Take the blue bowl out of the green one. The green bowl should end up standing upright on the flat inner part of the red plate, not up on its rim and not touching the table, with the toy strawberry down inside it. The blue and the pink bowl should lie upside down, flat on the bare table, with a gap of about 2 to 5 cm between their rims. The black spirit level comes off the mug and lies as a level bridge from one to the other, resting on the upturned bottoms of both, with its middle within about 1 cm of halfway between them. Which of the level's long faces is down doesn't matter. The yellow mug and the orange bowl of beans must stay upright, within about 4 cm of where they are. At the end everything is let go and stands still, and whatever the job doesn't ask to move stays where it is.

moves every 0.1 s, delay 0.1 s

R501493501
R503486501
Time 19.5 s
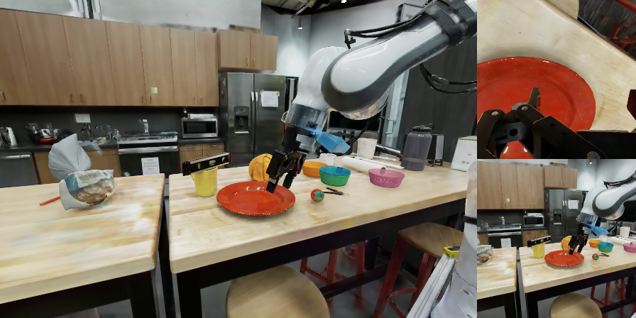C514 R524551371469595501438481424087e642455313

R507464503500500500488
R511443506500500500488
R521419511501501500476
R530405516502503499487
R547408523503507497478
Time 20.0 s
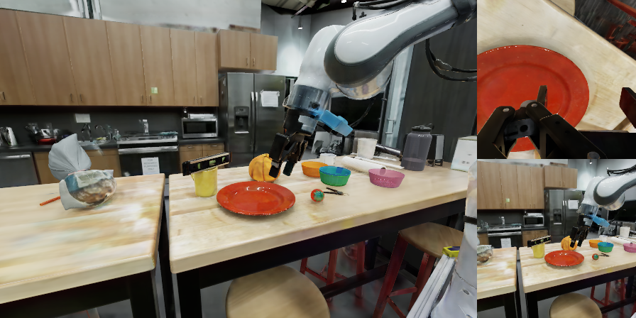C514 R527538373470595499438480424069e646456310

R560416529503511495490
R573432535503516493483
R579445539503519492492
R583452541503520491485
R584455541503520491492
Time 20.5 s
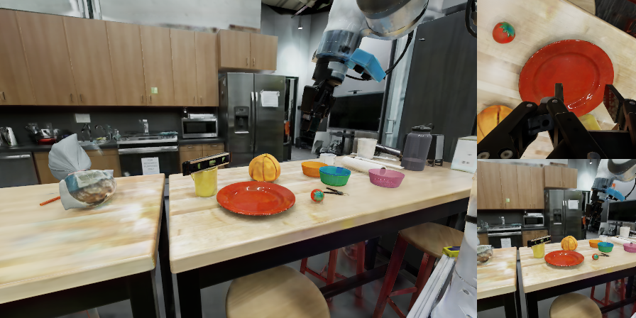C514 R550510385477597506427486433046e653462301

R580457539503520491487
R575459536502519492494
R563464530502517493491
R553469525502514494500
R537477518501511495500
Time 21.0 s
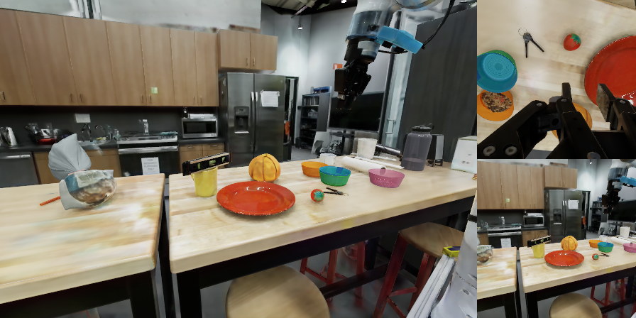C514 R578497400488598512414495450030e652463296

R526483513501508495500
R515489508500506496500
R508492505500504497500
R505494504499503497500
R504495504499503497500
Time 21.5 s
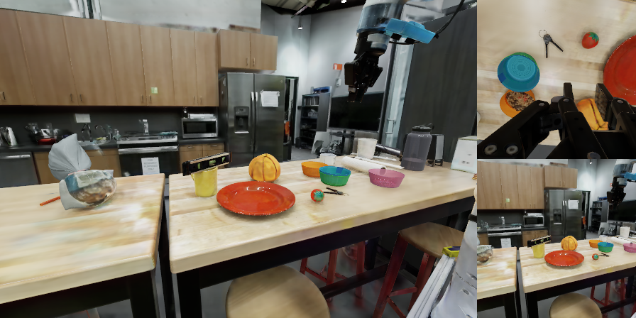C514 R586493403491599514410498455029e650463295

R504495504500503497500
R504495504500503498500
R503496503
R502497502
R501498501
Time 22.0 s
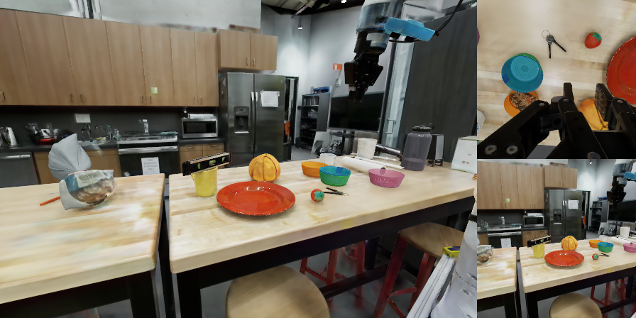C514 R586492403492599514410499457029e650462296

hold
hold
hold
hold
hold
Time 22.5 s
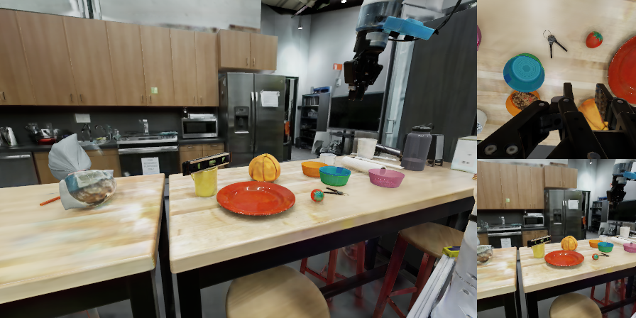C514 R587491404493599514409500458029e649462297

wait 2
R504505503499497500500
R507508507498495500500
R517520519494487501500
R526530530490480502500
R537544543485471503500
R541552552482465504500
R542556557480460505500
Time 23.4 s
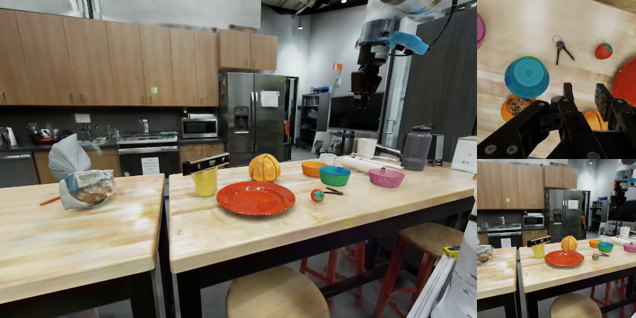C514 R597499412491600503419494442029e648459304

R542554561480458505500
R542552562479457504500
R541550563479457503500
R540549564479457503500
R538549566478457504500
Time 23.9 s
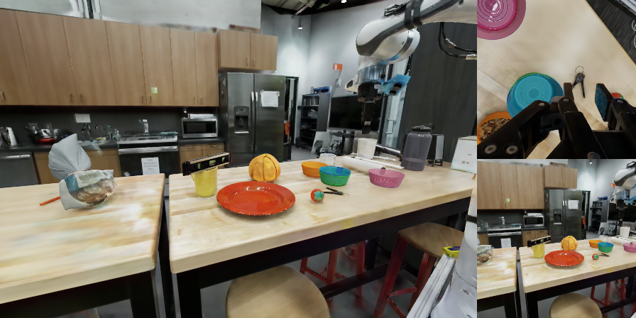C514 R617521432491596472459471414029e639454333

R540550568478458503500
R542552570479458503500
R542552568480461503500
R540550563481465503500
R529543542486475504500
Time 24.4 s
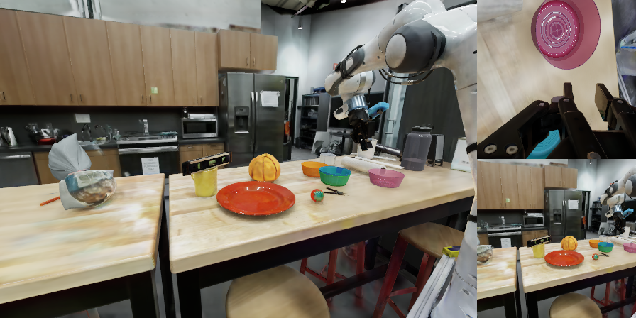C514 R635541453510585448505447415029e612464371

R519535523491483505500
R508520507497490505500
R501507498500494505500
R497497498503496505500
R497496498503497505500
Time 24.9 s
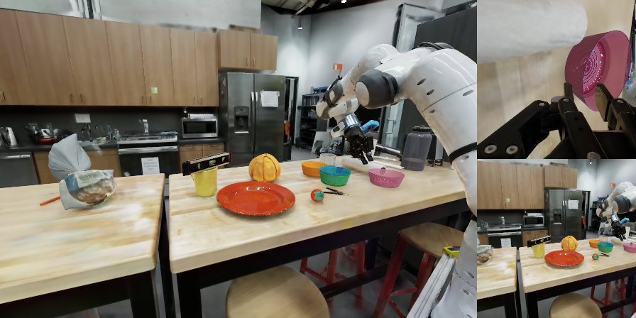C514 R643555460520577440519437425029e607478389

R497496498503497504500
R497497498503498504500
R497498498503498504500
R497498498503498504500
R497498497503498504500
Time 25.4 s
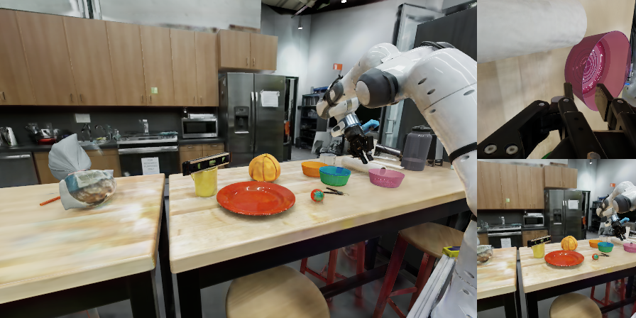C514 R643555460519578440520437425029e607478388

R497498497502499503500
R497499497
R498500499
hold
R501502502
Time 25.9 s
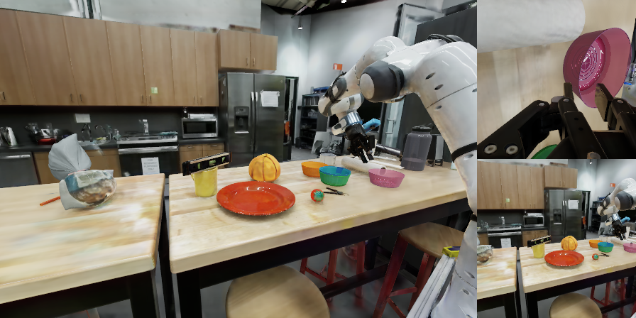C514 R642554459517580442524440424029e608475385

R501502502
R501501502
R501501502
R501501502
R501501502
R501501502
R501501502
R501501502
R501500502
R501500502
R500499503
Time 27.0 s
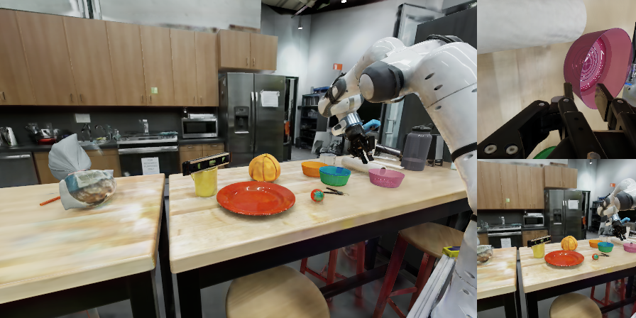C514 R642554459518580442523440424029e608475386

R500499503
R499499502
hold
R501504495
R503509490
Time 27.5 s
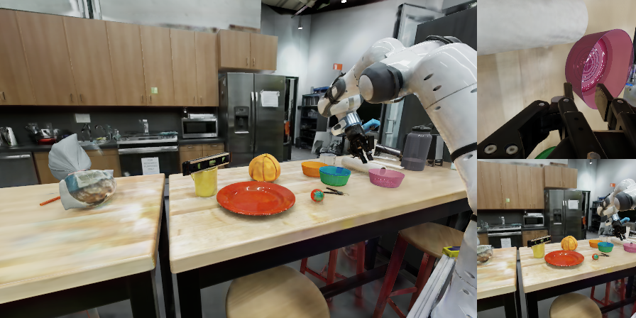C514 R642554460518580443523440424029e608475386

R504515485
R505520480
R504519479
R502515479
R499508482
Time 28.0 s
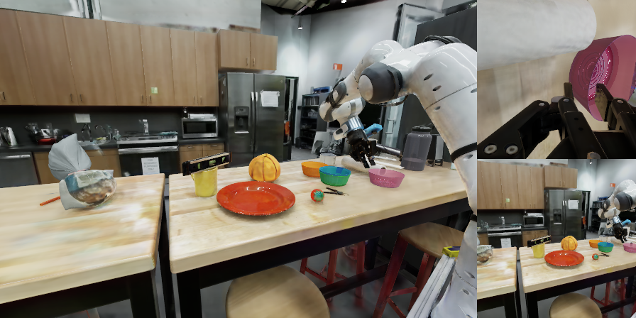C514 R644560458518579442522439424029e608475386

R497502485
R497498487
R497496488
R498496488
R499497489
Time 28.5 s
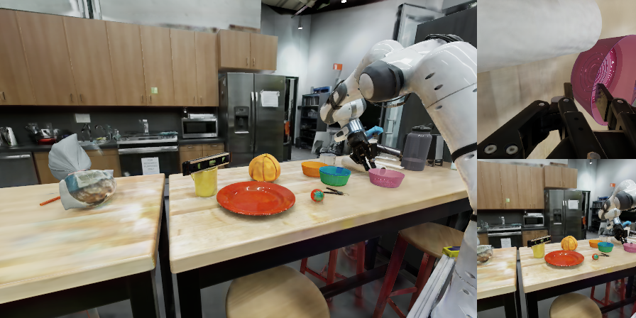C514 R644562456517580442523439424029e607474385

R500498490
R500500493
R501502496
R501502499
R501502501
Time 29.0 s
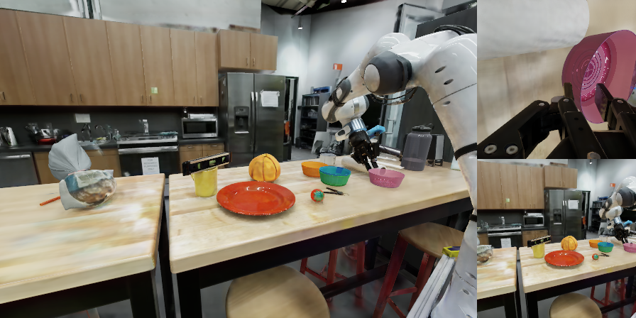C514 R644561453517580443524440423029e608471382

R500501502
R500500503
R500500503
R501500503
R501500503
R501500503
R501500503
R501500503
R501500502
R501500502
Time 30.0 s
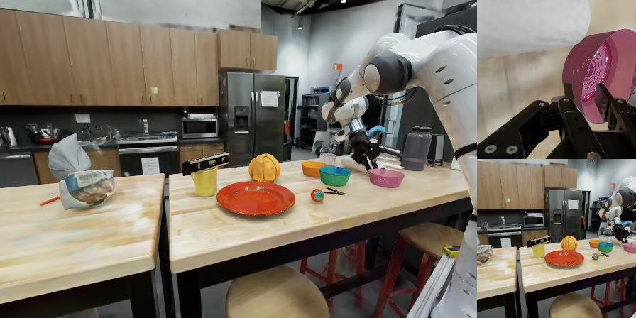C514 R644561453517580443523440424029e608471382

hold
hold
hold
R500500500499499500471
R500500499499499500471
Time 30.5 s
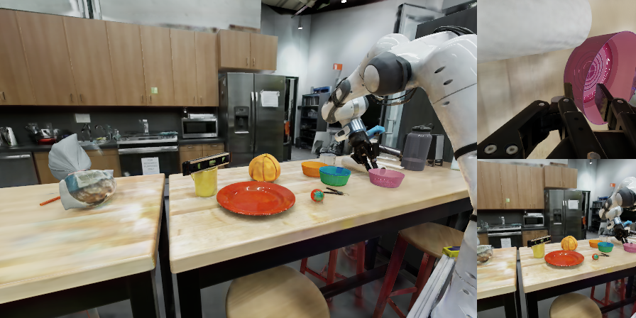C514 R644561454518580443523440423028e608472382

R500499499499500500471
R500499499499500500488
R500498498
R500498498
R500498498
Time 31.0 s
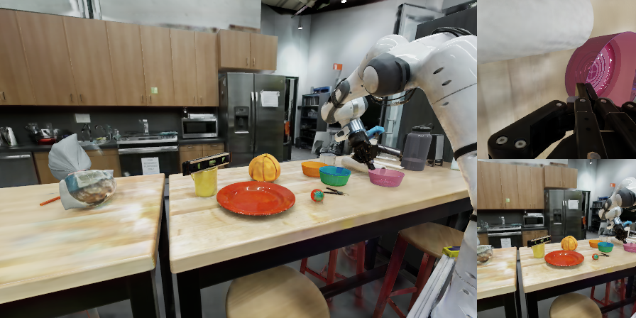C514 R644561454518580442523440424003e608472382

hold
hold
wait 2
R500495500
R500489500
R500475500
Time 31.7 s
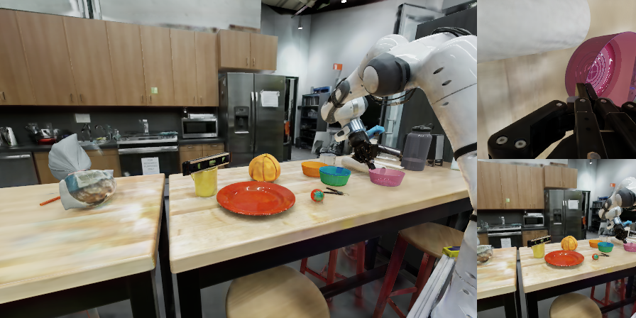C514 R644561453518579442523439424003e608472382

R500463500
R499458500
R499456500
R499465499502499502496
R500475498502499502496
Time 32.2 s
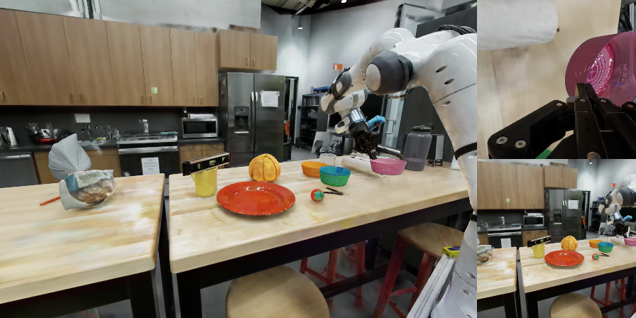C514 R644549454519579441522438425003e609471381

R500486497
R500494497
R500498497
R500499497
R500499497
R500499497
R500499497
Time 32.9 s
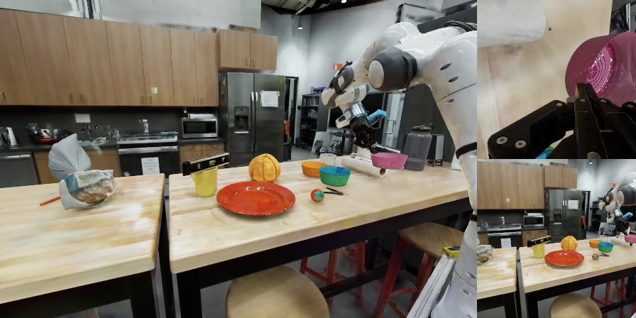C514 R644544454519579442522439424003e610470380

R500499497
R499499497
R499500497
R499501497
R499501498
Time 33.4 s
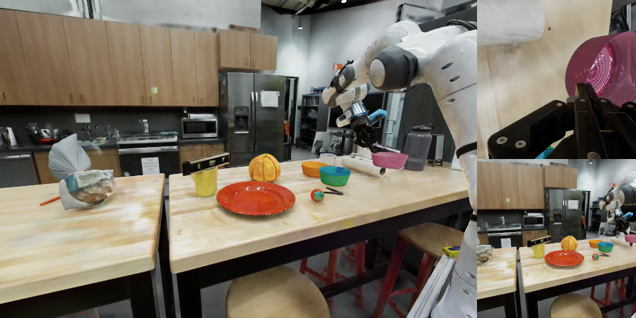C514 R644543454518580442523440424003e610469380

R499501499
hold
R499501501
hold
hold
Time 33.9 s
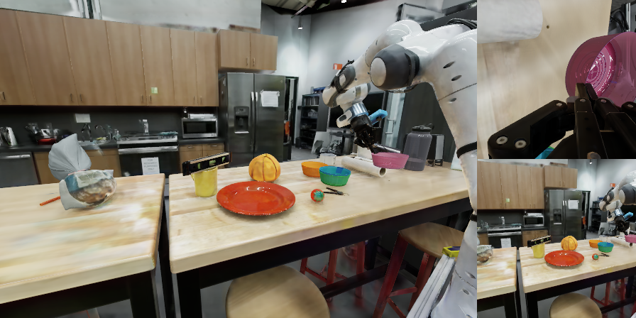C514 R644543453518579442524439424003e611469379

hold
hold
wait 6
R501499500503501499496
R503497500506502498496
R507491499514505496496
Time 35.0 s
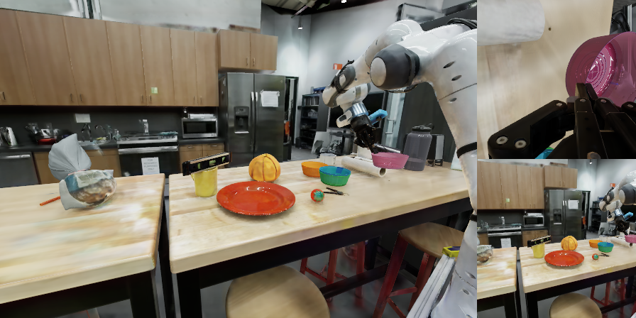C514 R645544454519580443524440423003e611468378

R510486497520508494496
R512480495529510492496
R513476492536512491496
R512475489540513492496
R509477487542512493496
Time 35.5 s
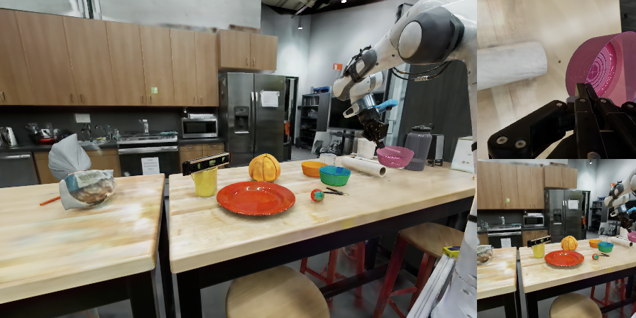C514 R653537457529590468509465407003e619458362

R509480486543512494496
R509481488544512494496
R510483490544512493496
R515483491544512492496
R519487491544512491496
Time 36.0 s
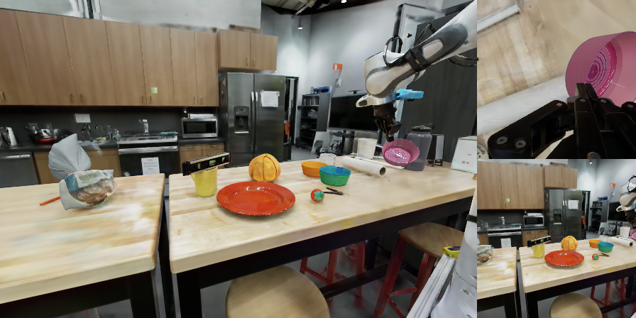C514 R660530456541590515495519402003e642453329

R523490491543513490497
R525494491542514490497
R527497491541514490497
R527499492538514490497
R523499493528512494497
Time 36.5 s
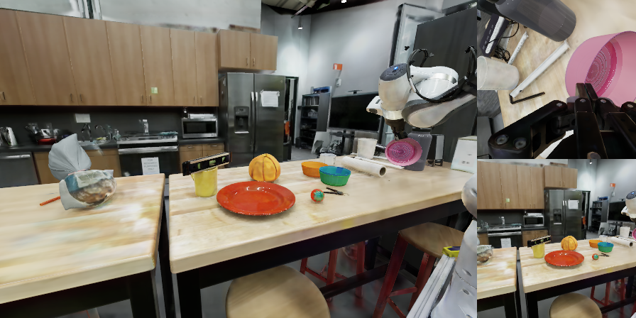C514 R667529455558562554491570429003e645456309

R525499495529512493497
R529496499534513491497
R534498500540516488497
R537502499541517487497
R536503501541517487497
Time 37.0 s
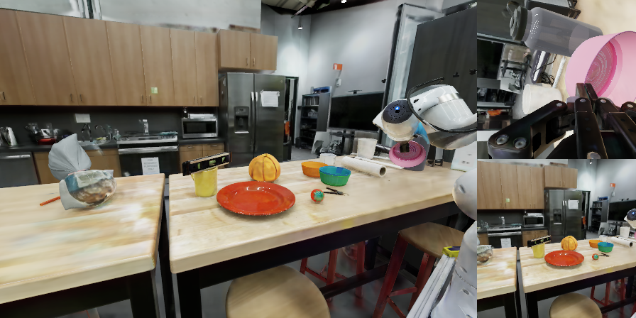C514 R673531452569531565492593464003e641455309

R529514505533513489497
R521525509525509491497
R515529512515506493497
R512528513509504494497
R511519513506503495497
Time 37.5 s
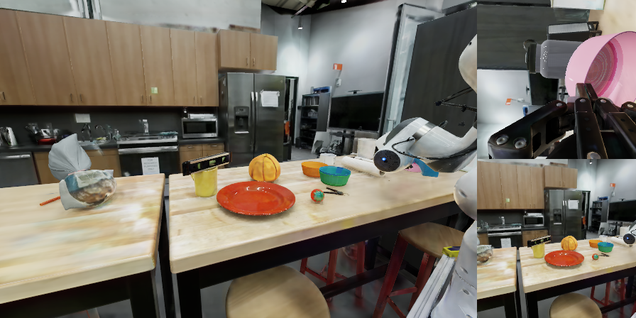C514 R679542450578504562498600497003e635451327

R511510513505503496497
R511499513504503496497
R511495512504503497497
R511495510503503498497
R511495509503503498497
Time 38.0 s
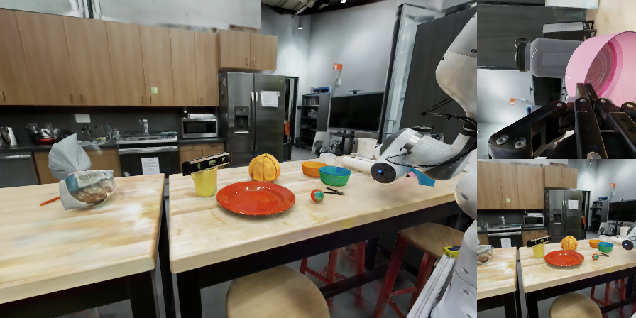C514 R679547451578501562500600498003e631451337

R511495509503503498497
R511495509503503498497
R511495508503503498497
R510496506502503498497
R507498503502502499497
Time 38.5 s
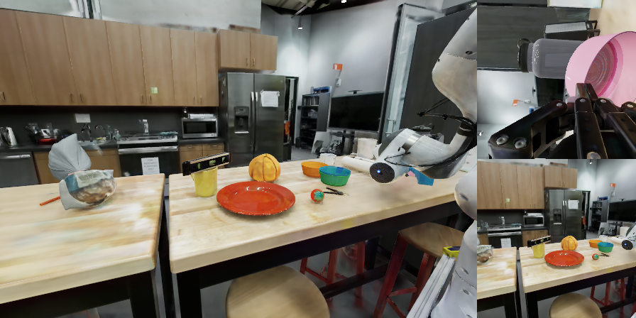C514 R680546453579499561501600500003e630451339

R503498500
R500498498
R499498497
R499498496
R500498496
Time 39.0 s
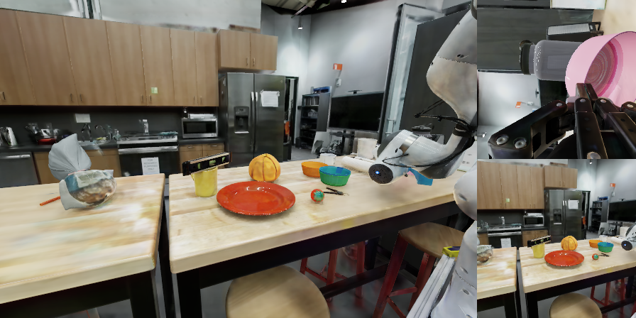C514 R682546454580498561502600501003e629452342

R500498497
R500498497
R499498497
R499498497
R499498497
R499498497
R499499497
R499500497
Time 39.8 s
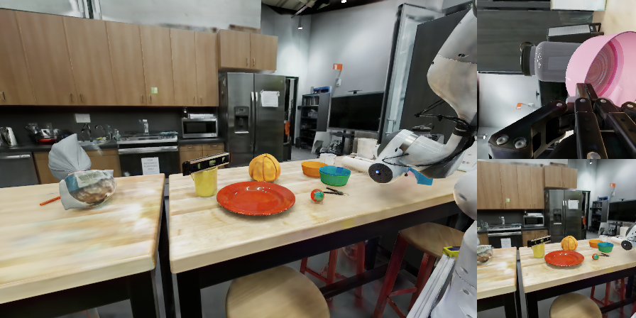C514 R682546454580498560501600502003e629452342

R499501498
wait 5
R500502501
R500504501
R500506501
R500508501
R500509502
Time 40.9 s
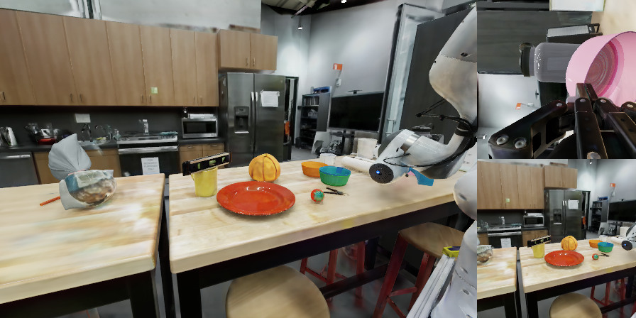C514 R682546453580498560501600502003e630452341

R500511502
R500511502498500502514
R499511502496500504505
R498513502492500510528
R498514502488500515517
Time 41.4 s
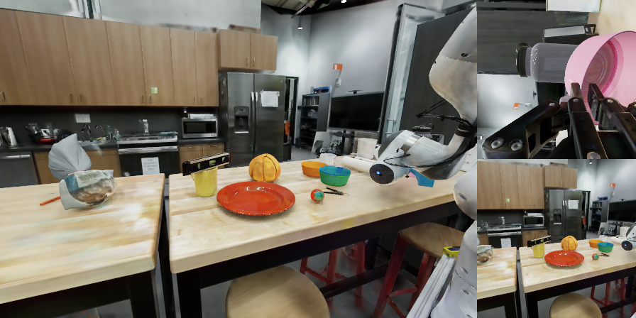C514 R681548452580501560499600500011e630452340

R501510503487500517540
R505505505488500517536
R507506505489500516540
R508509506489500515538
R507513507490500513533
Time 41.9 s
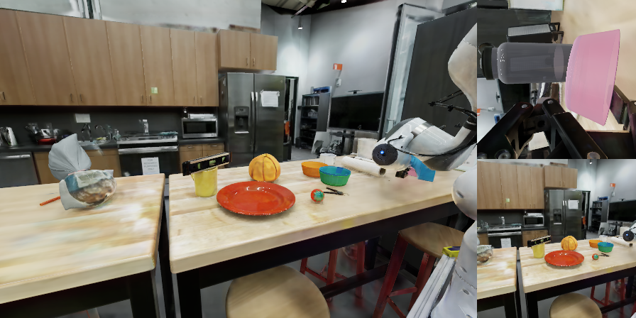C514 R681553452577525558480597485059e633451332

R507515508491500512520
R506516508492500510510
R506516507493500509500
R506517507492500510500
R505517506491500511500
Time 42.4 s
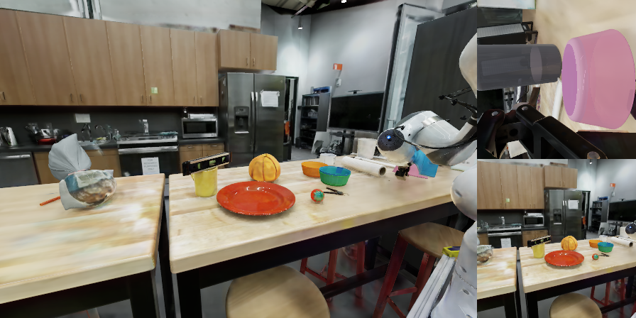C514 R681557452572541555467591476087e635451330

R504516506488500514500
R503514505487500515500
R498500502488500515500
R493486498490500513500
R492481497493499509500
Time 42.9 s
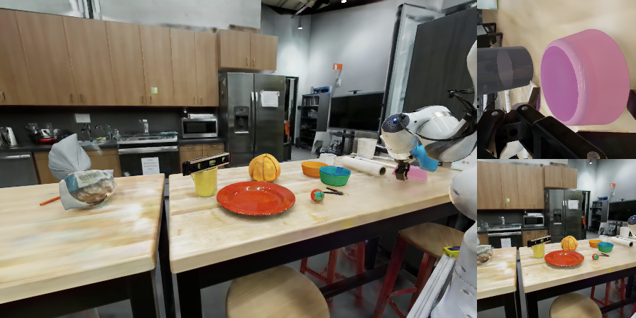C514 R680561451564562546451579463087e636452329

R492479496496498507500
R495486497499499504500
R497495496
R499501497
R500504498
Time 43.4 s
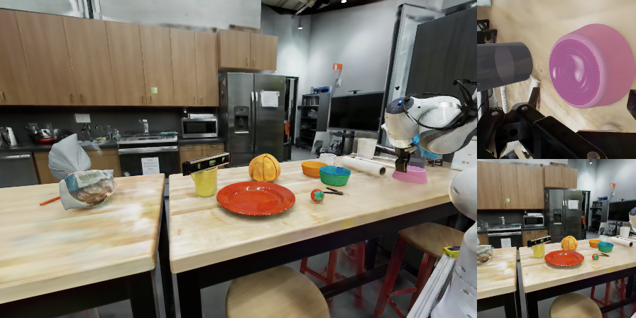C514 R677554450559567545446574460087e638452322

R501503499
R502503499
R502502499
R502502500
R501502500
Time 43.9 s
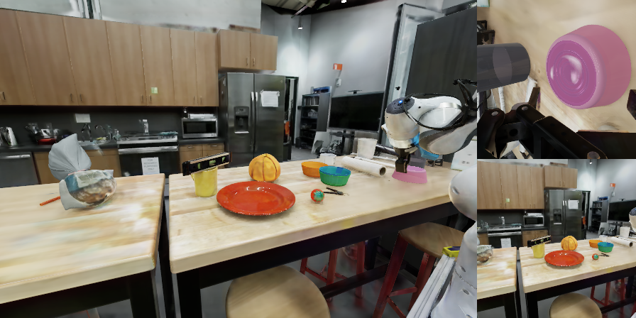C514 R677555449558568544445573460087e638452322

hold
hold
hold
hold
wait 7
R501499502
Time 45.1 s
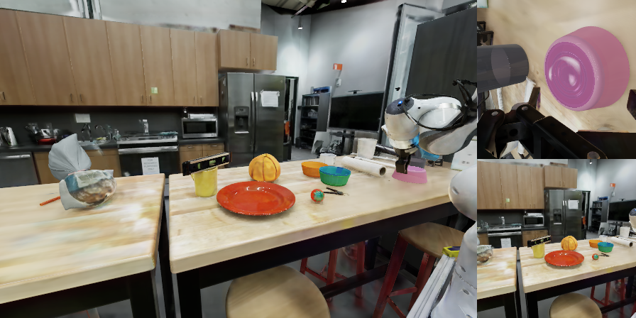C514 R677556449559568544445573459087e638452322

R501499502
R501499502
R501499502
R500499502
R500492502
R500485502
R494468502498500503500
R489453501496500506500
R473459501490501515486
R472470498491501515485
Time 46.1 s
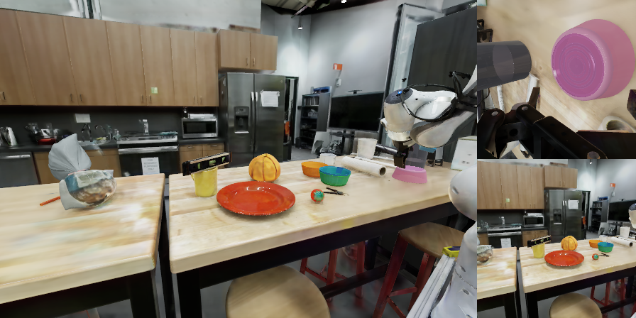C514 R675549451555573540440568457087e638452321

R455486499486501523486
R443498500480503531487
R434502503475503537489
R431501508473503540478
R432502512472503540488
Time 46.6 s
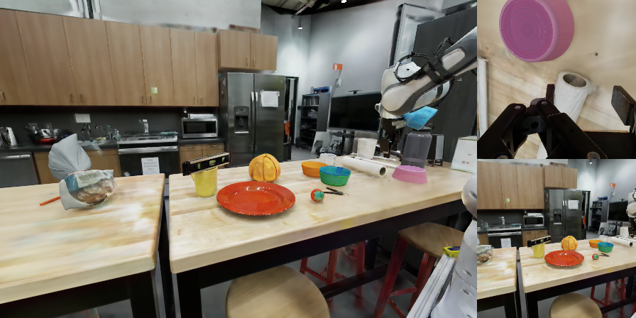C514 R655544451521596520418529450061e641453323

R436503514471503538477
R438503515471503537488
R444503515474502532481
R450503515476501528491
R459511509482499519489
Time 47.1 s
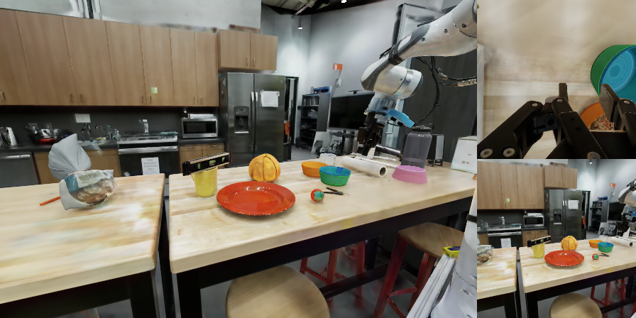C514 R627545455465593488418463456034e632453346

R467519502487498512500
R479519496492498506500
R487513490495499504500
R494501489497499503500
R497494489498499504500
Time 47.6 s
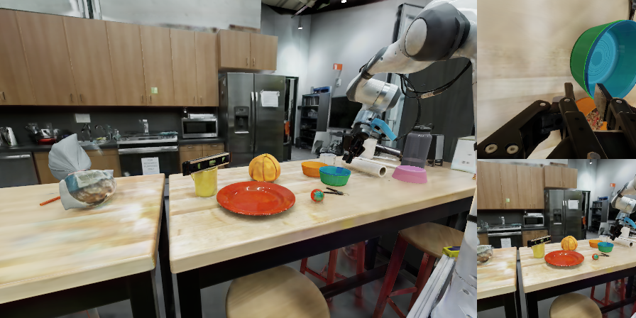C514 R616553458454586477424448461027e619458363

R498492489498499504500
R498493489498499503500
R498493489498499503500
R498493489498499503500
R498493491499499503500
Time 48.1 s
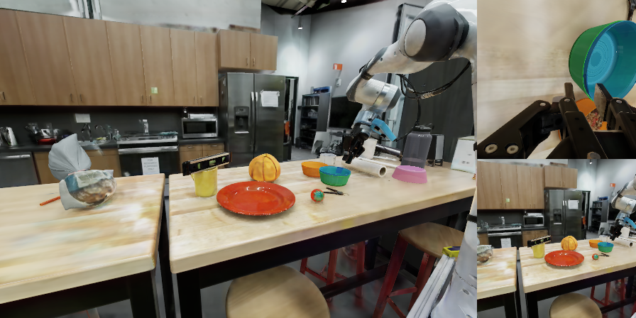C514 R616553457453585476424447462027e619458363

R499494493
R500495495
R500497496
R499499497
R499501498
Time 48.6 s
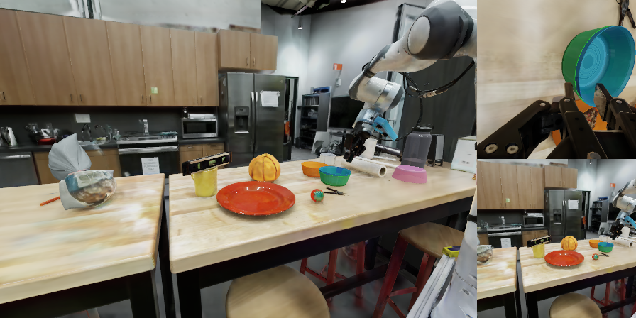C514 R616551455451584475426445462027e620457362

R499502499
R499503500
R500502501
R500501501
R501501502
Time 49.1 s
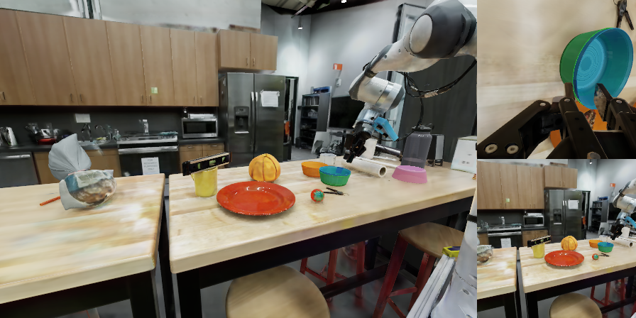C514 R615551455451583475426445462027e620457362

R501501502
R501501502
R502501502
R502501502
R502501502
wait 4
R498506498
R495511496
R491518493
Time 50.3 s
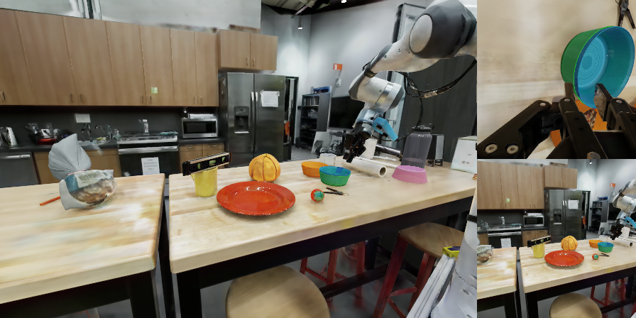C514 R615552455451584475426445461027e620457362

R488522491
R489520491
R490516492
R493509495
R495504497
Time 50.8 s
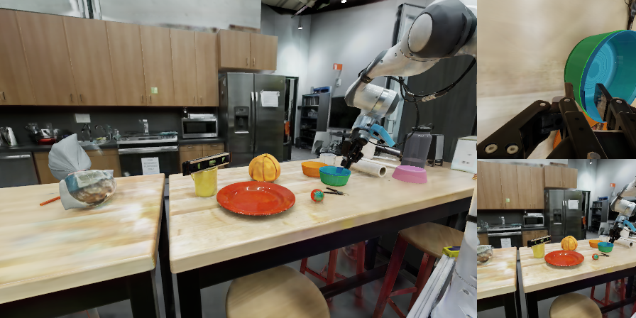C514 R612559453453584475425446462027e619457361

R496501498
R496499499
R496499499
R496499499
R497499499
R498498499
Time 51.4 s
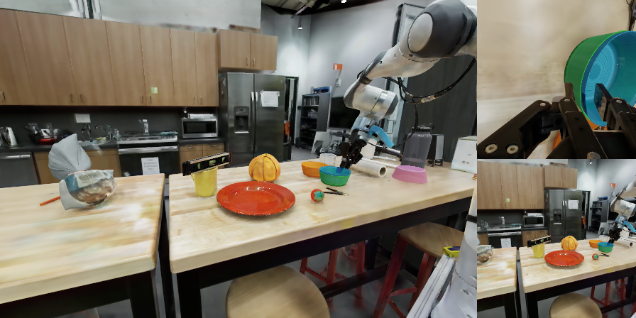C514 R612560453453584474425446461027e619457361

R499498499
R500498500
hold
hold
hold
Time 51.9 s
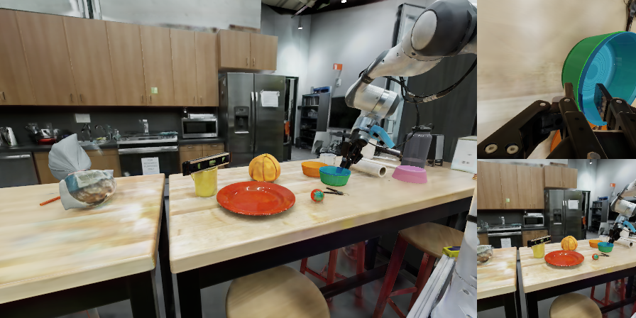C514 R611559452451584475426445461027e620457361

hold
hold
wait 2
R501501501499501499472
R501501500499501499472
R501501500499501499473
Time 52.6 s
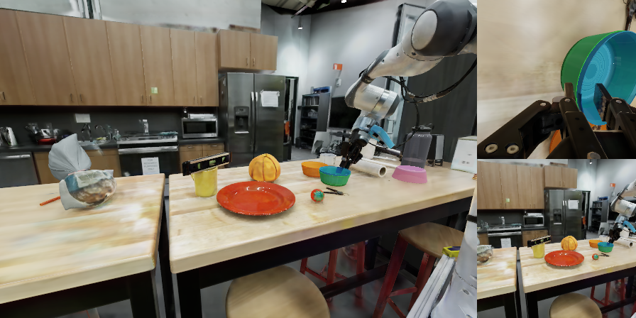C514 R611559452451584475426445461018e620457360

R501501500499501499489
hold
hold
hold
hold
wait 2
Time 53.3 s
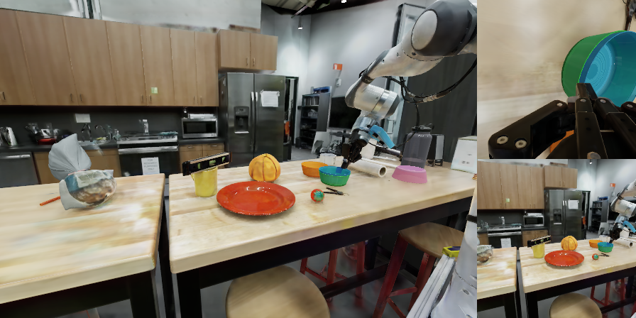C514 R611559452451584475426445462003e620457360

hold
R501495501
R501490501
R501475501
R501461501
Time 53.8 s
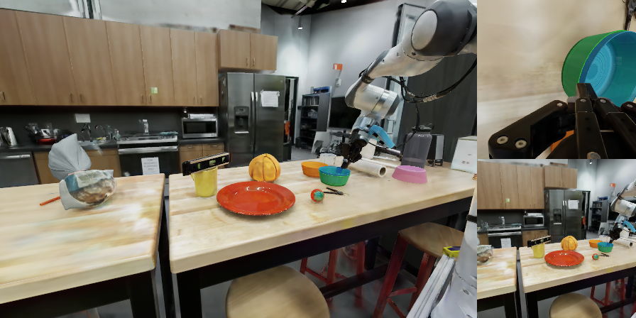C514 R611559452451584475425445463003e620457360

R501451499
R500447496
R500455494
R500465493
R500478492
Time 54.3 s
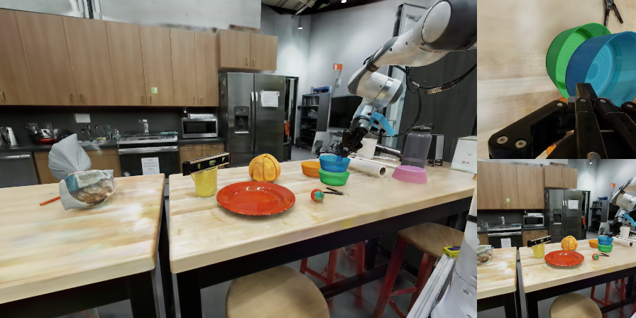C514 R611546454451584477425445464003e622455357

R500487493499497499497
R500491493499497499497
R500492493499497499497
R500492493499497499497
R500492493499497499497
R499492495
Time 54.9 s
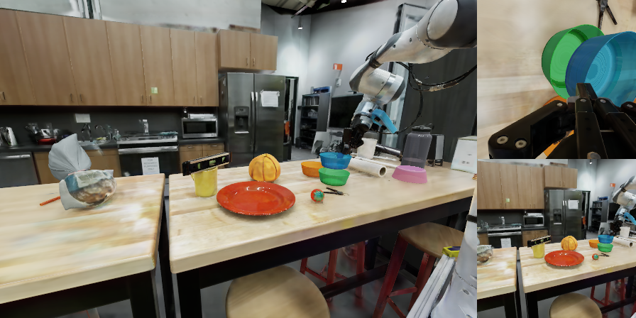C514 R611544453451584476425446463003e624455356

R499493497
R500495498
R500498499
hold
hold
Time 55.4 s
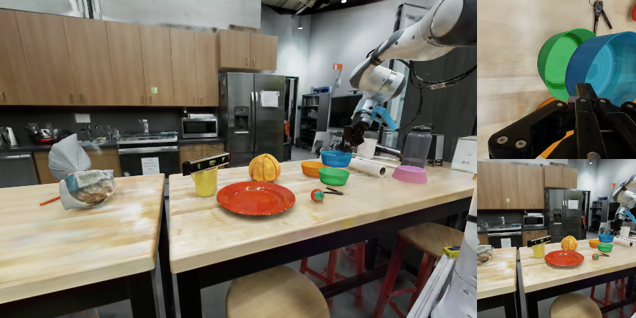C514 R611541452452584475425446462003e624455355

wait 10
R502501499498503501497
R503501498496505501497
R508499496490512503497
R513498495485518505497
R517497495480526508497
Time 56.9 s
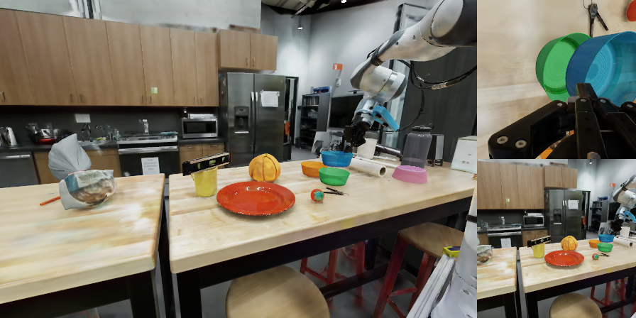C514 R612541450450582473423443470002e625455355

R520496497476531509497
R521496499474533509497
R520495501473534509497
R518495503472535509497
R517495503472535509497
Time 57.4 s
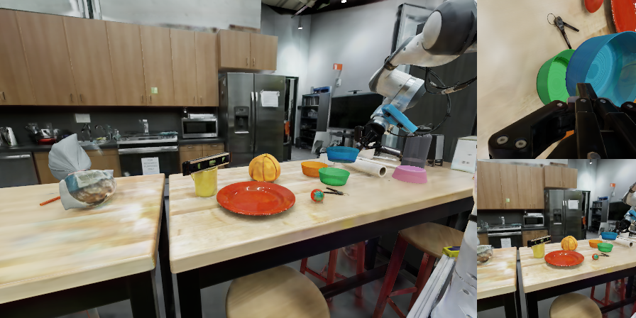C514 R619540445431566472428434522002e625456359

R517496502472535510497
R516497501473536510497
R516496499473536511497
R515495498473537511497
R515493497473537512497
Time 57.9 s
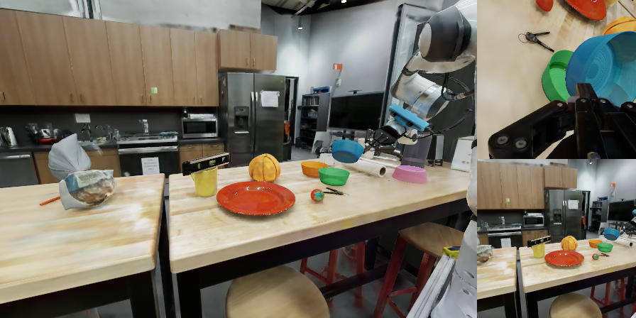C514 R625540444416551484455448573002e627457361

R514490496474537512497
R514488497475538512497
R514486497475539512497
R514484496475539513497
R515483494475539514497
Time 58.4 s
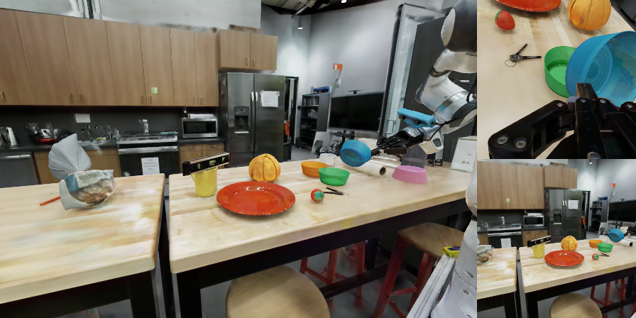C514 R632541442410543506497481598002e633455352

R516482492475537517497
R518483490474536518497
R519484489473533520497
R520486491472531521497
R520487492472528524497
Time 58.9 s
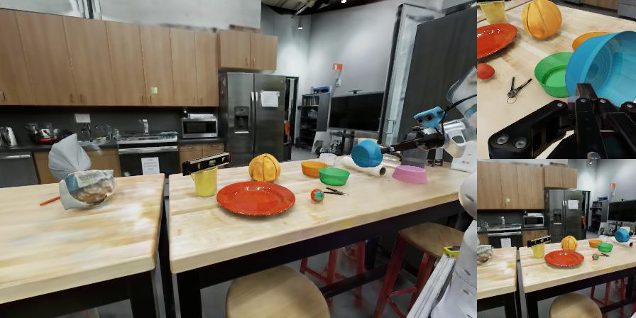C514 R639538438411534531540524589002e643453332

R520489494472526526497
R521491495473524528497
R521491495473522530497
R521490494474521533497
R522491494474520534497
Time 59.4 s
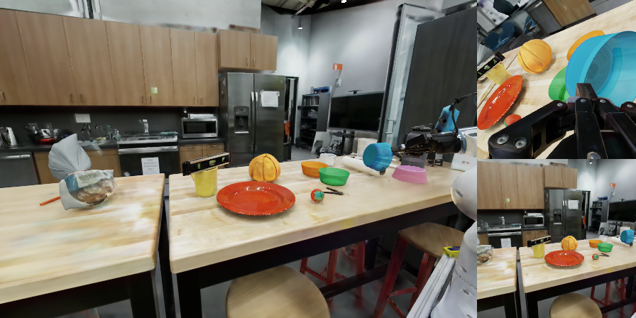C514 R646535434413521545546568557002e645453325

R524493494474519535497
R525495495474519535497
R525497496474518533497
R524498496475518532497
R521510497481515526497
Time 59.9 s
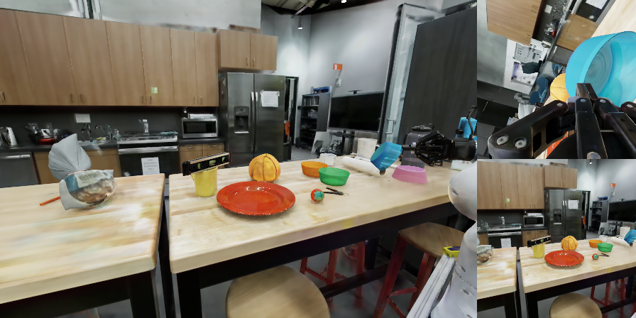C514 R652533431419504559518597518002e645454324

R518522498487512520497
R513532500493509512497
R510540503495506505497
R508538507497504500497
R507535508499503496497e479510590
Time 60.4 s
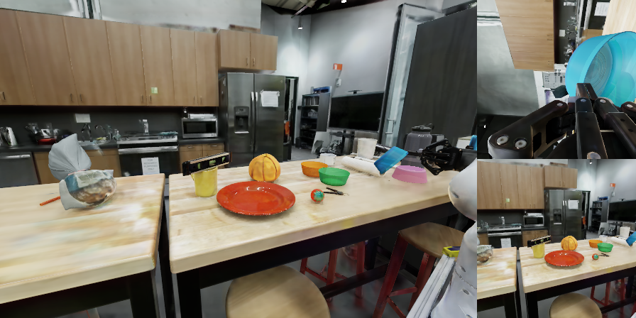C514 R655538428426494567495600502002e644453333

R509526508499502495497
R511516507500502495497
R512506508502502496497
R511500507503503496497
R511498506504503497497e500501504
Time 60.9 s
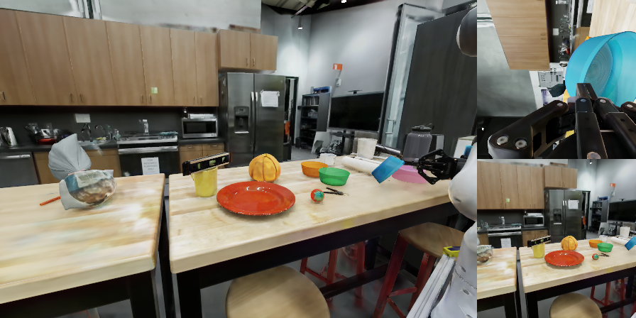C514 R655546429425498566495600498002e639455353

R511498506504504497497
R509499505503503497497
R507501503502502498497
R504502502
R501502501
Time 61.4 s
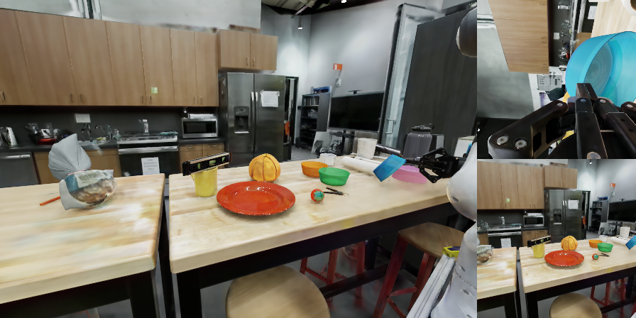C514 R657545430427497568498600502002e639456353

R500503500
R500502500
R500502500
hold
hold
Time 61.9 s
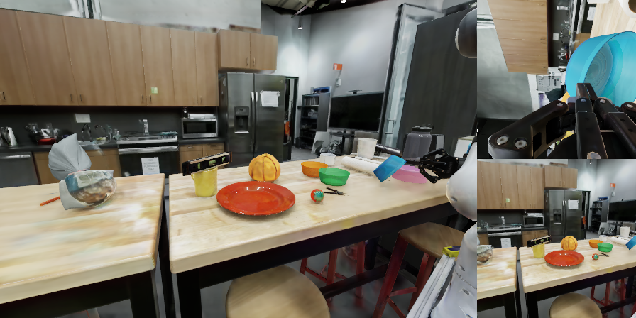C514 R657546430427497568498600502002e639456354

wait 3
R500501500
R500504500
R499506500
R499508499
R499508499
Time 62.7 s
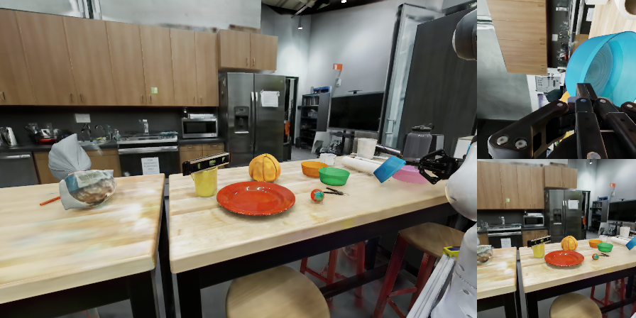C514 R657547431427498569499600502002e639456355

R499507499
R500506499497500498514
R501507498495500495506
R501509498490500489528
R499506496486499486517
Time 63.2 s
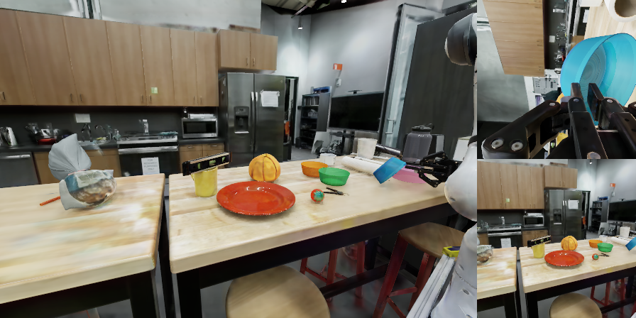C514 R658551431428502569502600499011e639457355

R495497497486499488540
R494486500490501491535
R491484499493502493540
R489492497493501492538
R487503496492500492534
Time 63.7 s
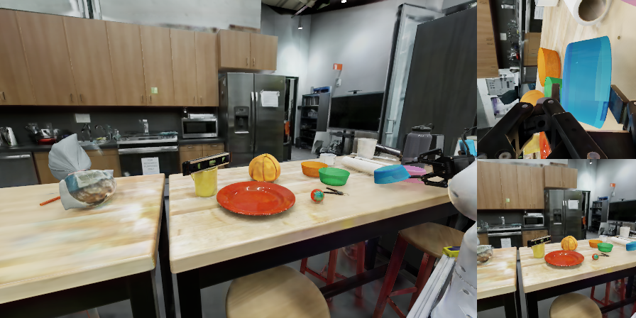C514 R660555432430529566522596481058e644453329

R487511497491500492521
R488514496491500493510
R490514495491500493500
R493511494491500493500
R495509493491500492500
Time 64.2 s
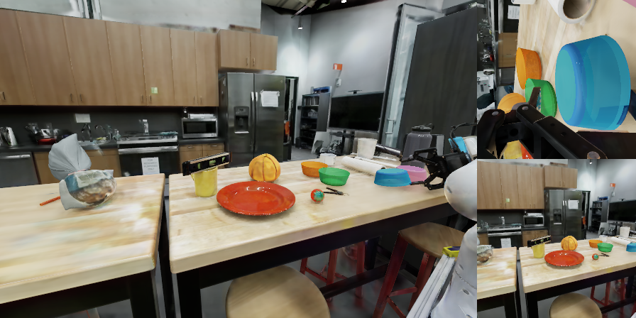C514 R658559433434543562532590471087e643453322

R497506492489500490500
R498503490487501487500
R503489486488501487500
R508474482490502488500
R509469482494502492500
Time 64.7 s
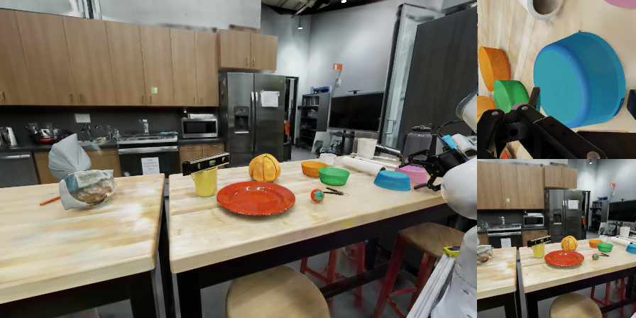C514 R659563431441563552546578458087e640453320

R508470484497503494500e481505461
R504479488499503497500e486504472
R498489490
R495496491
R493498492
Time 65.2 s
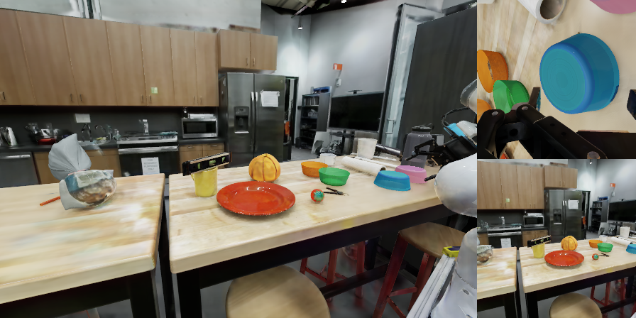C514 R663556429447568551550573454087e635453312

R494498492
R494497493
R495496494
R495495496
R497496498
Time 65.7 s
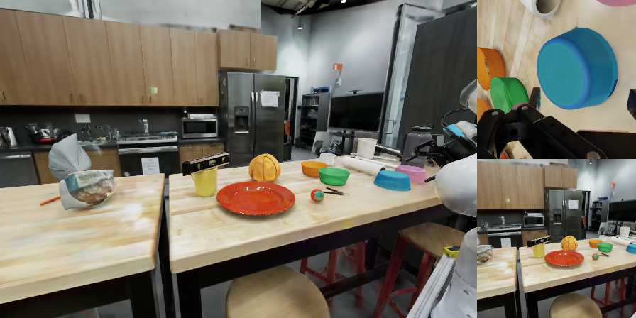C514 R662556427447569549550573453087e635453311

R499498499
hold
R502502500
R502503501
R502502501
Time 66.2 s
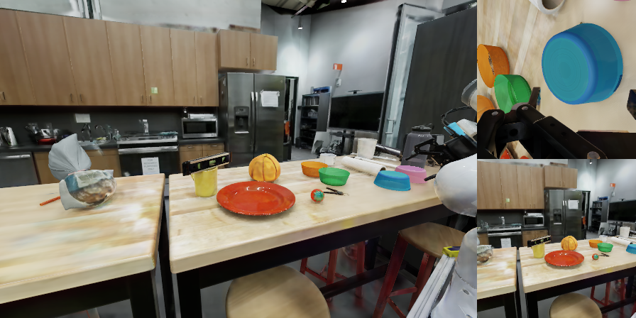C514 R661555426447568550550573453087e634454308

R502502501
R502502501
R502502501
R502502501
R502502501
R501502501
R501502501
R501502501
R501502501
R501502501
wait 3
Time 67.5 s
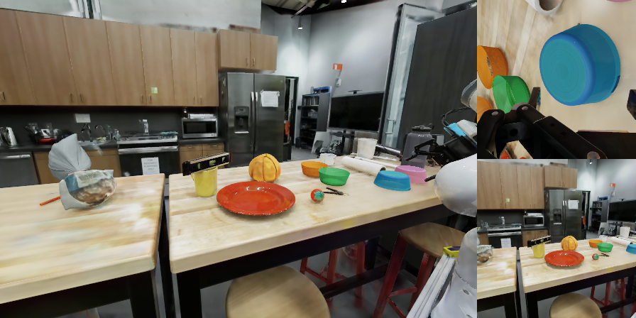C514 R661555426447568550550573453087e634454308

hold
R501499501
R501498501
R501492501
R500485501
R495468503500496499500
R489453505500493498500e482501491
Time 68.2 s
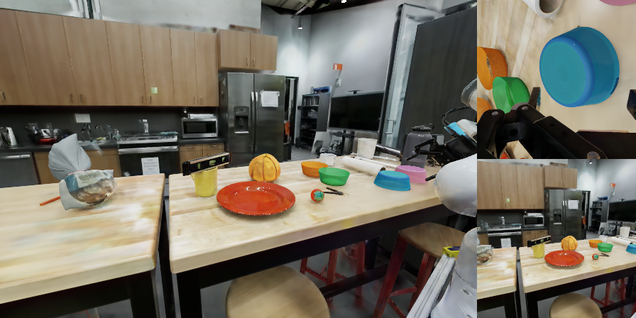C514 R662554427448569550551572453087e634454309

R471457514501480494488e485497507
R458469520501469489488
R449486525500459484479
R447498530500454482490
R448505534499451481481
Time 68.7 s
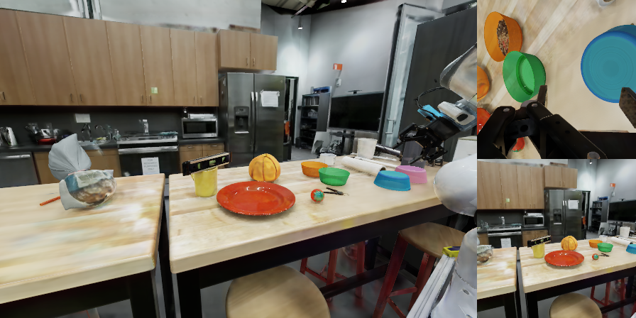C514 R649542434444576534571565473070e631453313

R451507536499450481490
R454506536498450481481
R455505536498450482490
R456502536499451482482
R457501535499452483490
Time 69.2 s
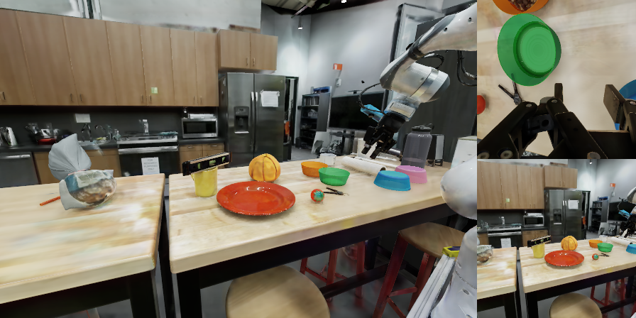C514 R628545447456590501587543524046e630451334

R460500533499456484484
R464499530498460486492
R474508521498470490491
R482517512498479493500
R494519503498487497500
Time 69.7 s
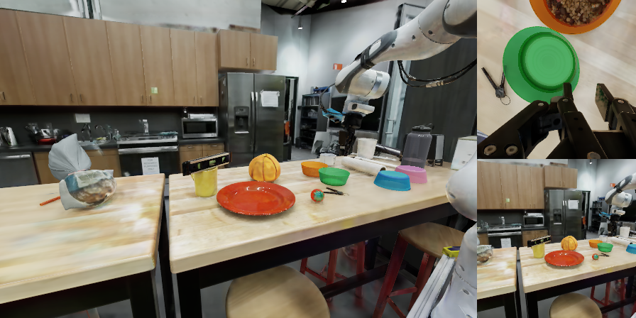C514 R611547458479596484571526565029e624454351

R501517498499493499500
R505508498500496500500
R505501498
R505498498
R505497498
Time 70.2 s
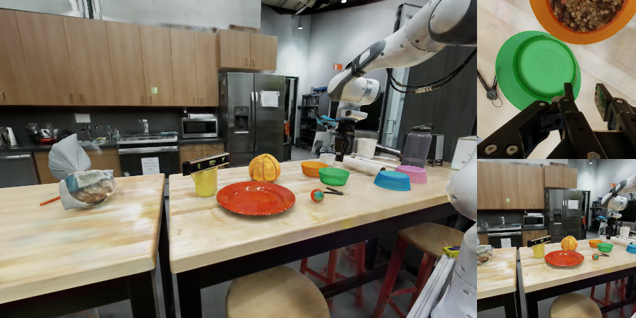C514 R609553458482596480567526569028e622455356

R505497498
R505497498
R505497498
R504497498
R503497498
R501497497
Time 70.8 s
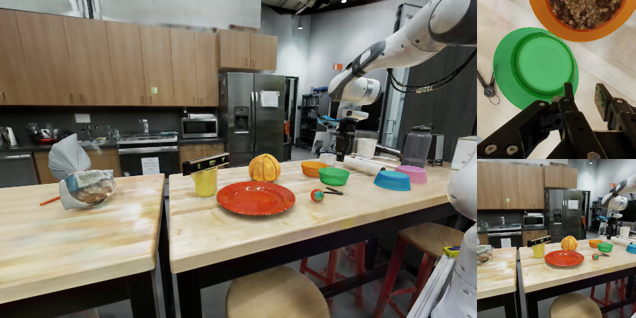C514 R610553459483597481566526570028e623455356

R500498497
R499499497
R499501497
R499502497
R499502497
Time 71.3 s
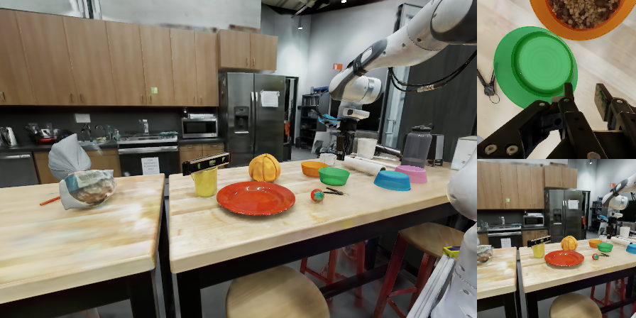C514 R610552459482597481566526571028e623455355

R499501498
hold
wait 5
R498507500
R496513499
R495520499
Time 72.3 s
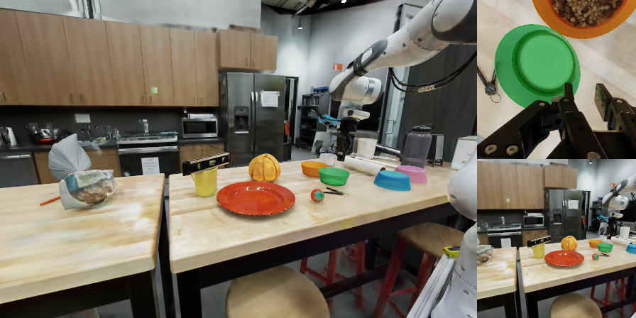C514 R610553458482597481566526570028e623455355

R493525499
R494526499
R494525500
R495522501
R495520502
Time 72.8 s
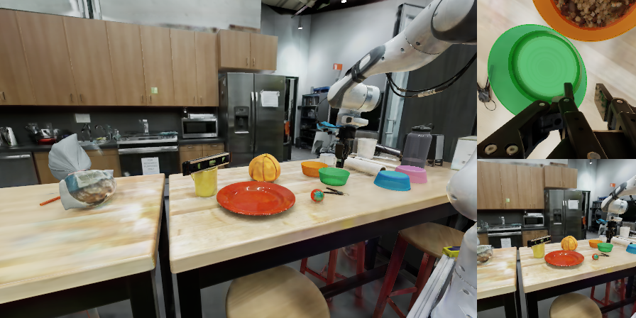C514 R609560455483597481566525571028e622455355

R496514504
R497510505
R497507506
R497506507
R497505507500501501471
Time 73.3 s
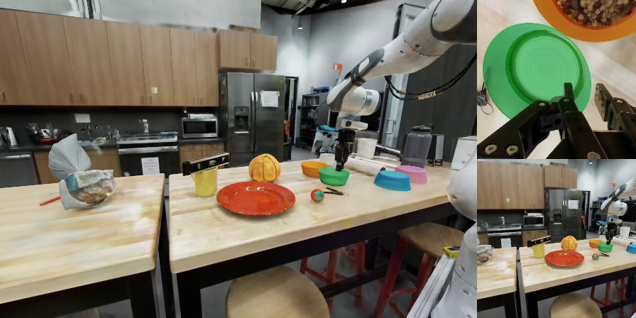C514 R608563454483597481566525571028e622455355

R497505507500501501471
R497505506500500501472
R497504505500500501489
R497502505
R498502505
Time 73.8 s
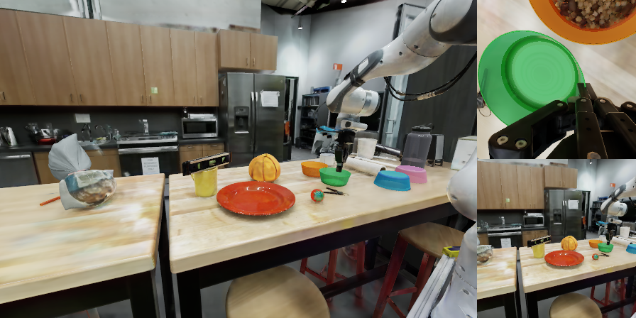C514 R608564455483597481566525571002e622455356

R498503504
R499502503
R500502502
R500502501
R500502500
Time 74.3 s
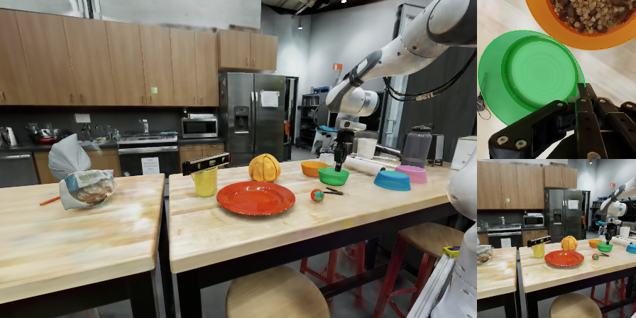C514 R607564456483597482566525571002e622455357

R501497500
R501492500
R501477499
R501463499
R501453497
R502448495
R503454492
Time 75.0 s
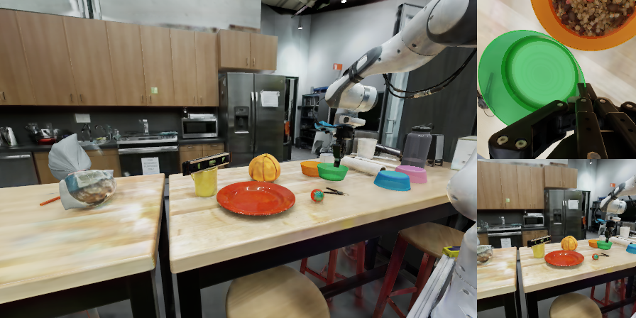C514 R607558459482597482565525572002e622455357

R504462489
R505474488498502499498
R506482488498503498498
R506486488498503498498
R507487488498503498498
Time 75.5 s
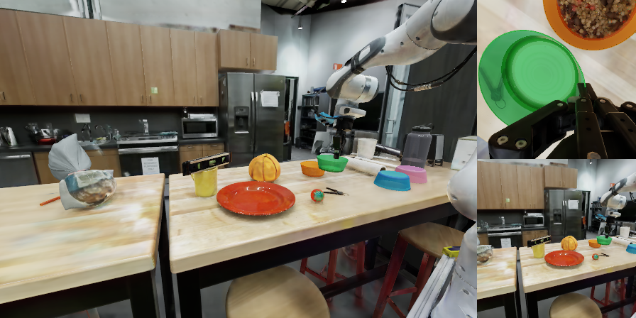C514 R606550459481597482564526573002e622455355

R507487488498503498498
R507487488498503498498
R506487490
R506490493
R504494495
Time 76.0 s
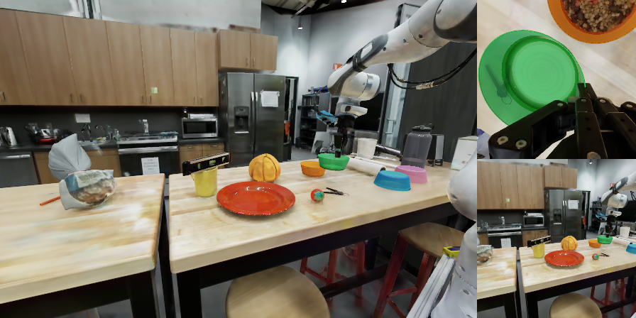C514 R607548457481596481566527570002e623454354

R503499497
R502503499
R501505499
R500505499
R500504500
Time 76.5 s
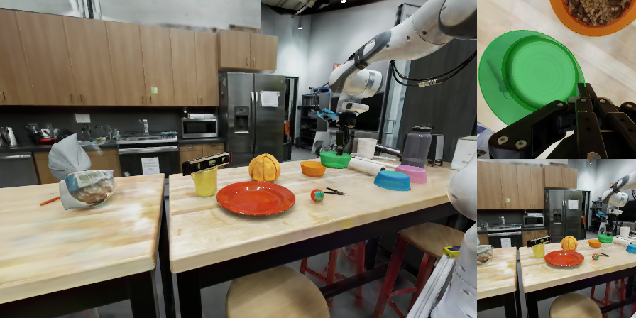C514 R608546456483597481566526570002e623454352

R499503501
R499502502
R499501503
R499501503
R499501503
R499501503
R499501502
R499501502
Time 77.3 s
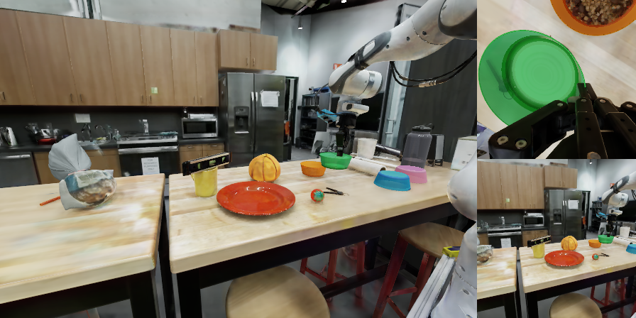C514 R608547456483597481566526570002e623454352

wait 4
R494500498500498500498
R488500495500496500498
R471500488500491500498
R456500481500486500498
R439500473501480500498
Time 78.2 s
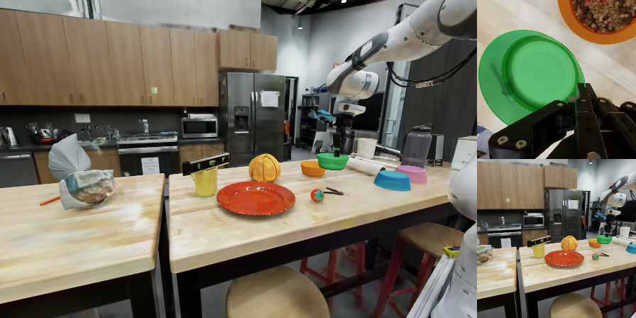C514 R602547455483597480563526573002e622454352

R428499467501476500498
R424498463501474500498
R424497462501473500498
R426497462502473500498
R428497463501473500498
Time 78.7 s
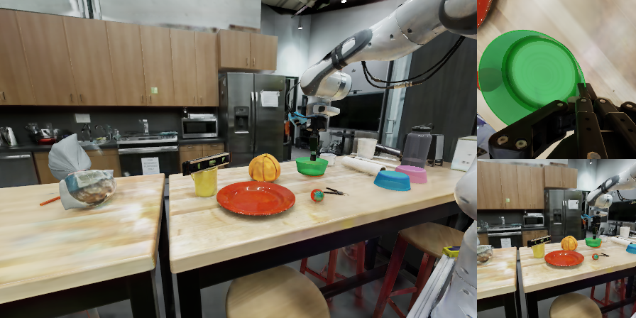C514 R573549444490596475540526588002e617454351

R428498465501472500498
R428498468501472500498
R426499471501472500498
R423499475500472500498
R421500477499473500498
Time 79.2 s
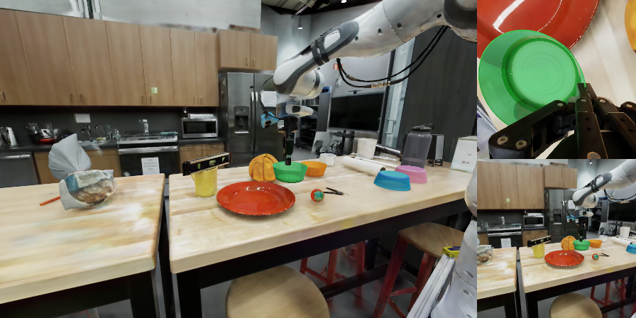C514 R543548428499597476509524597002e611454350

R420501477499473499498
R425503479498474499498
R430505480498476498498
R453517489497483498498
R473528496497489498498
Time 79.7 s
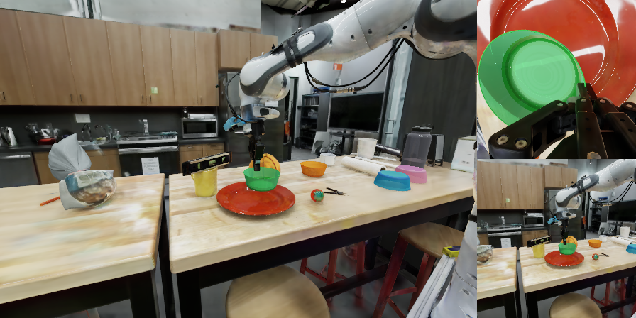C514 R514551417506597478479523595002e600459356

R491530503497494499498
R499527506498496500498
R500519506499497500498
R502513505
R503506503
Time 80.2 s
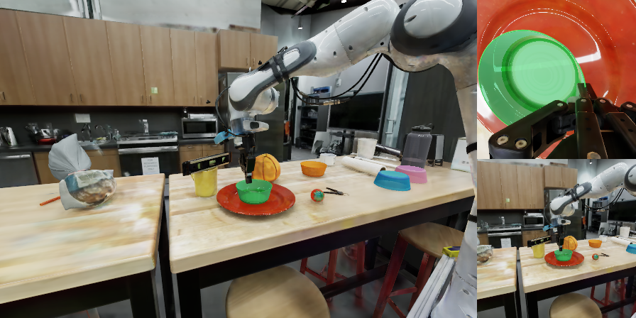C514 R509562416509597476474526593002e594463362

R503502503
R503500502
R503500502
R503500502
R503500502
R503500502
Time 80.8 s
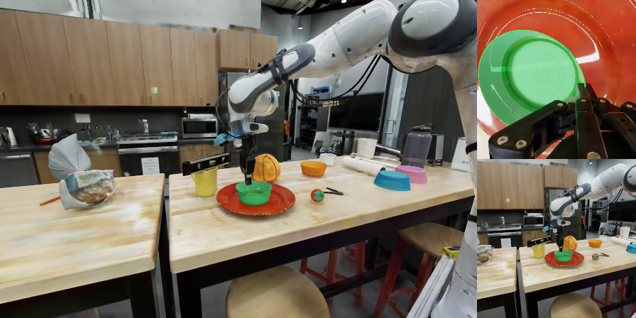C514 R509563417509597476474526593002e594464362

R503500502
R503500501
R502500501
R502500500
hold
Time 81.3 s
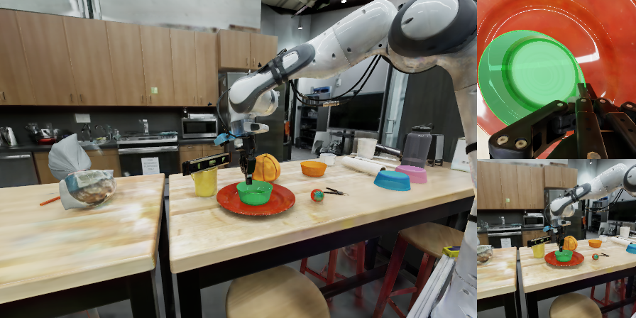C514 R509563417509597476472526593002e594464362

hold
hold
R501500499501500500526
R501500499500500500526
R501500499500500500525
R499499498500500500513
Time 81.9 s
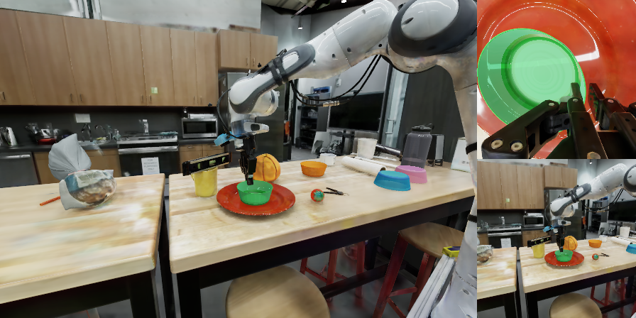C514 R510563418510597476472526593021e594464362

R498498498
R498498499
R498498499
R499498500
hold
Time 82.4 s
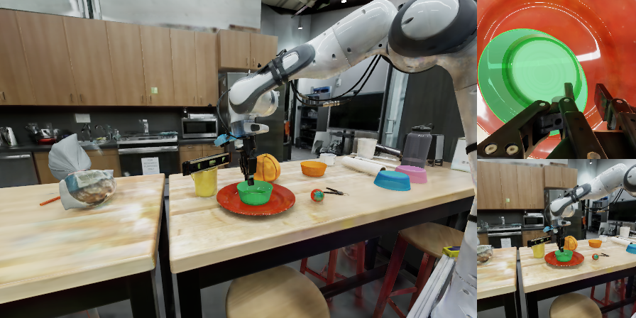C514 R510563417510597476472526593028e593464362

hold
hold
R499494501
R498488503
R504473504500498501500
R510459505501495501500
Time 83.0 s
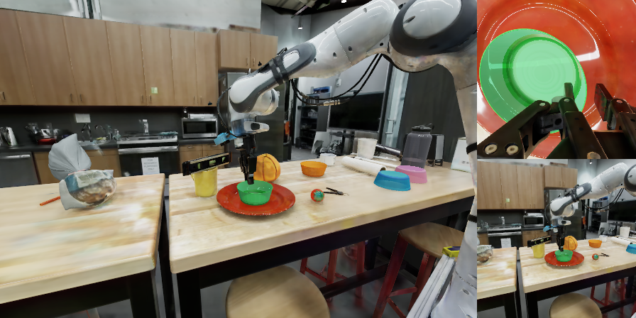C514 R509561418509597477472525593028e595463361

R537461496502483503512
R562469488504473505512
R584480478506466506522
R597489471508463507511
R601493467509462508520
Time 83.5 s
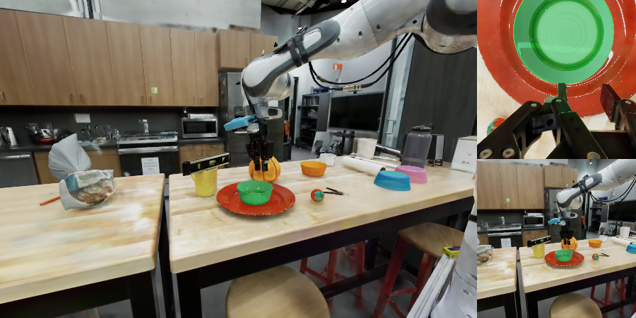C514 R523550417508598483446519582045e605456350

R601494464510462509510
R592495466509465509517
R584495468509467509508
R560507475507476507509
R540518482505483505500
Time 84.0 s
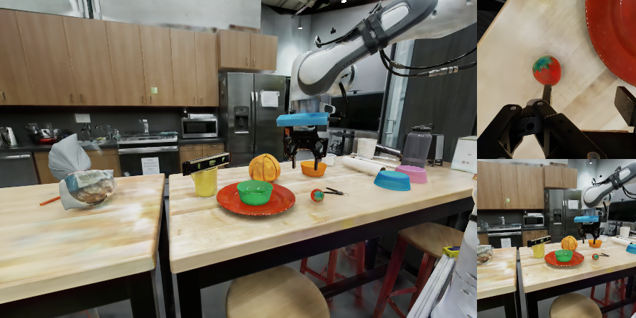C514 R557547407503600496413505549067e628451321

R519522490503491503500
R507522496501495501500
R500514500
R498506502
R497501504
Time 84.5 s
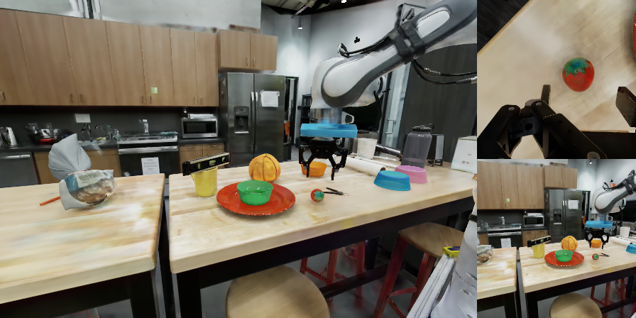C514 R565554402500600500408500540069e635454311

R497500504
R497500504
R498500504
R498500503
R498499503
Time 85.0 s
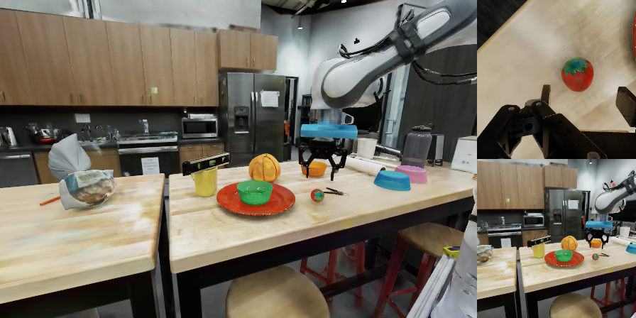C514 R565554403500600500408500539069e635454311

R498499502
R498499502
hold
hold
hold
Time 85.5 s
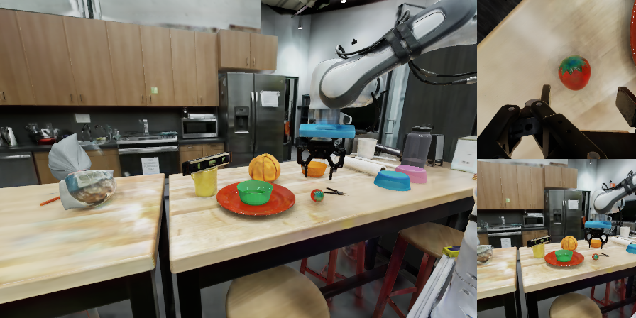C514 R564554404500600500408500539069e635453313

R501499498
R501499498
R501499498
R501499498
R501499498
R501499498
R502499499
R502499499
R502499499
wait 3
R501501499501497500500
R501504499501495500500
R500511498500487501500
R500518497500481501500
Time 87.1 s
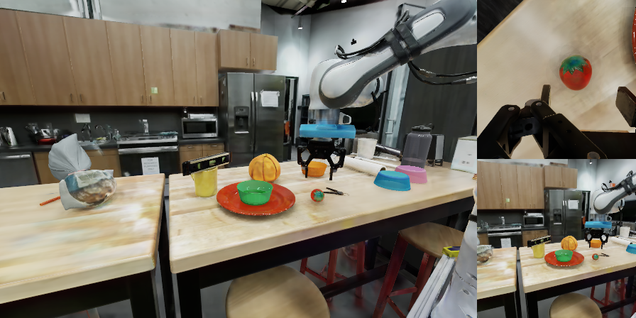C514 R565554404501600500407501536069e635453313

R500529497500480501500
R499538499501482501500
R498541500501488501500
R497541501501493501500
R497534501500497501500
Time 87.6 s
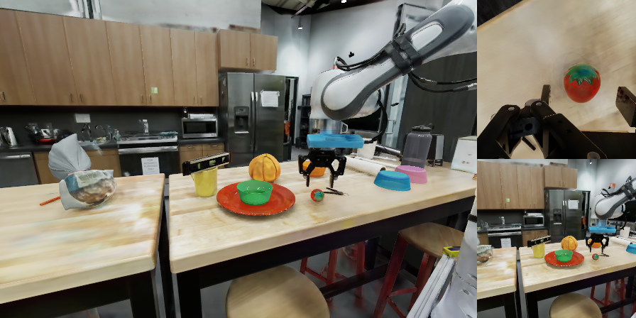C514 R565562402501600500401501516069e635453315

R497527502
R497518502
R497513502
R497509502501499501460
R497508502501499501460
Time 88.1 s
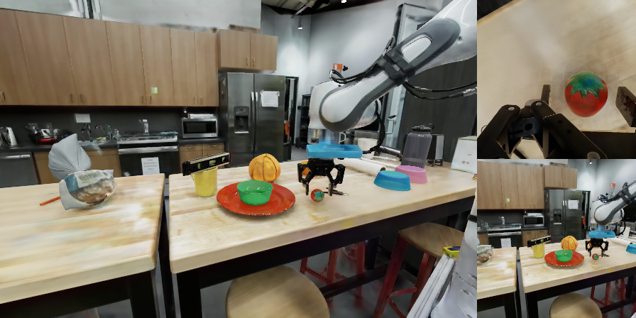C514 R565568402501600499401501515069e633452318

R497508502501499502460
R497508502501499502460
R498508501501499501460
R499508500500499501460
R500508500500500500460
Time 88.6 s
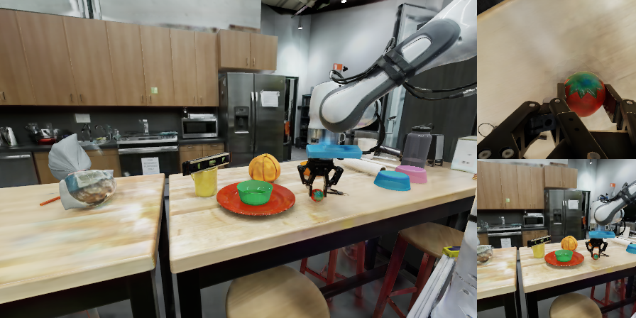C514 R565568403500600500401500514042e633452318

R500508499
R500508499
R500508499
R500508499
R500503499
R500497499
R500483499
R500468499
R501457498
R501448498
R502453497
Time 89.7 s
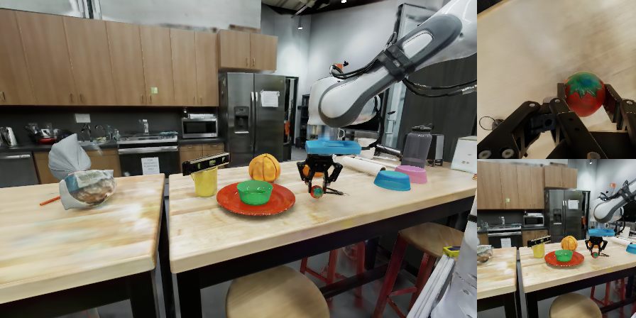C514 R564564403500600500401500514042e633452317

R503462496
R503474496
R503482495
R503486496
R503487496
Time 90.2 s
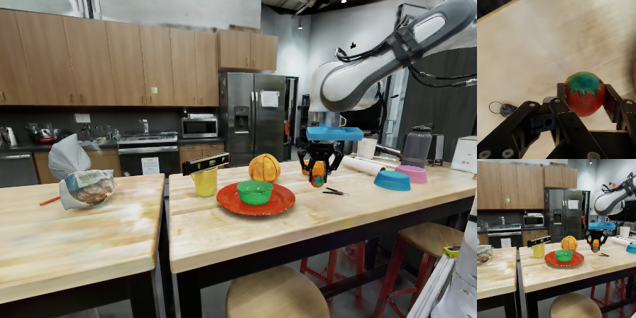C514 R564556404500600501401500514042e636453314

R503487496
R502487496
R502488496
R501491497
R501495498
hold
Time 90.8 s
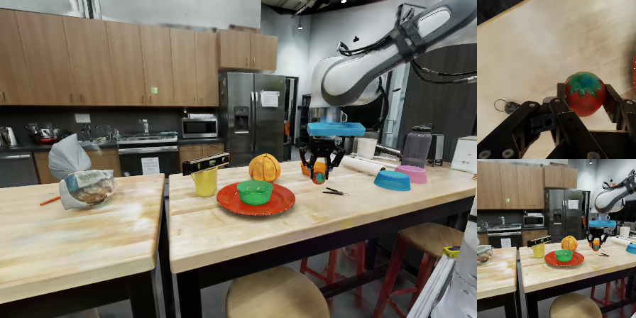C514 R565553403501600500401501514042e637453313

hold
R499502500
R499502500
R499502500
R499502500
R499502500
R499502500
R499502500
R499502500
R499502500
R499502500
R499502500
R499502500
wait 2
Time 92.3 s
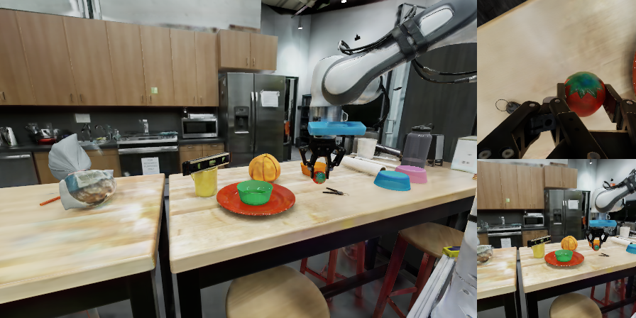C514 R565552403501600500401501514042e637453313

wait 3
R493499500
R487498501500502501490
R470496501500506501490
R455494503501509501490
R435491506501512500490
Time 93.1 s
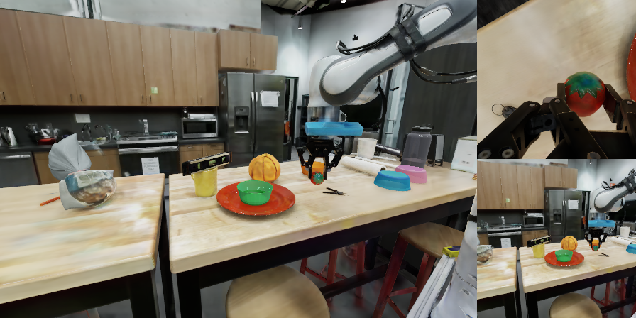C514 R561552402500600500402500517042e636453314

R422490507500514500490
R413490509499515500490
R410490510498515500490
R412494511498515500490
R415497511498515499490
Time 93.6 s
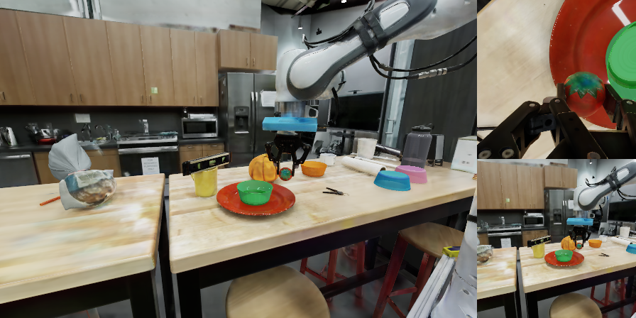C514 R534549401499600502406498535042e623451325

R436513510498512499490
R457528510499508498490
R479538511500504497490
R491541511
R497534510
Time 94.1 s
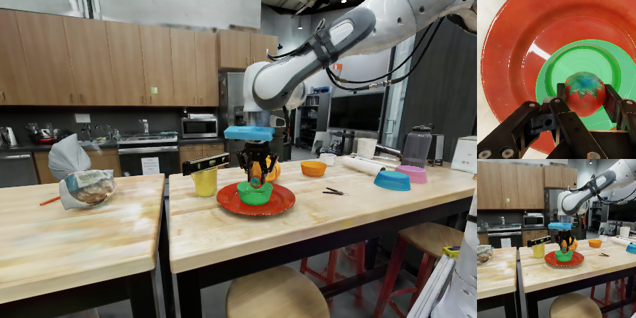C514 R514557402499600498412500547042e609453340

R500527508
R502518506503500500490
R503512505503500500490
R503506505504499500490
R504506505503499499490
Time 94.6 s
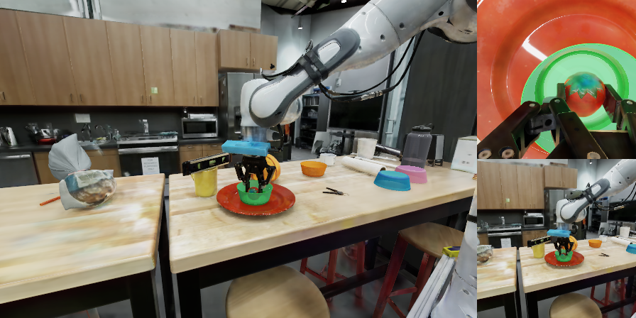C514 R512566403499600497412501548042e605454344

R504506505503499499490
R505506504503499499490
R505506504503499499490
R505506504503499499490
R505506504
R505505504
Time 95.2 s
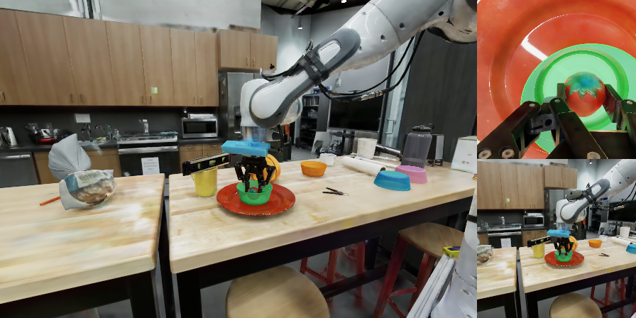C514 R512566403499600498412500547042e605454344

R505505504
R505505504502500499514
R505505504502500499513
R505505504502500499513
R505505504502500499510
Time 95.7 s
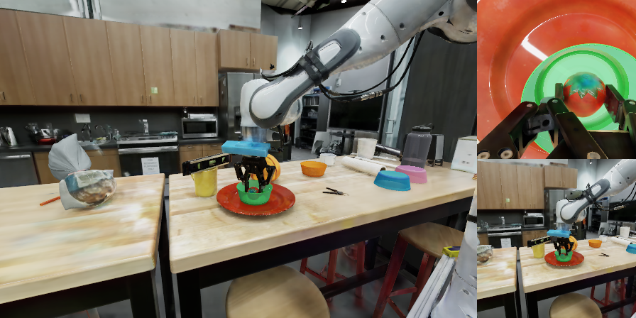C514 R512567403500600498412501547050e605454344

R503502504
R501498503
R500496503
R499496502
R499496501
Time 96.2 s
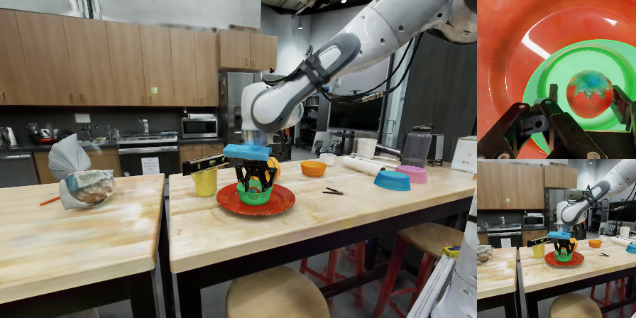C514 R513568404500600500412501547056e605454345

R499496500
R499496500
R499490500
R500484500
R501467499
R503452497
R491437499499502500500
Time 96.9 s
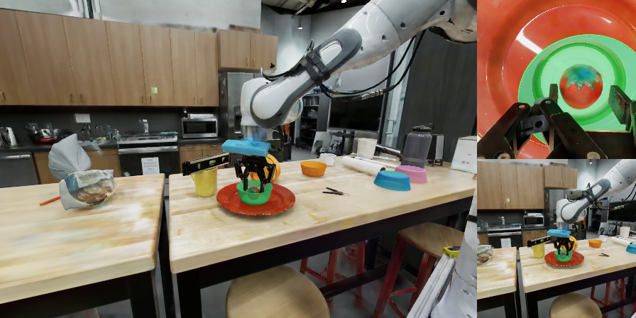C514 R512564405500600501412499547056e606454344

R478429500499504500500
R457432503498507501500
R440439506497509501500
R427449511497510501494
R419457515497511500494
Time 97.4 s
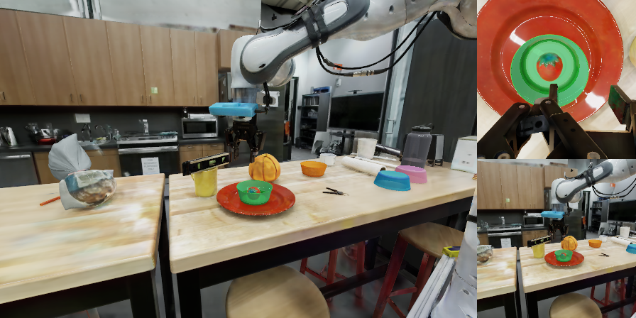C514 R502536407497600504416495554056e605454343

R418469518496511499494
R419477518496510499500
R430489516496508499500
R440497513496507499500
R460507507496504498500
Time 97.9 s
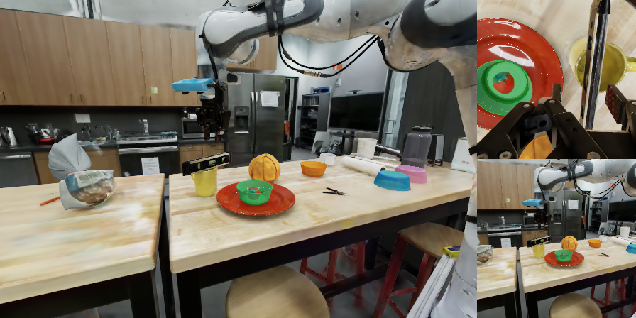C514 R476523412496600504424494565050e588464356

R475512503496502497500
R487511500497500497500
R493507497498499497500
R496504496
R497502494
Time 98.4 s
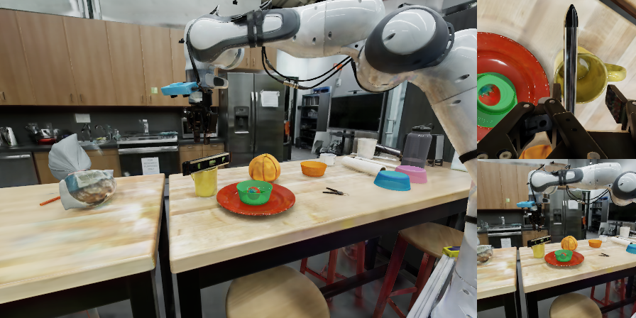C514 R469525415497600502427497568050e578473362

R497503494
R497505494
R497505496
R497504498
R498502500
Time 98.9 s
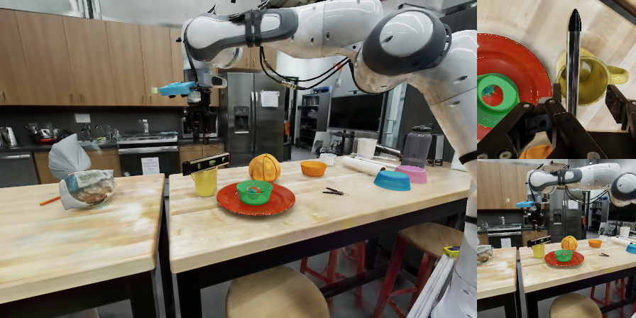C514 R469525413499600501426498567050e577474362

hold
hold
R502499500
hold
hold
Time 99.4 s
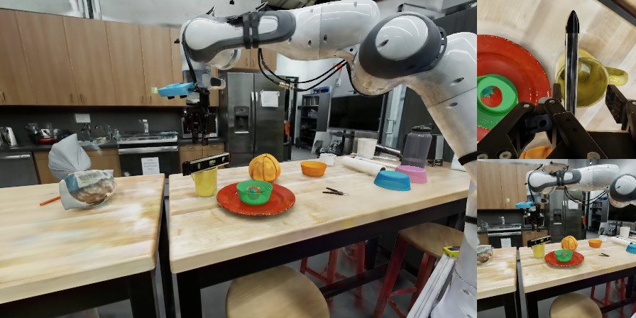C514 R468526414499600501426499567050e575475362

hold
hold
hold
hold
hold
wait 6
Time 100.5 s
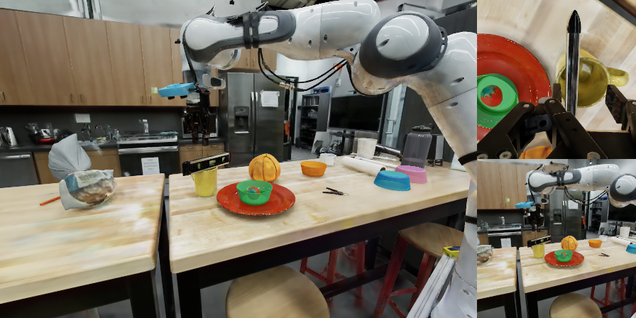C514 R468526413499600501426499567050e576475362

hold
R502506502
R504513504500499501500
R507526506499498500500
R509537507
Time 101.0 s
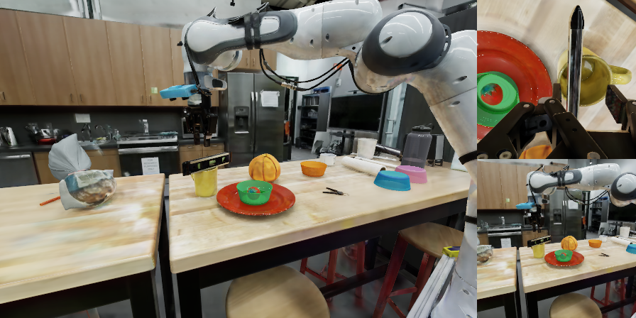C514 R470528414500600501425499566050e577474362

R507540504
R504539500
R501529497
R499520496
R499509496
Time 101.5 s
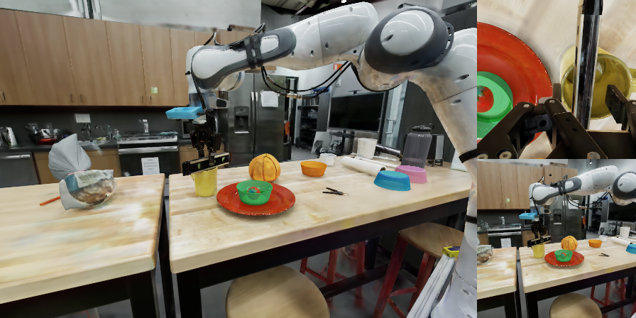C514 R472542416501600501424500565050e579472363

R498502498
R498498499
R497497499
R496498499499500502460
R496499499499500502460
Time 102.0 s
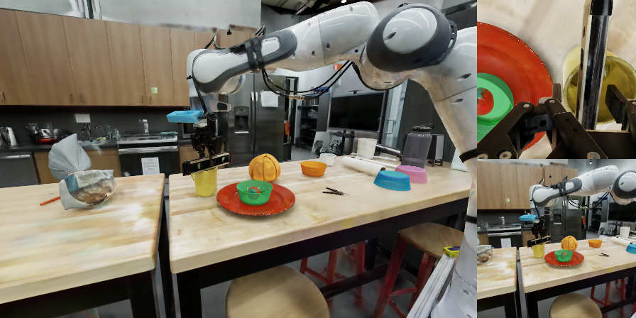C514 R473544416501600501424500565049e580472363

R496499499499500501460
R497500499499500501467
R498500500499500500483
R498500500499500500483
R498500500500500500483
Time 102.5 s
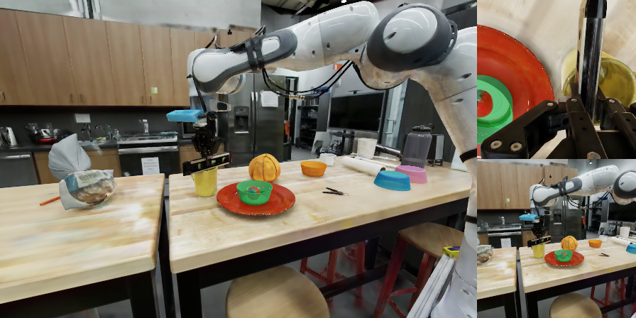C514 R472544416500600500424500565016e580472362

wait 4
R499494500
R499489499
R503478498
R507469496
R510469495
R511472495
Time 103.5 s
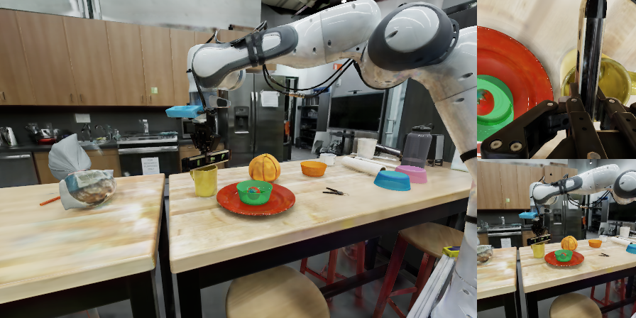C514 R472539415499600500424499565016e580471362

R509481496
R507489498
R505494499
R505497499
R505497499
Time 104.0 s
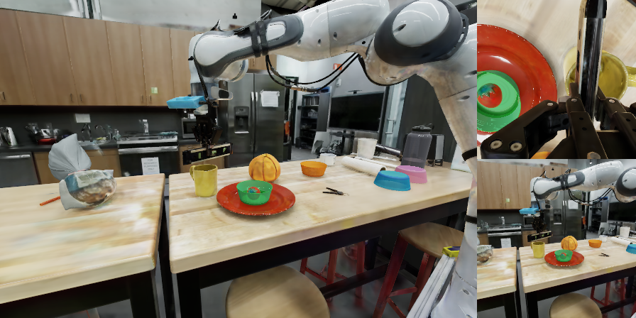C514 R473534414499600501424499565016e582470361

R505497499
R504496500
R502496500
R501496500
R501498500
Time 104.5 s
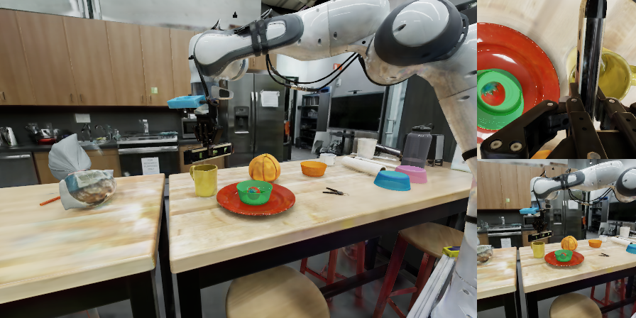C514 R474534414500600500424500565016e582469361

hold
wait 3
R507500501
R513500502
R533499505500501500490
R551499507499503500490
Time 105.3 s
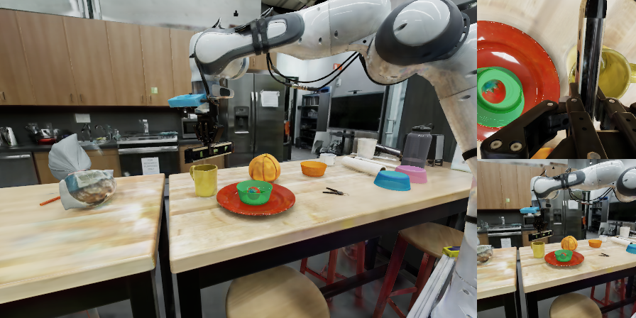C514 R475533414500600500424500565016e583468360

R572498509500504501490
R586498511501505501490
R594499509501505502490
R597500507502505502490
R597502506502505502490
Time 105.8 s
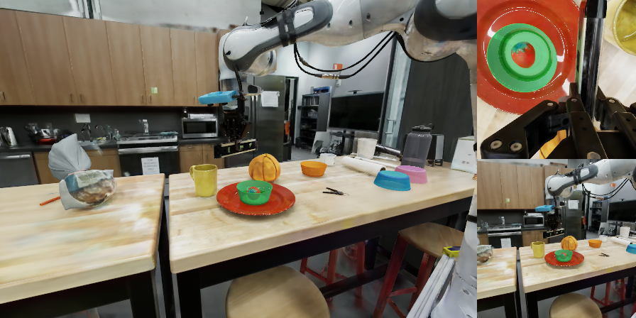C514 R501531420501600498427502568016e598459353

R595504505502505502490
R593506506502506502490
R591507507502506502490
R589508507502505502490
R588508508502505503490
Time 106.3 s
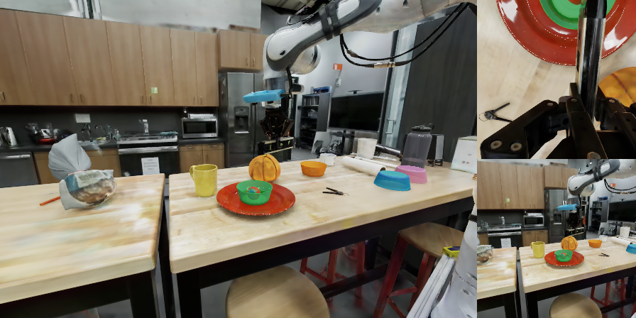C514 R536530425502600498432503573016e615452338

R586509508503505503490
R586510509503505503490
R585511509503505502490
R586511509503505502490
R586511511504505501490
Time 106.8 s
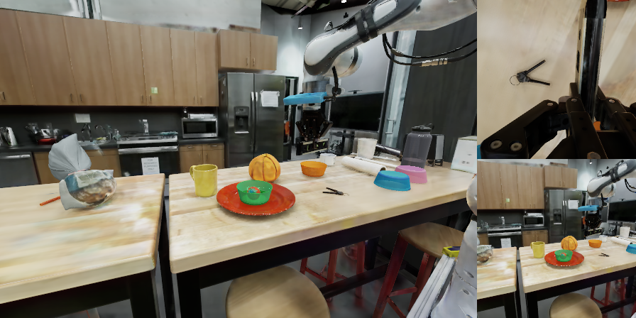C514 R570532429500600497436503577016e626451326

R588511513504505500490
R588511513504504499490
R588512513504504499490
R587511514504504498490
R587511514504504498490
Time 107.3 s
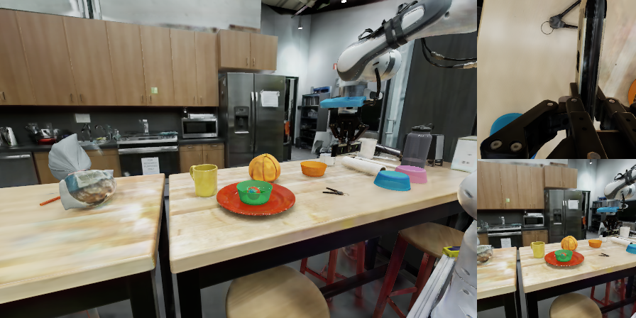C514 R604536434498600496442502581016e632452320

R587511515504504498490
R587510515504504498490
R587511516503504497490
R587512518503504497490
R586512520502504496490
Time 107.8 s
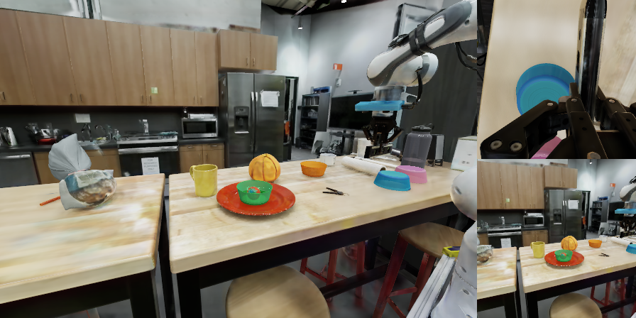C514 R637539437496600499447499585016e634452320

R587512523501504496490
R570521522500504495490
R554531521500503495490
R531536518500501495490
R516537515500500496490
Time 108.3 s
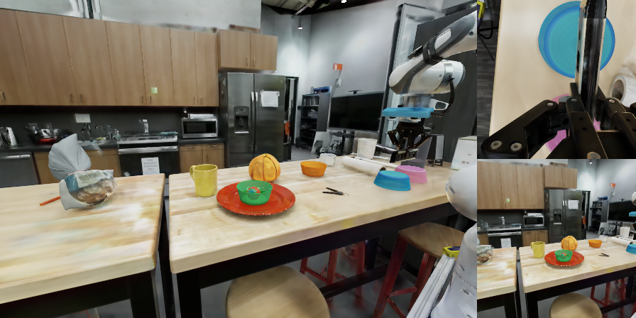C514 R663545440496600500451498587016e635451326

R507530512500500497490
R504524508
R503515506
R502509506
R502505506
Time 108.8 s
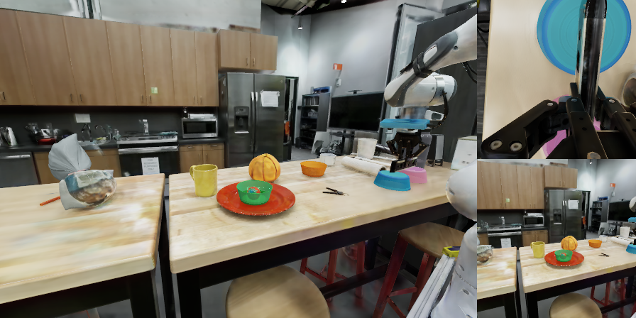C514 R665554442499600498451502587016e634451333

R502504506
R502504505
R502504505
R502504504
R502504503
R501503502
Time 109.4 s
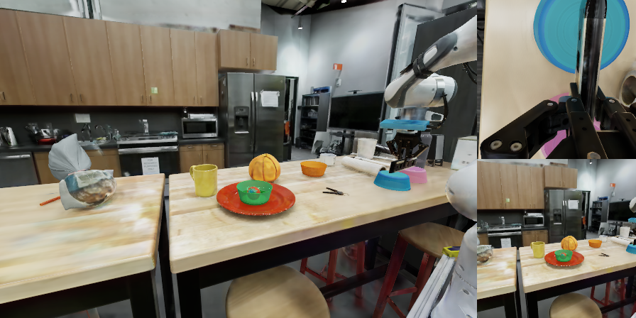C514 R665554443499600500451500587016e634451333

R500502501
hold
hold
hold
hold
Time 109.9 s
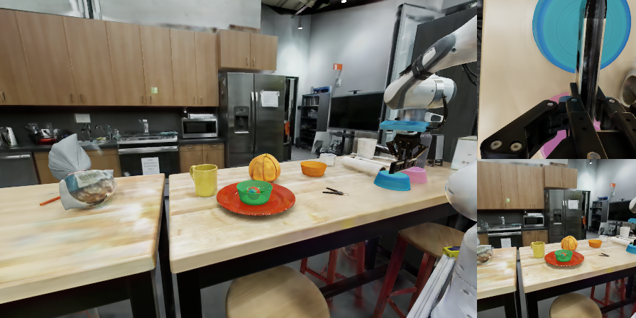C514 R665555443499600500451500587016e634451334

hold
R500501500
hold
R500502500
R500503500
R500504500
R500503500
R500503500
R500502500500500500528
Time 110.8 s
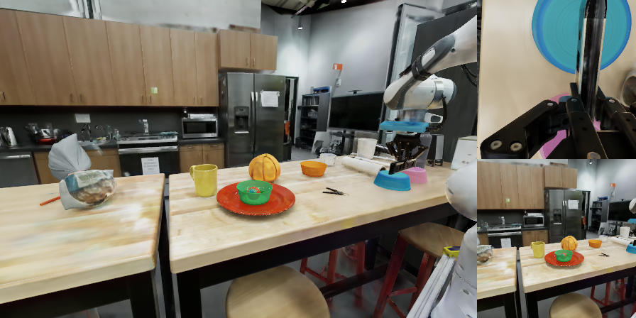C514 R665556444500600500451500587016e634451334

R500502500500500500528
R500502499500500500528
R500502499500500500519
R499501499500500500506
hold
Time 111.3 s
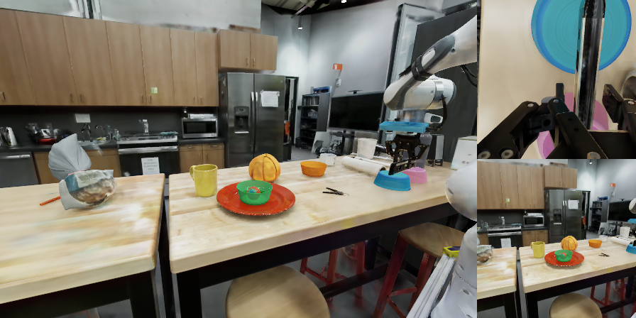C514 R665556444500600500451500587044e634451334

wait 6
R500494500
R500489500
R500475500
R501461499
R502442498499500500517
R504428497499500500517
R506423497499500500531
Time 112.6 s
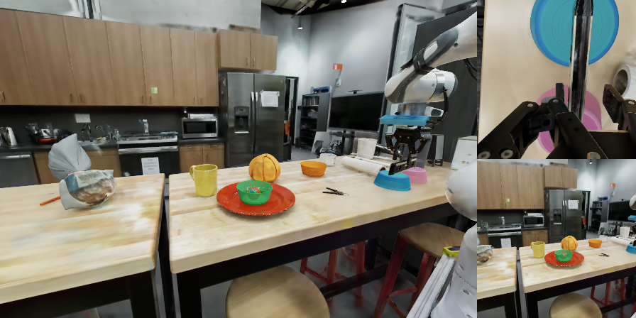C514 R665548445499600501451499587051e634451332

R507424497499500499518
R507436497498500499522
R507447497498500499510
R506462497498500499511
R505473496
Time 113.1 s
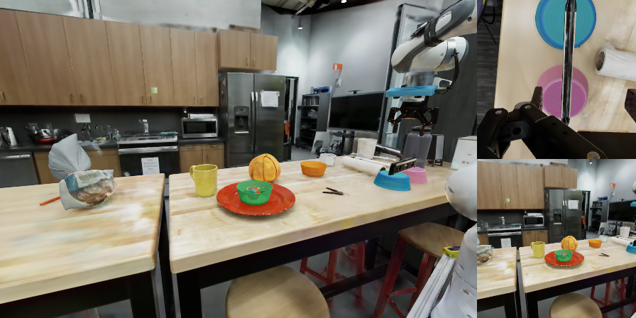C514 R667524446499600502451497587084e634451328

R503484496
R502490495497500499500
R502493495497500499500
R502493495497500499500
R502493496
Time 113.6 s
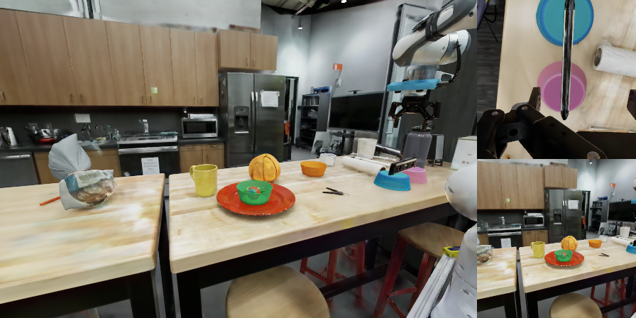C514 R667520446499600502451497587087e634451328

R503493496
R503494497
R503496499
R503499500
R503501500
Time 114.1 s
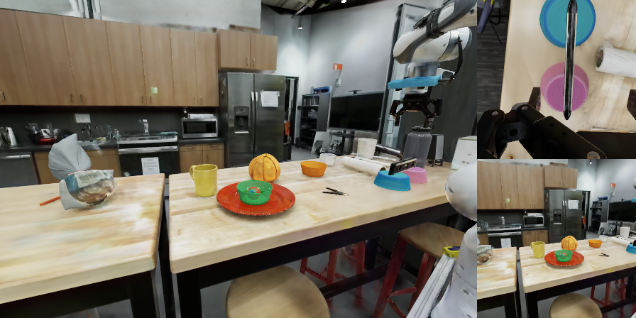C514 R667518444499600501451499587087e634451328

R502502501
R501502501
hold
hold
hold
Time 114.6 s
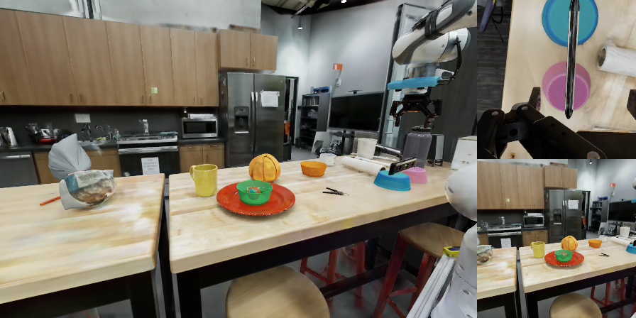C514 R668519445500600500451500587087e634451329

hold
hold
hold
hold
hold
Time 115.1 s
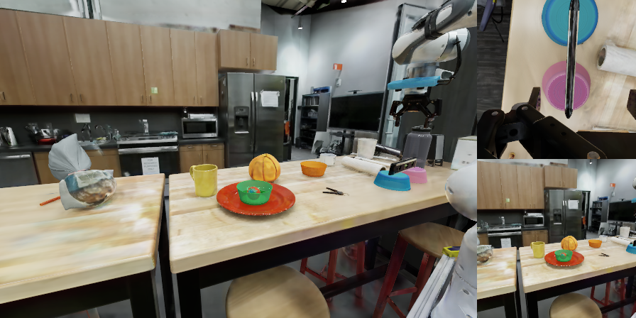C514 R668519445500600500451500587087e634451329

hold
hold
hold
hold
hold
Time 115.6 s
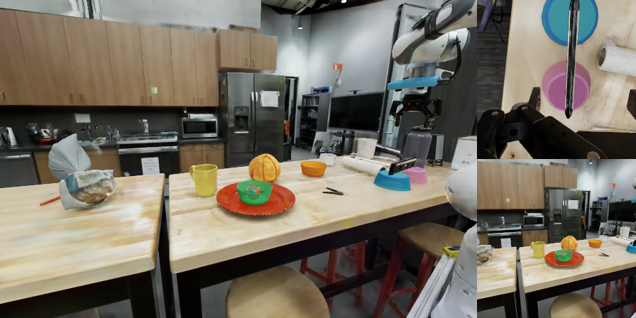C514 R668519445500600500451500587087e634451329

hold
hold
hold
hold
hold
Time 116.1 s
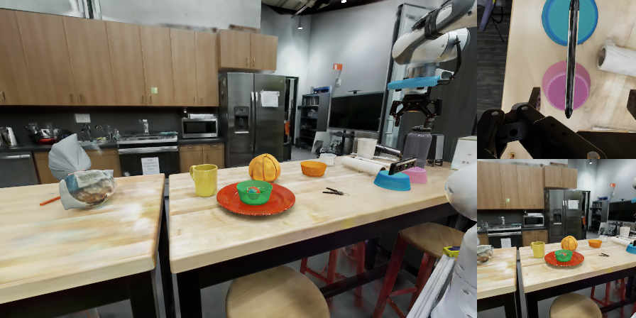C514 R668519445500600500451500587087e634451329

done
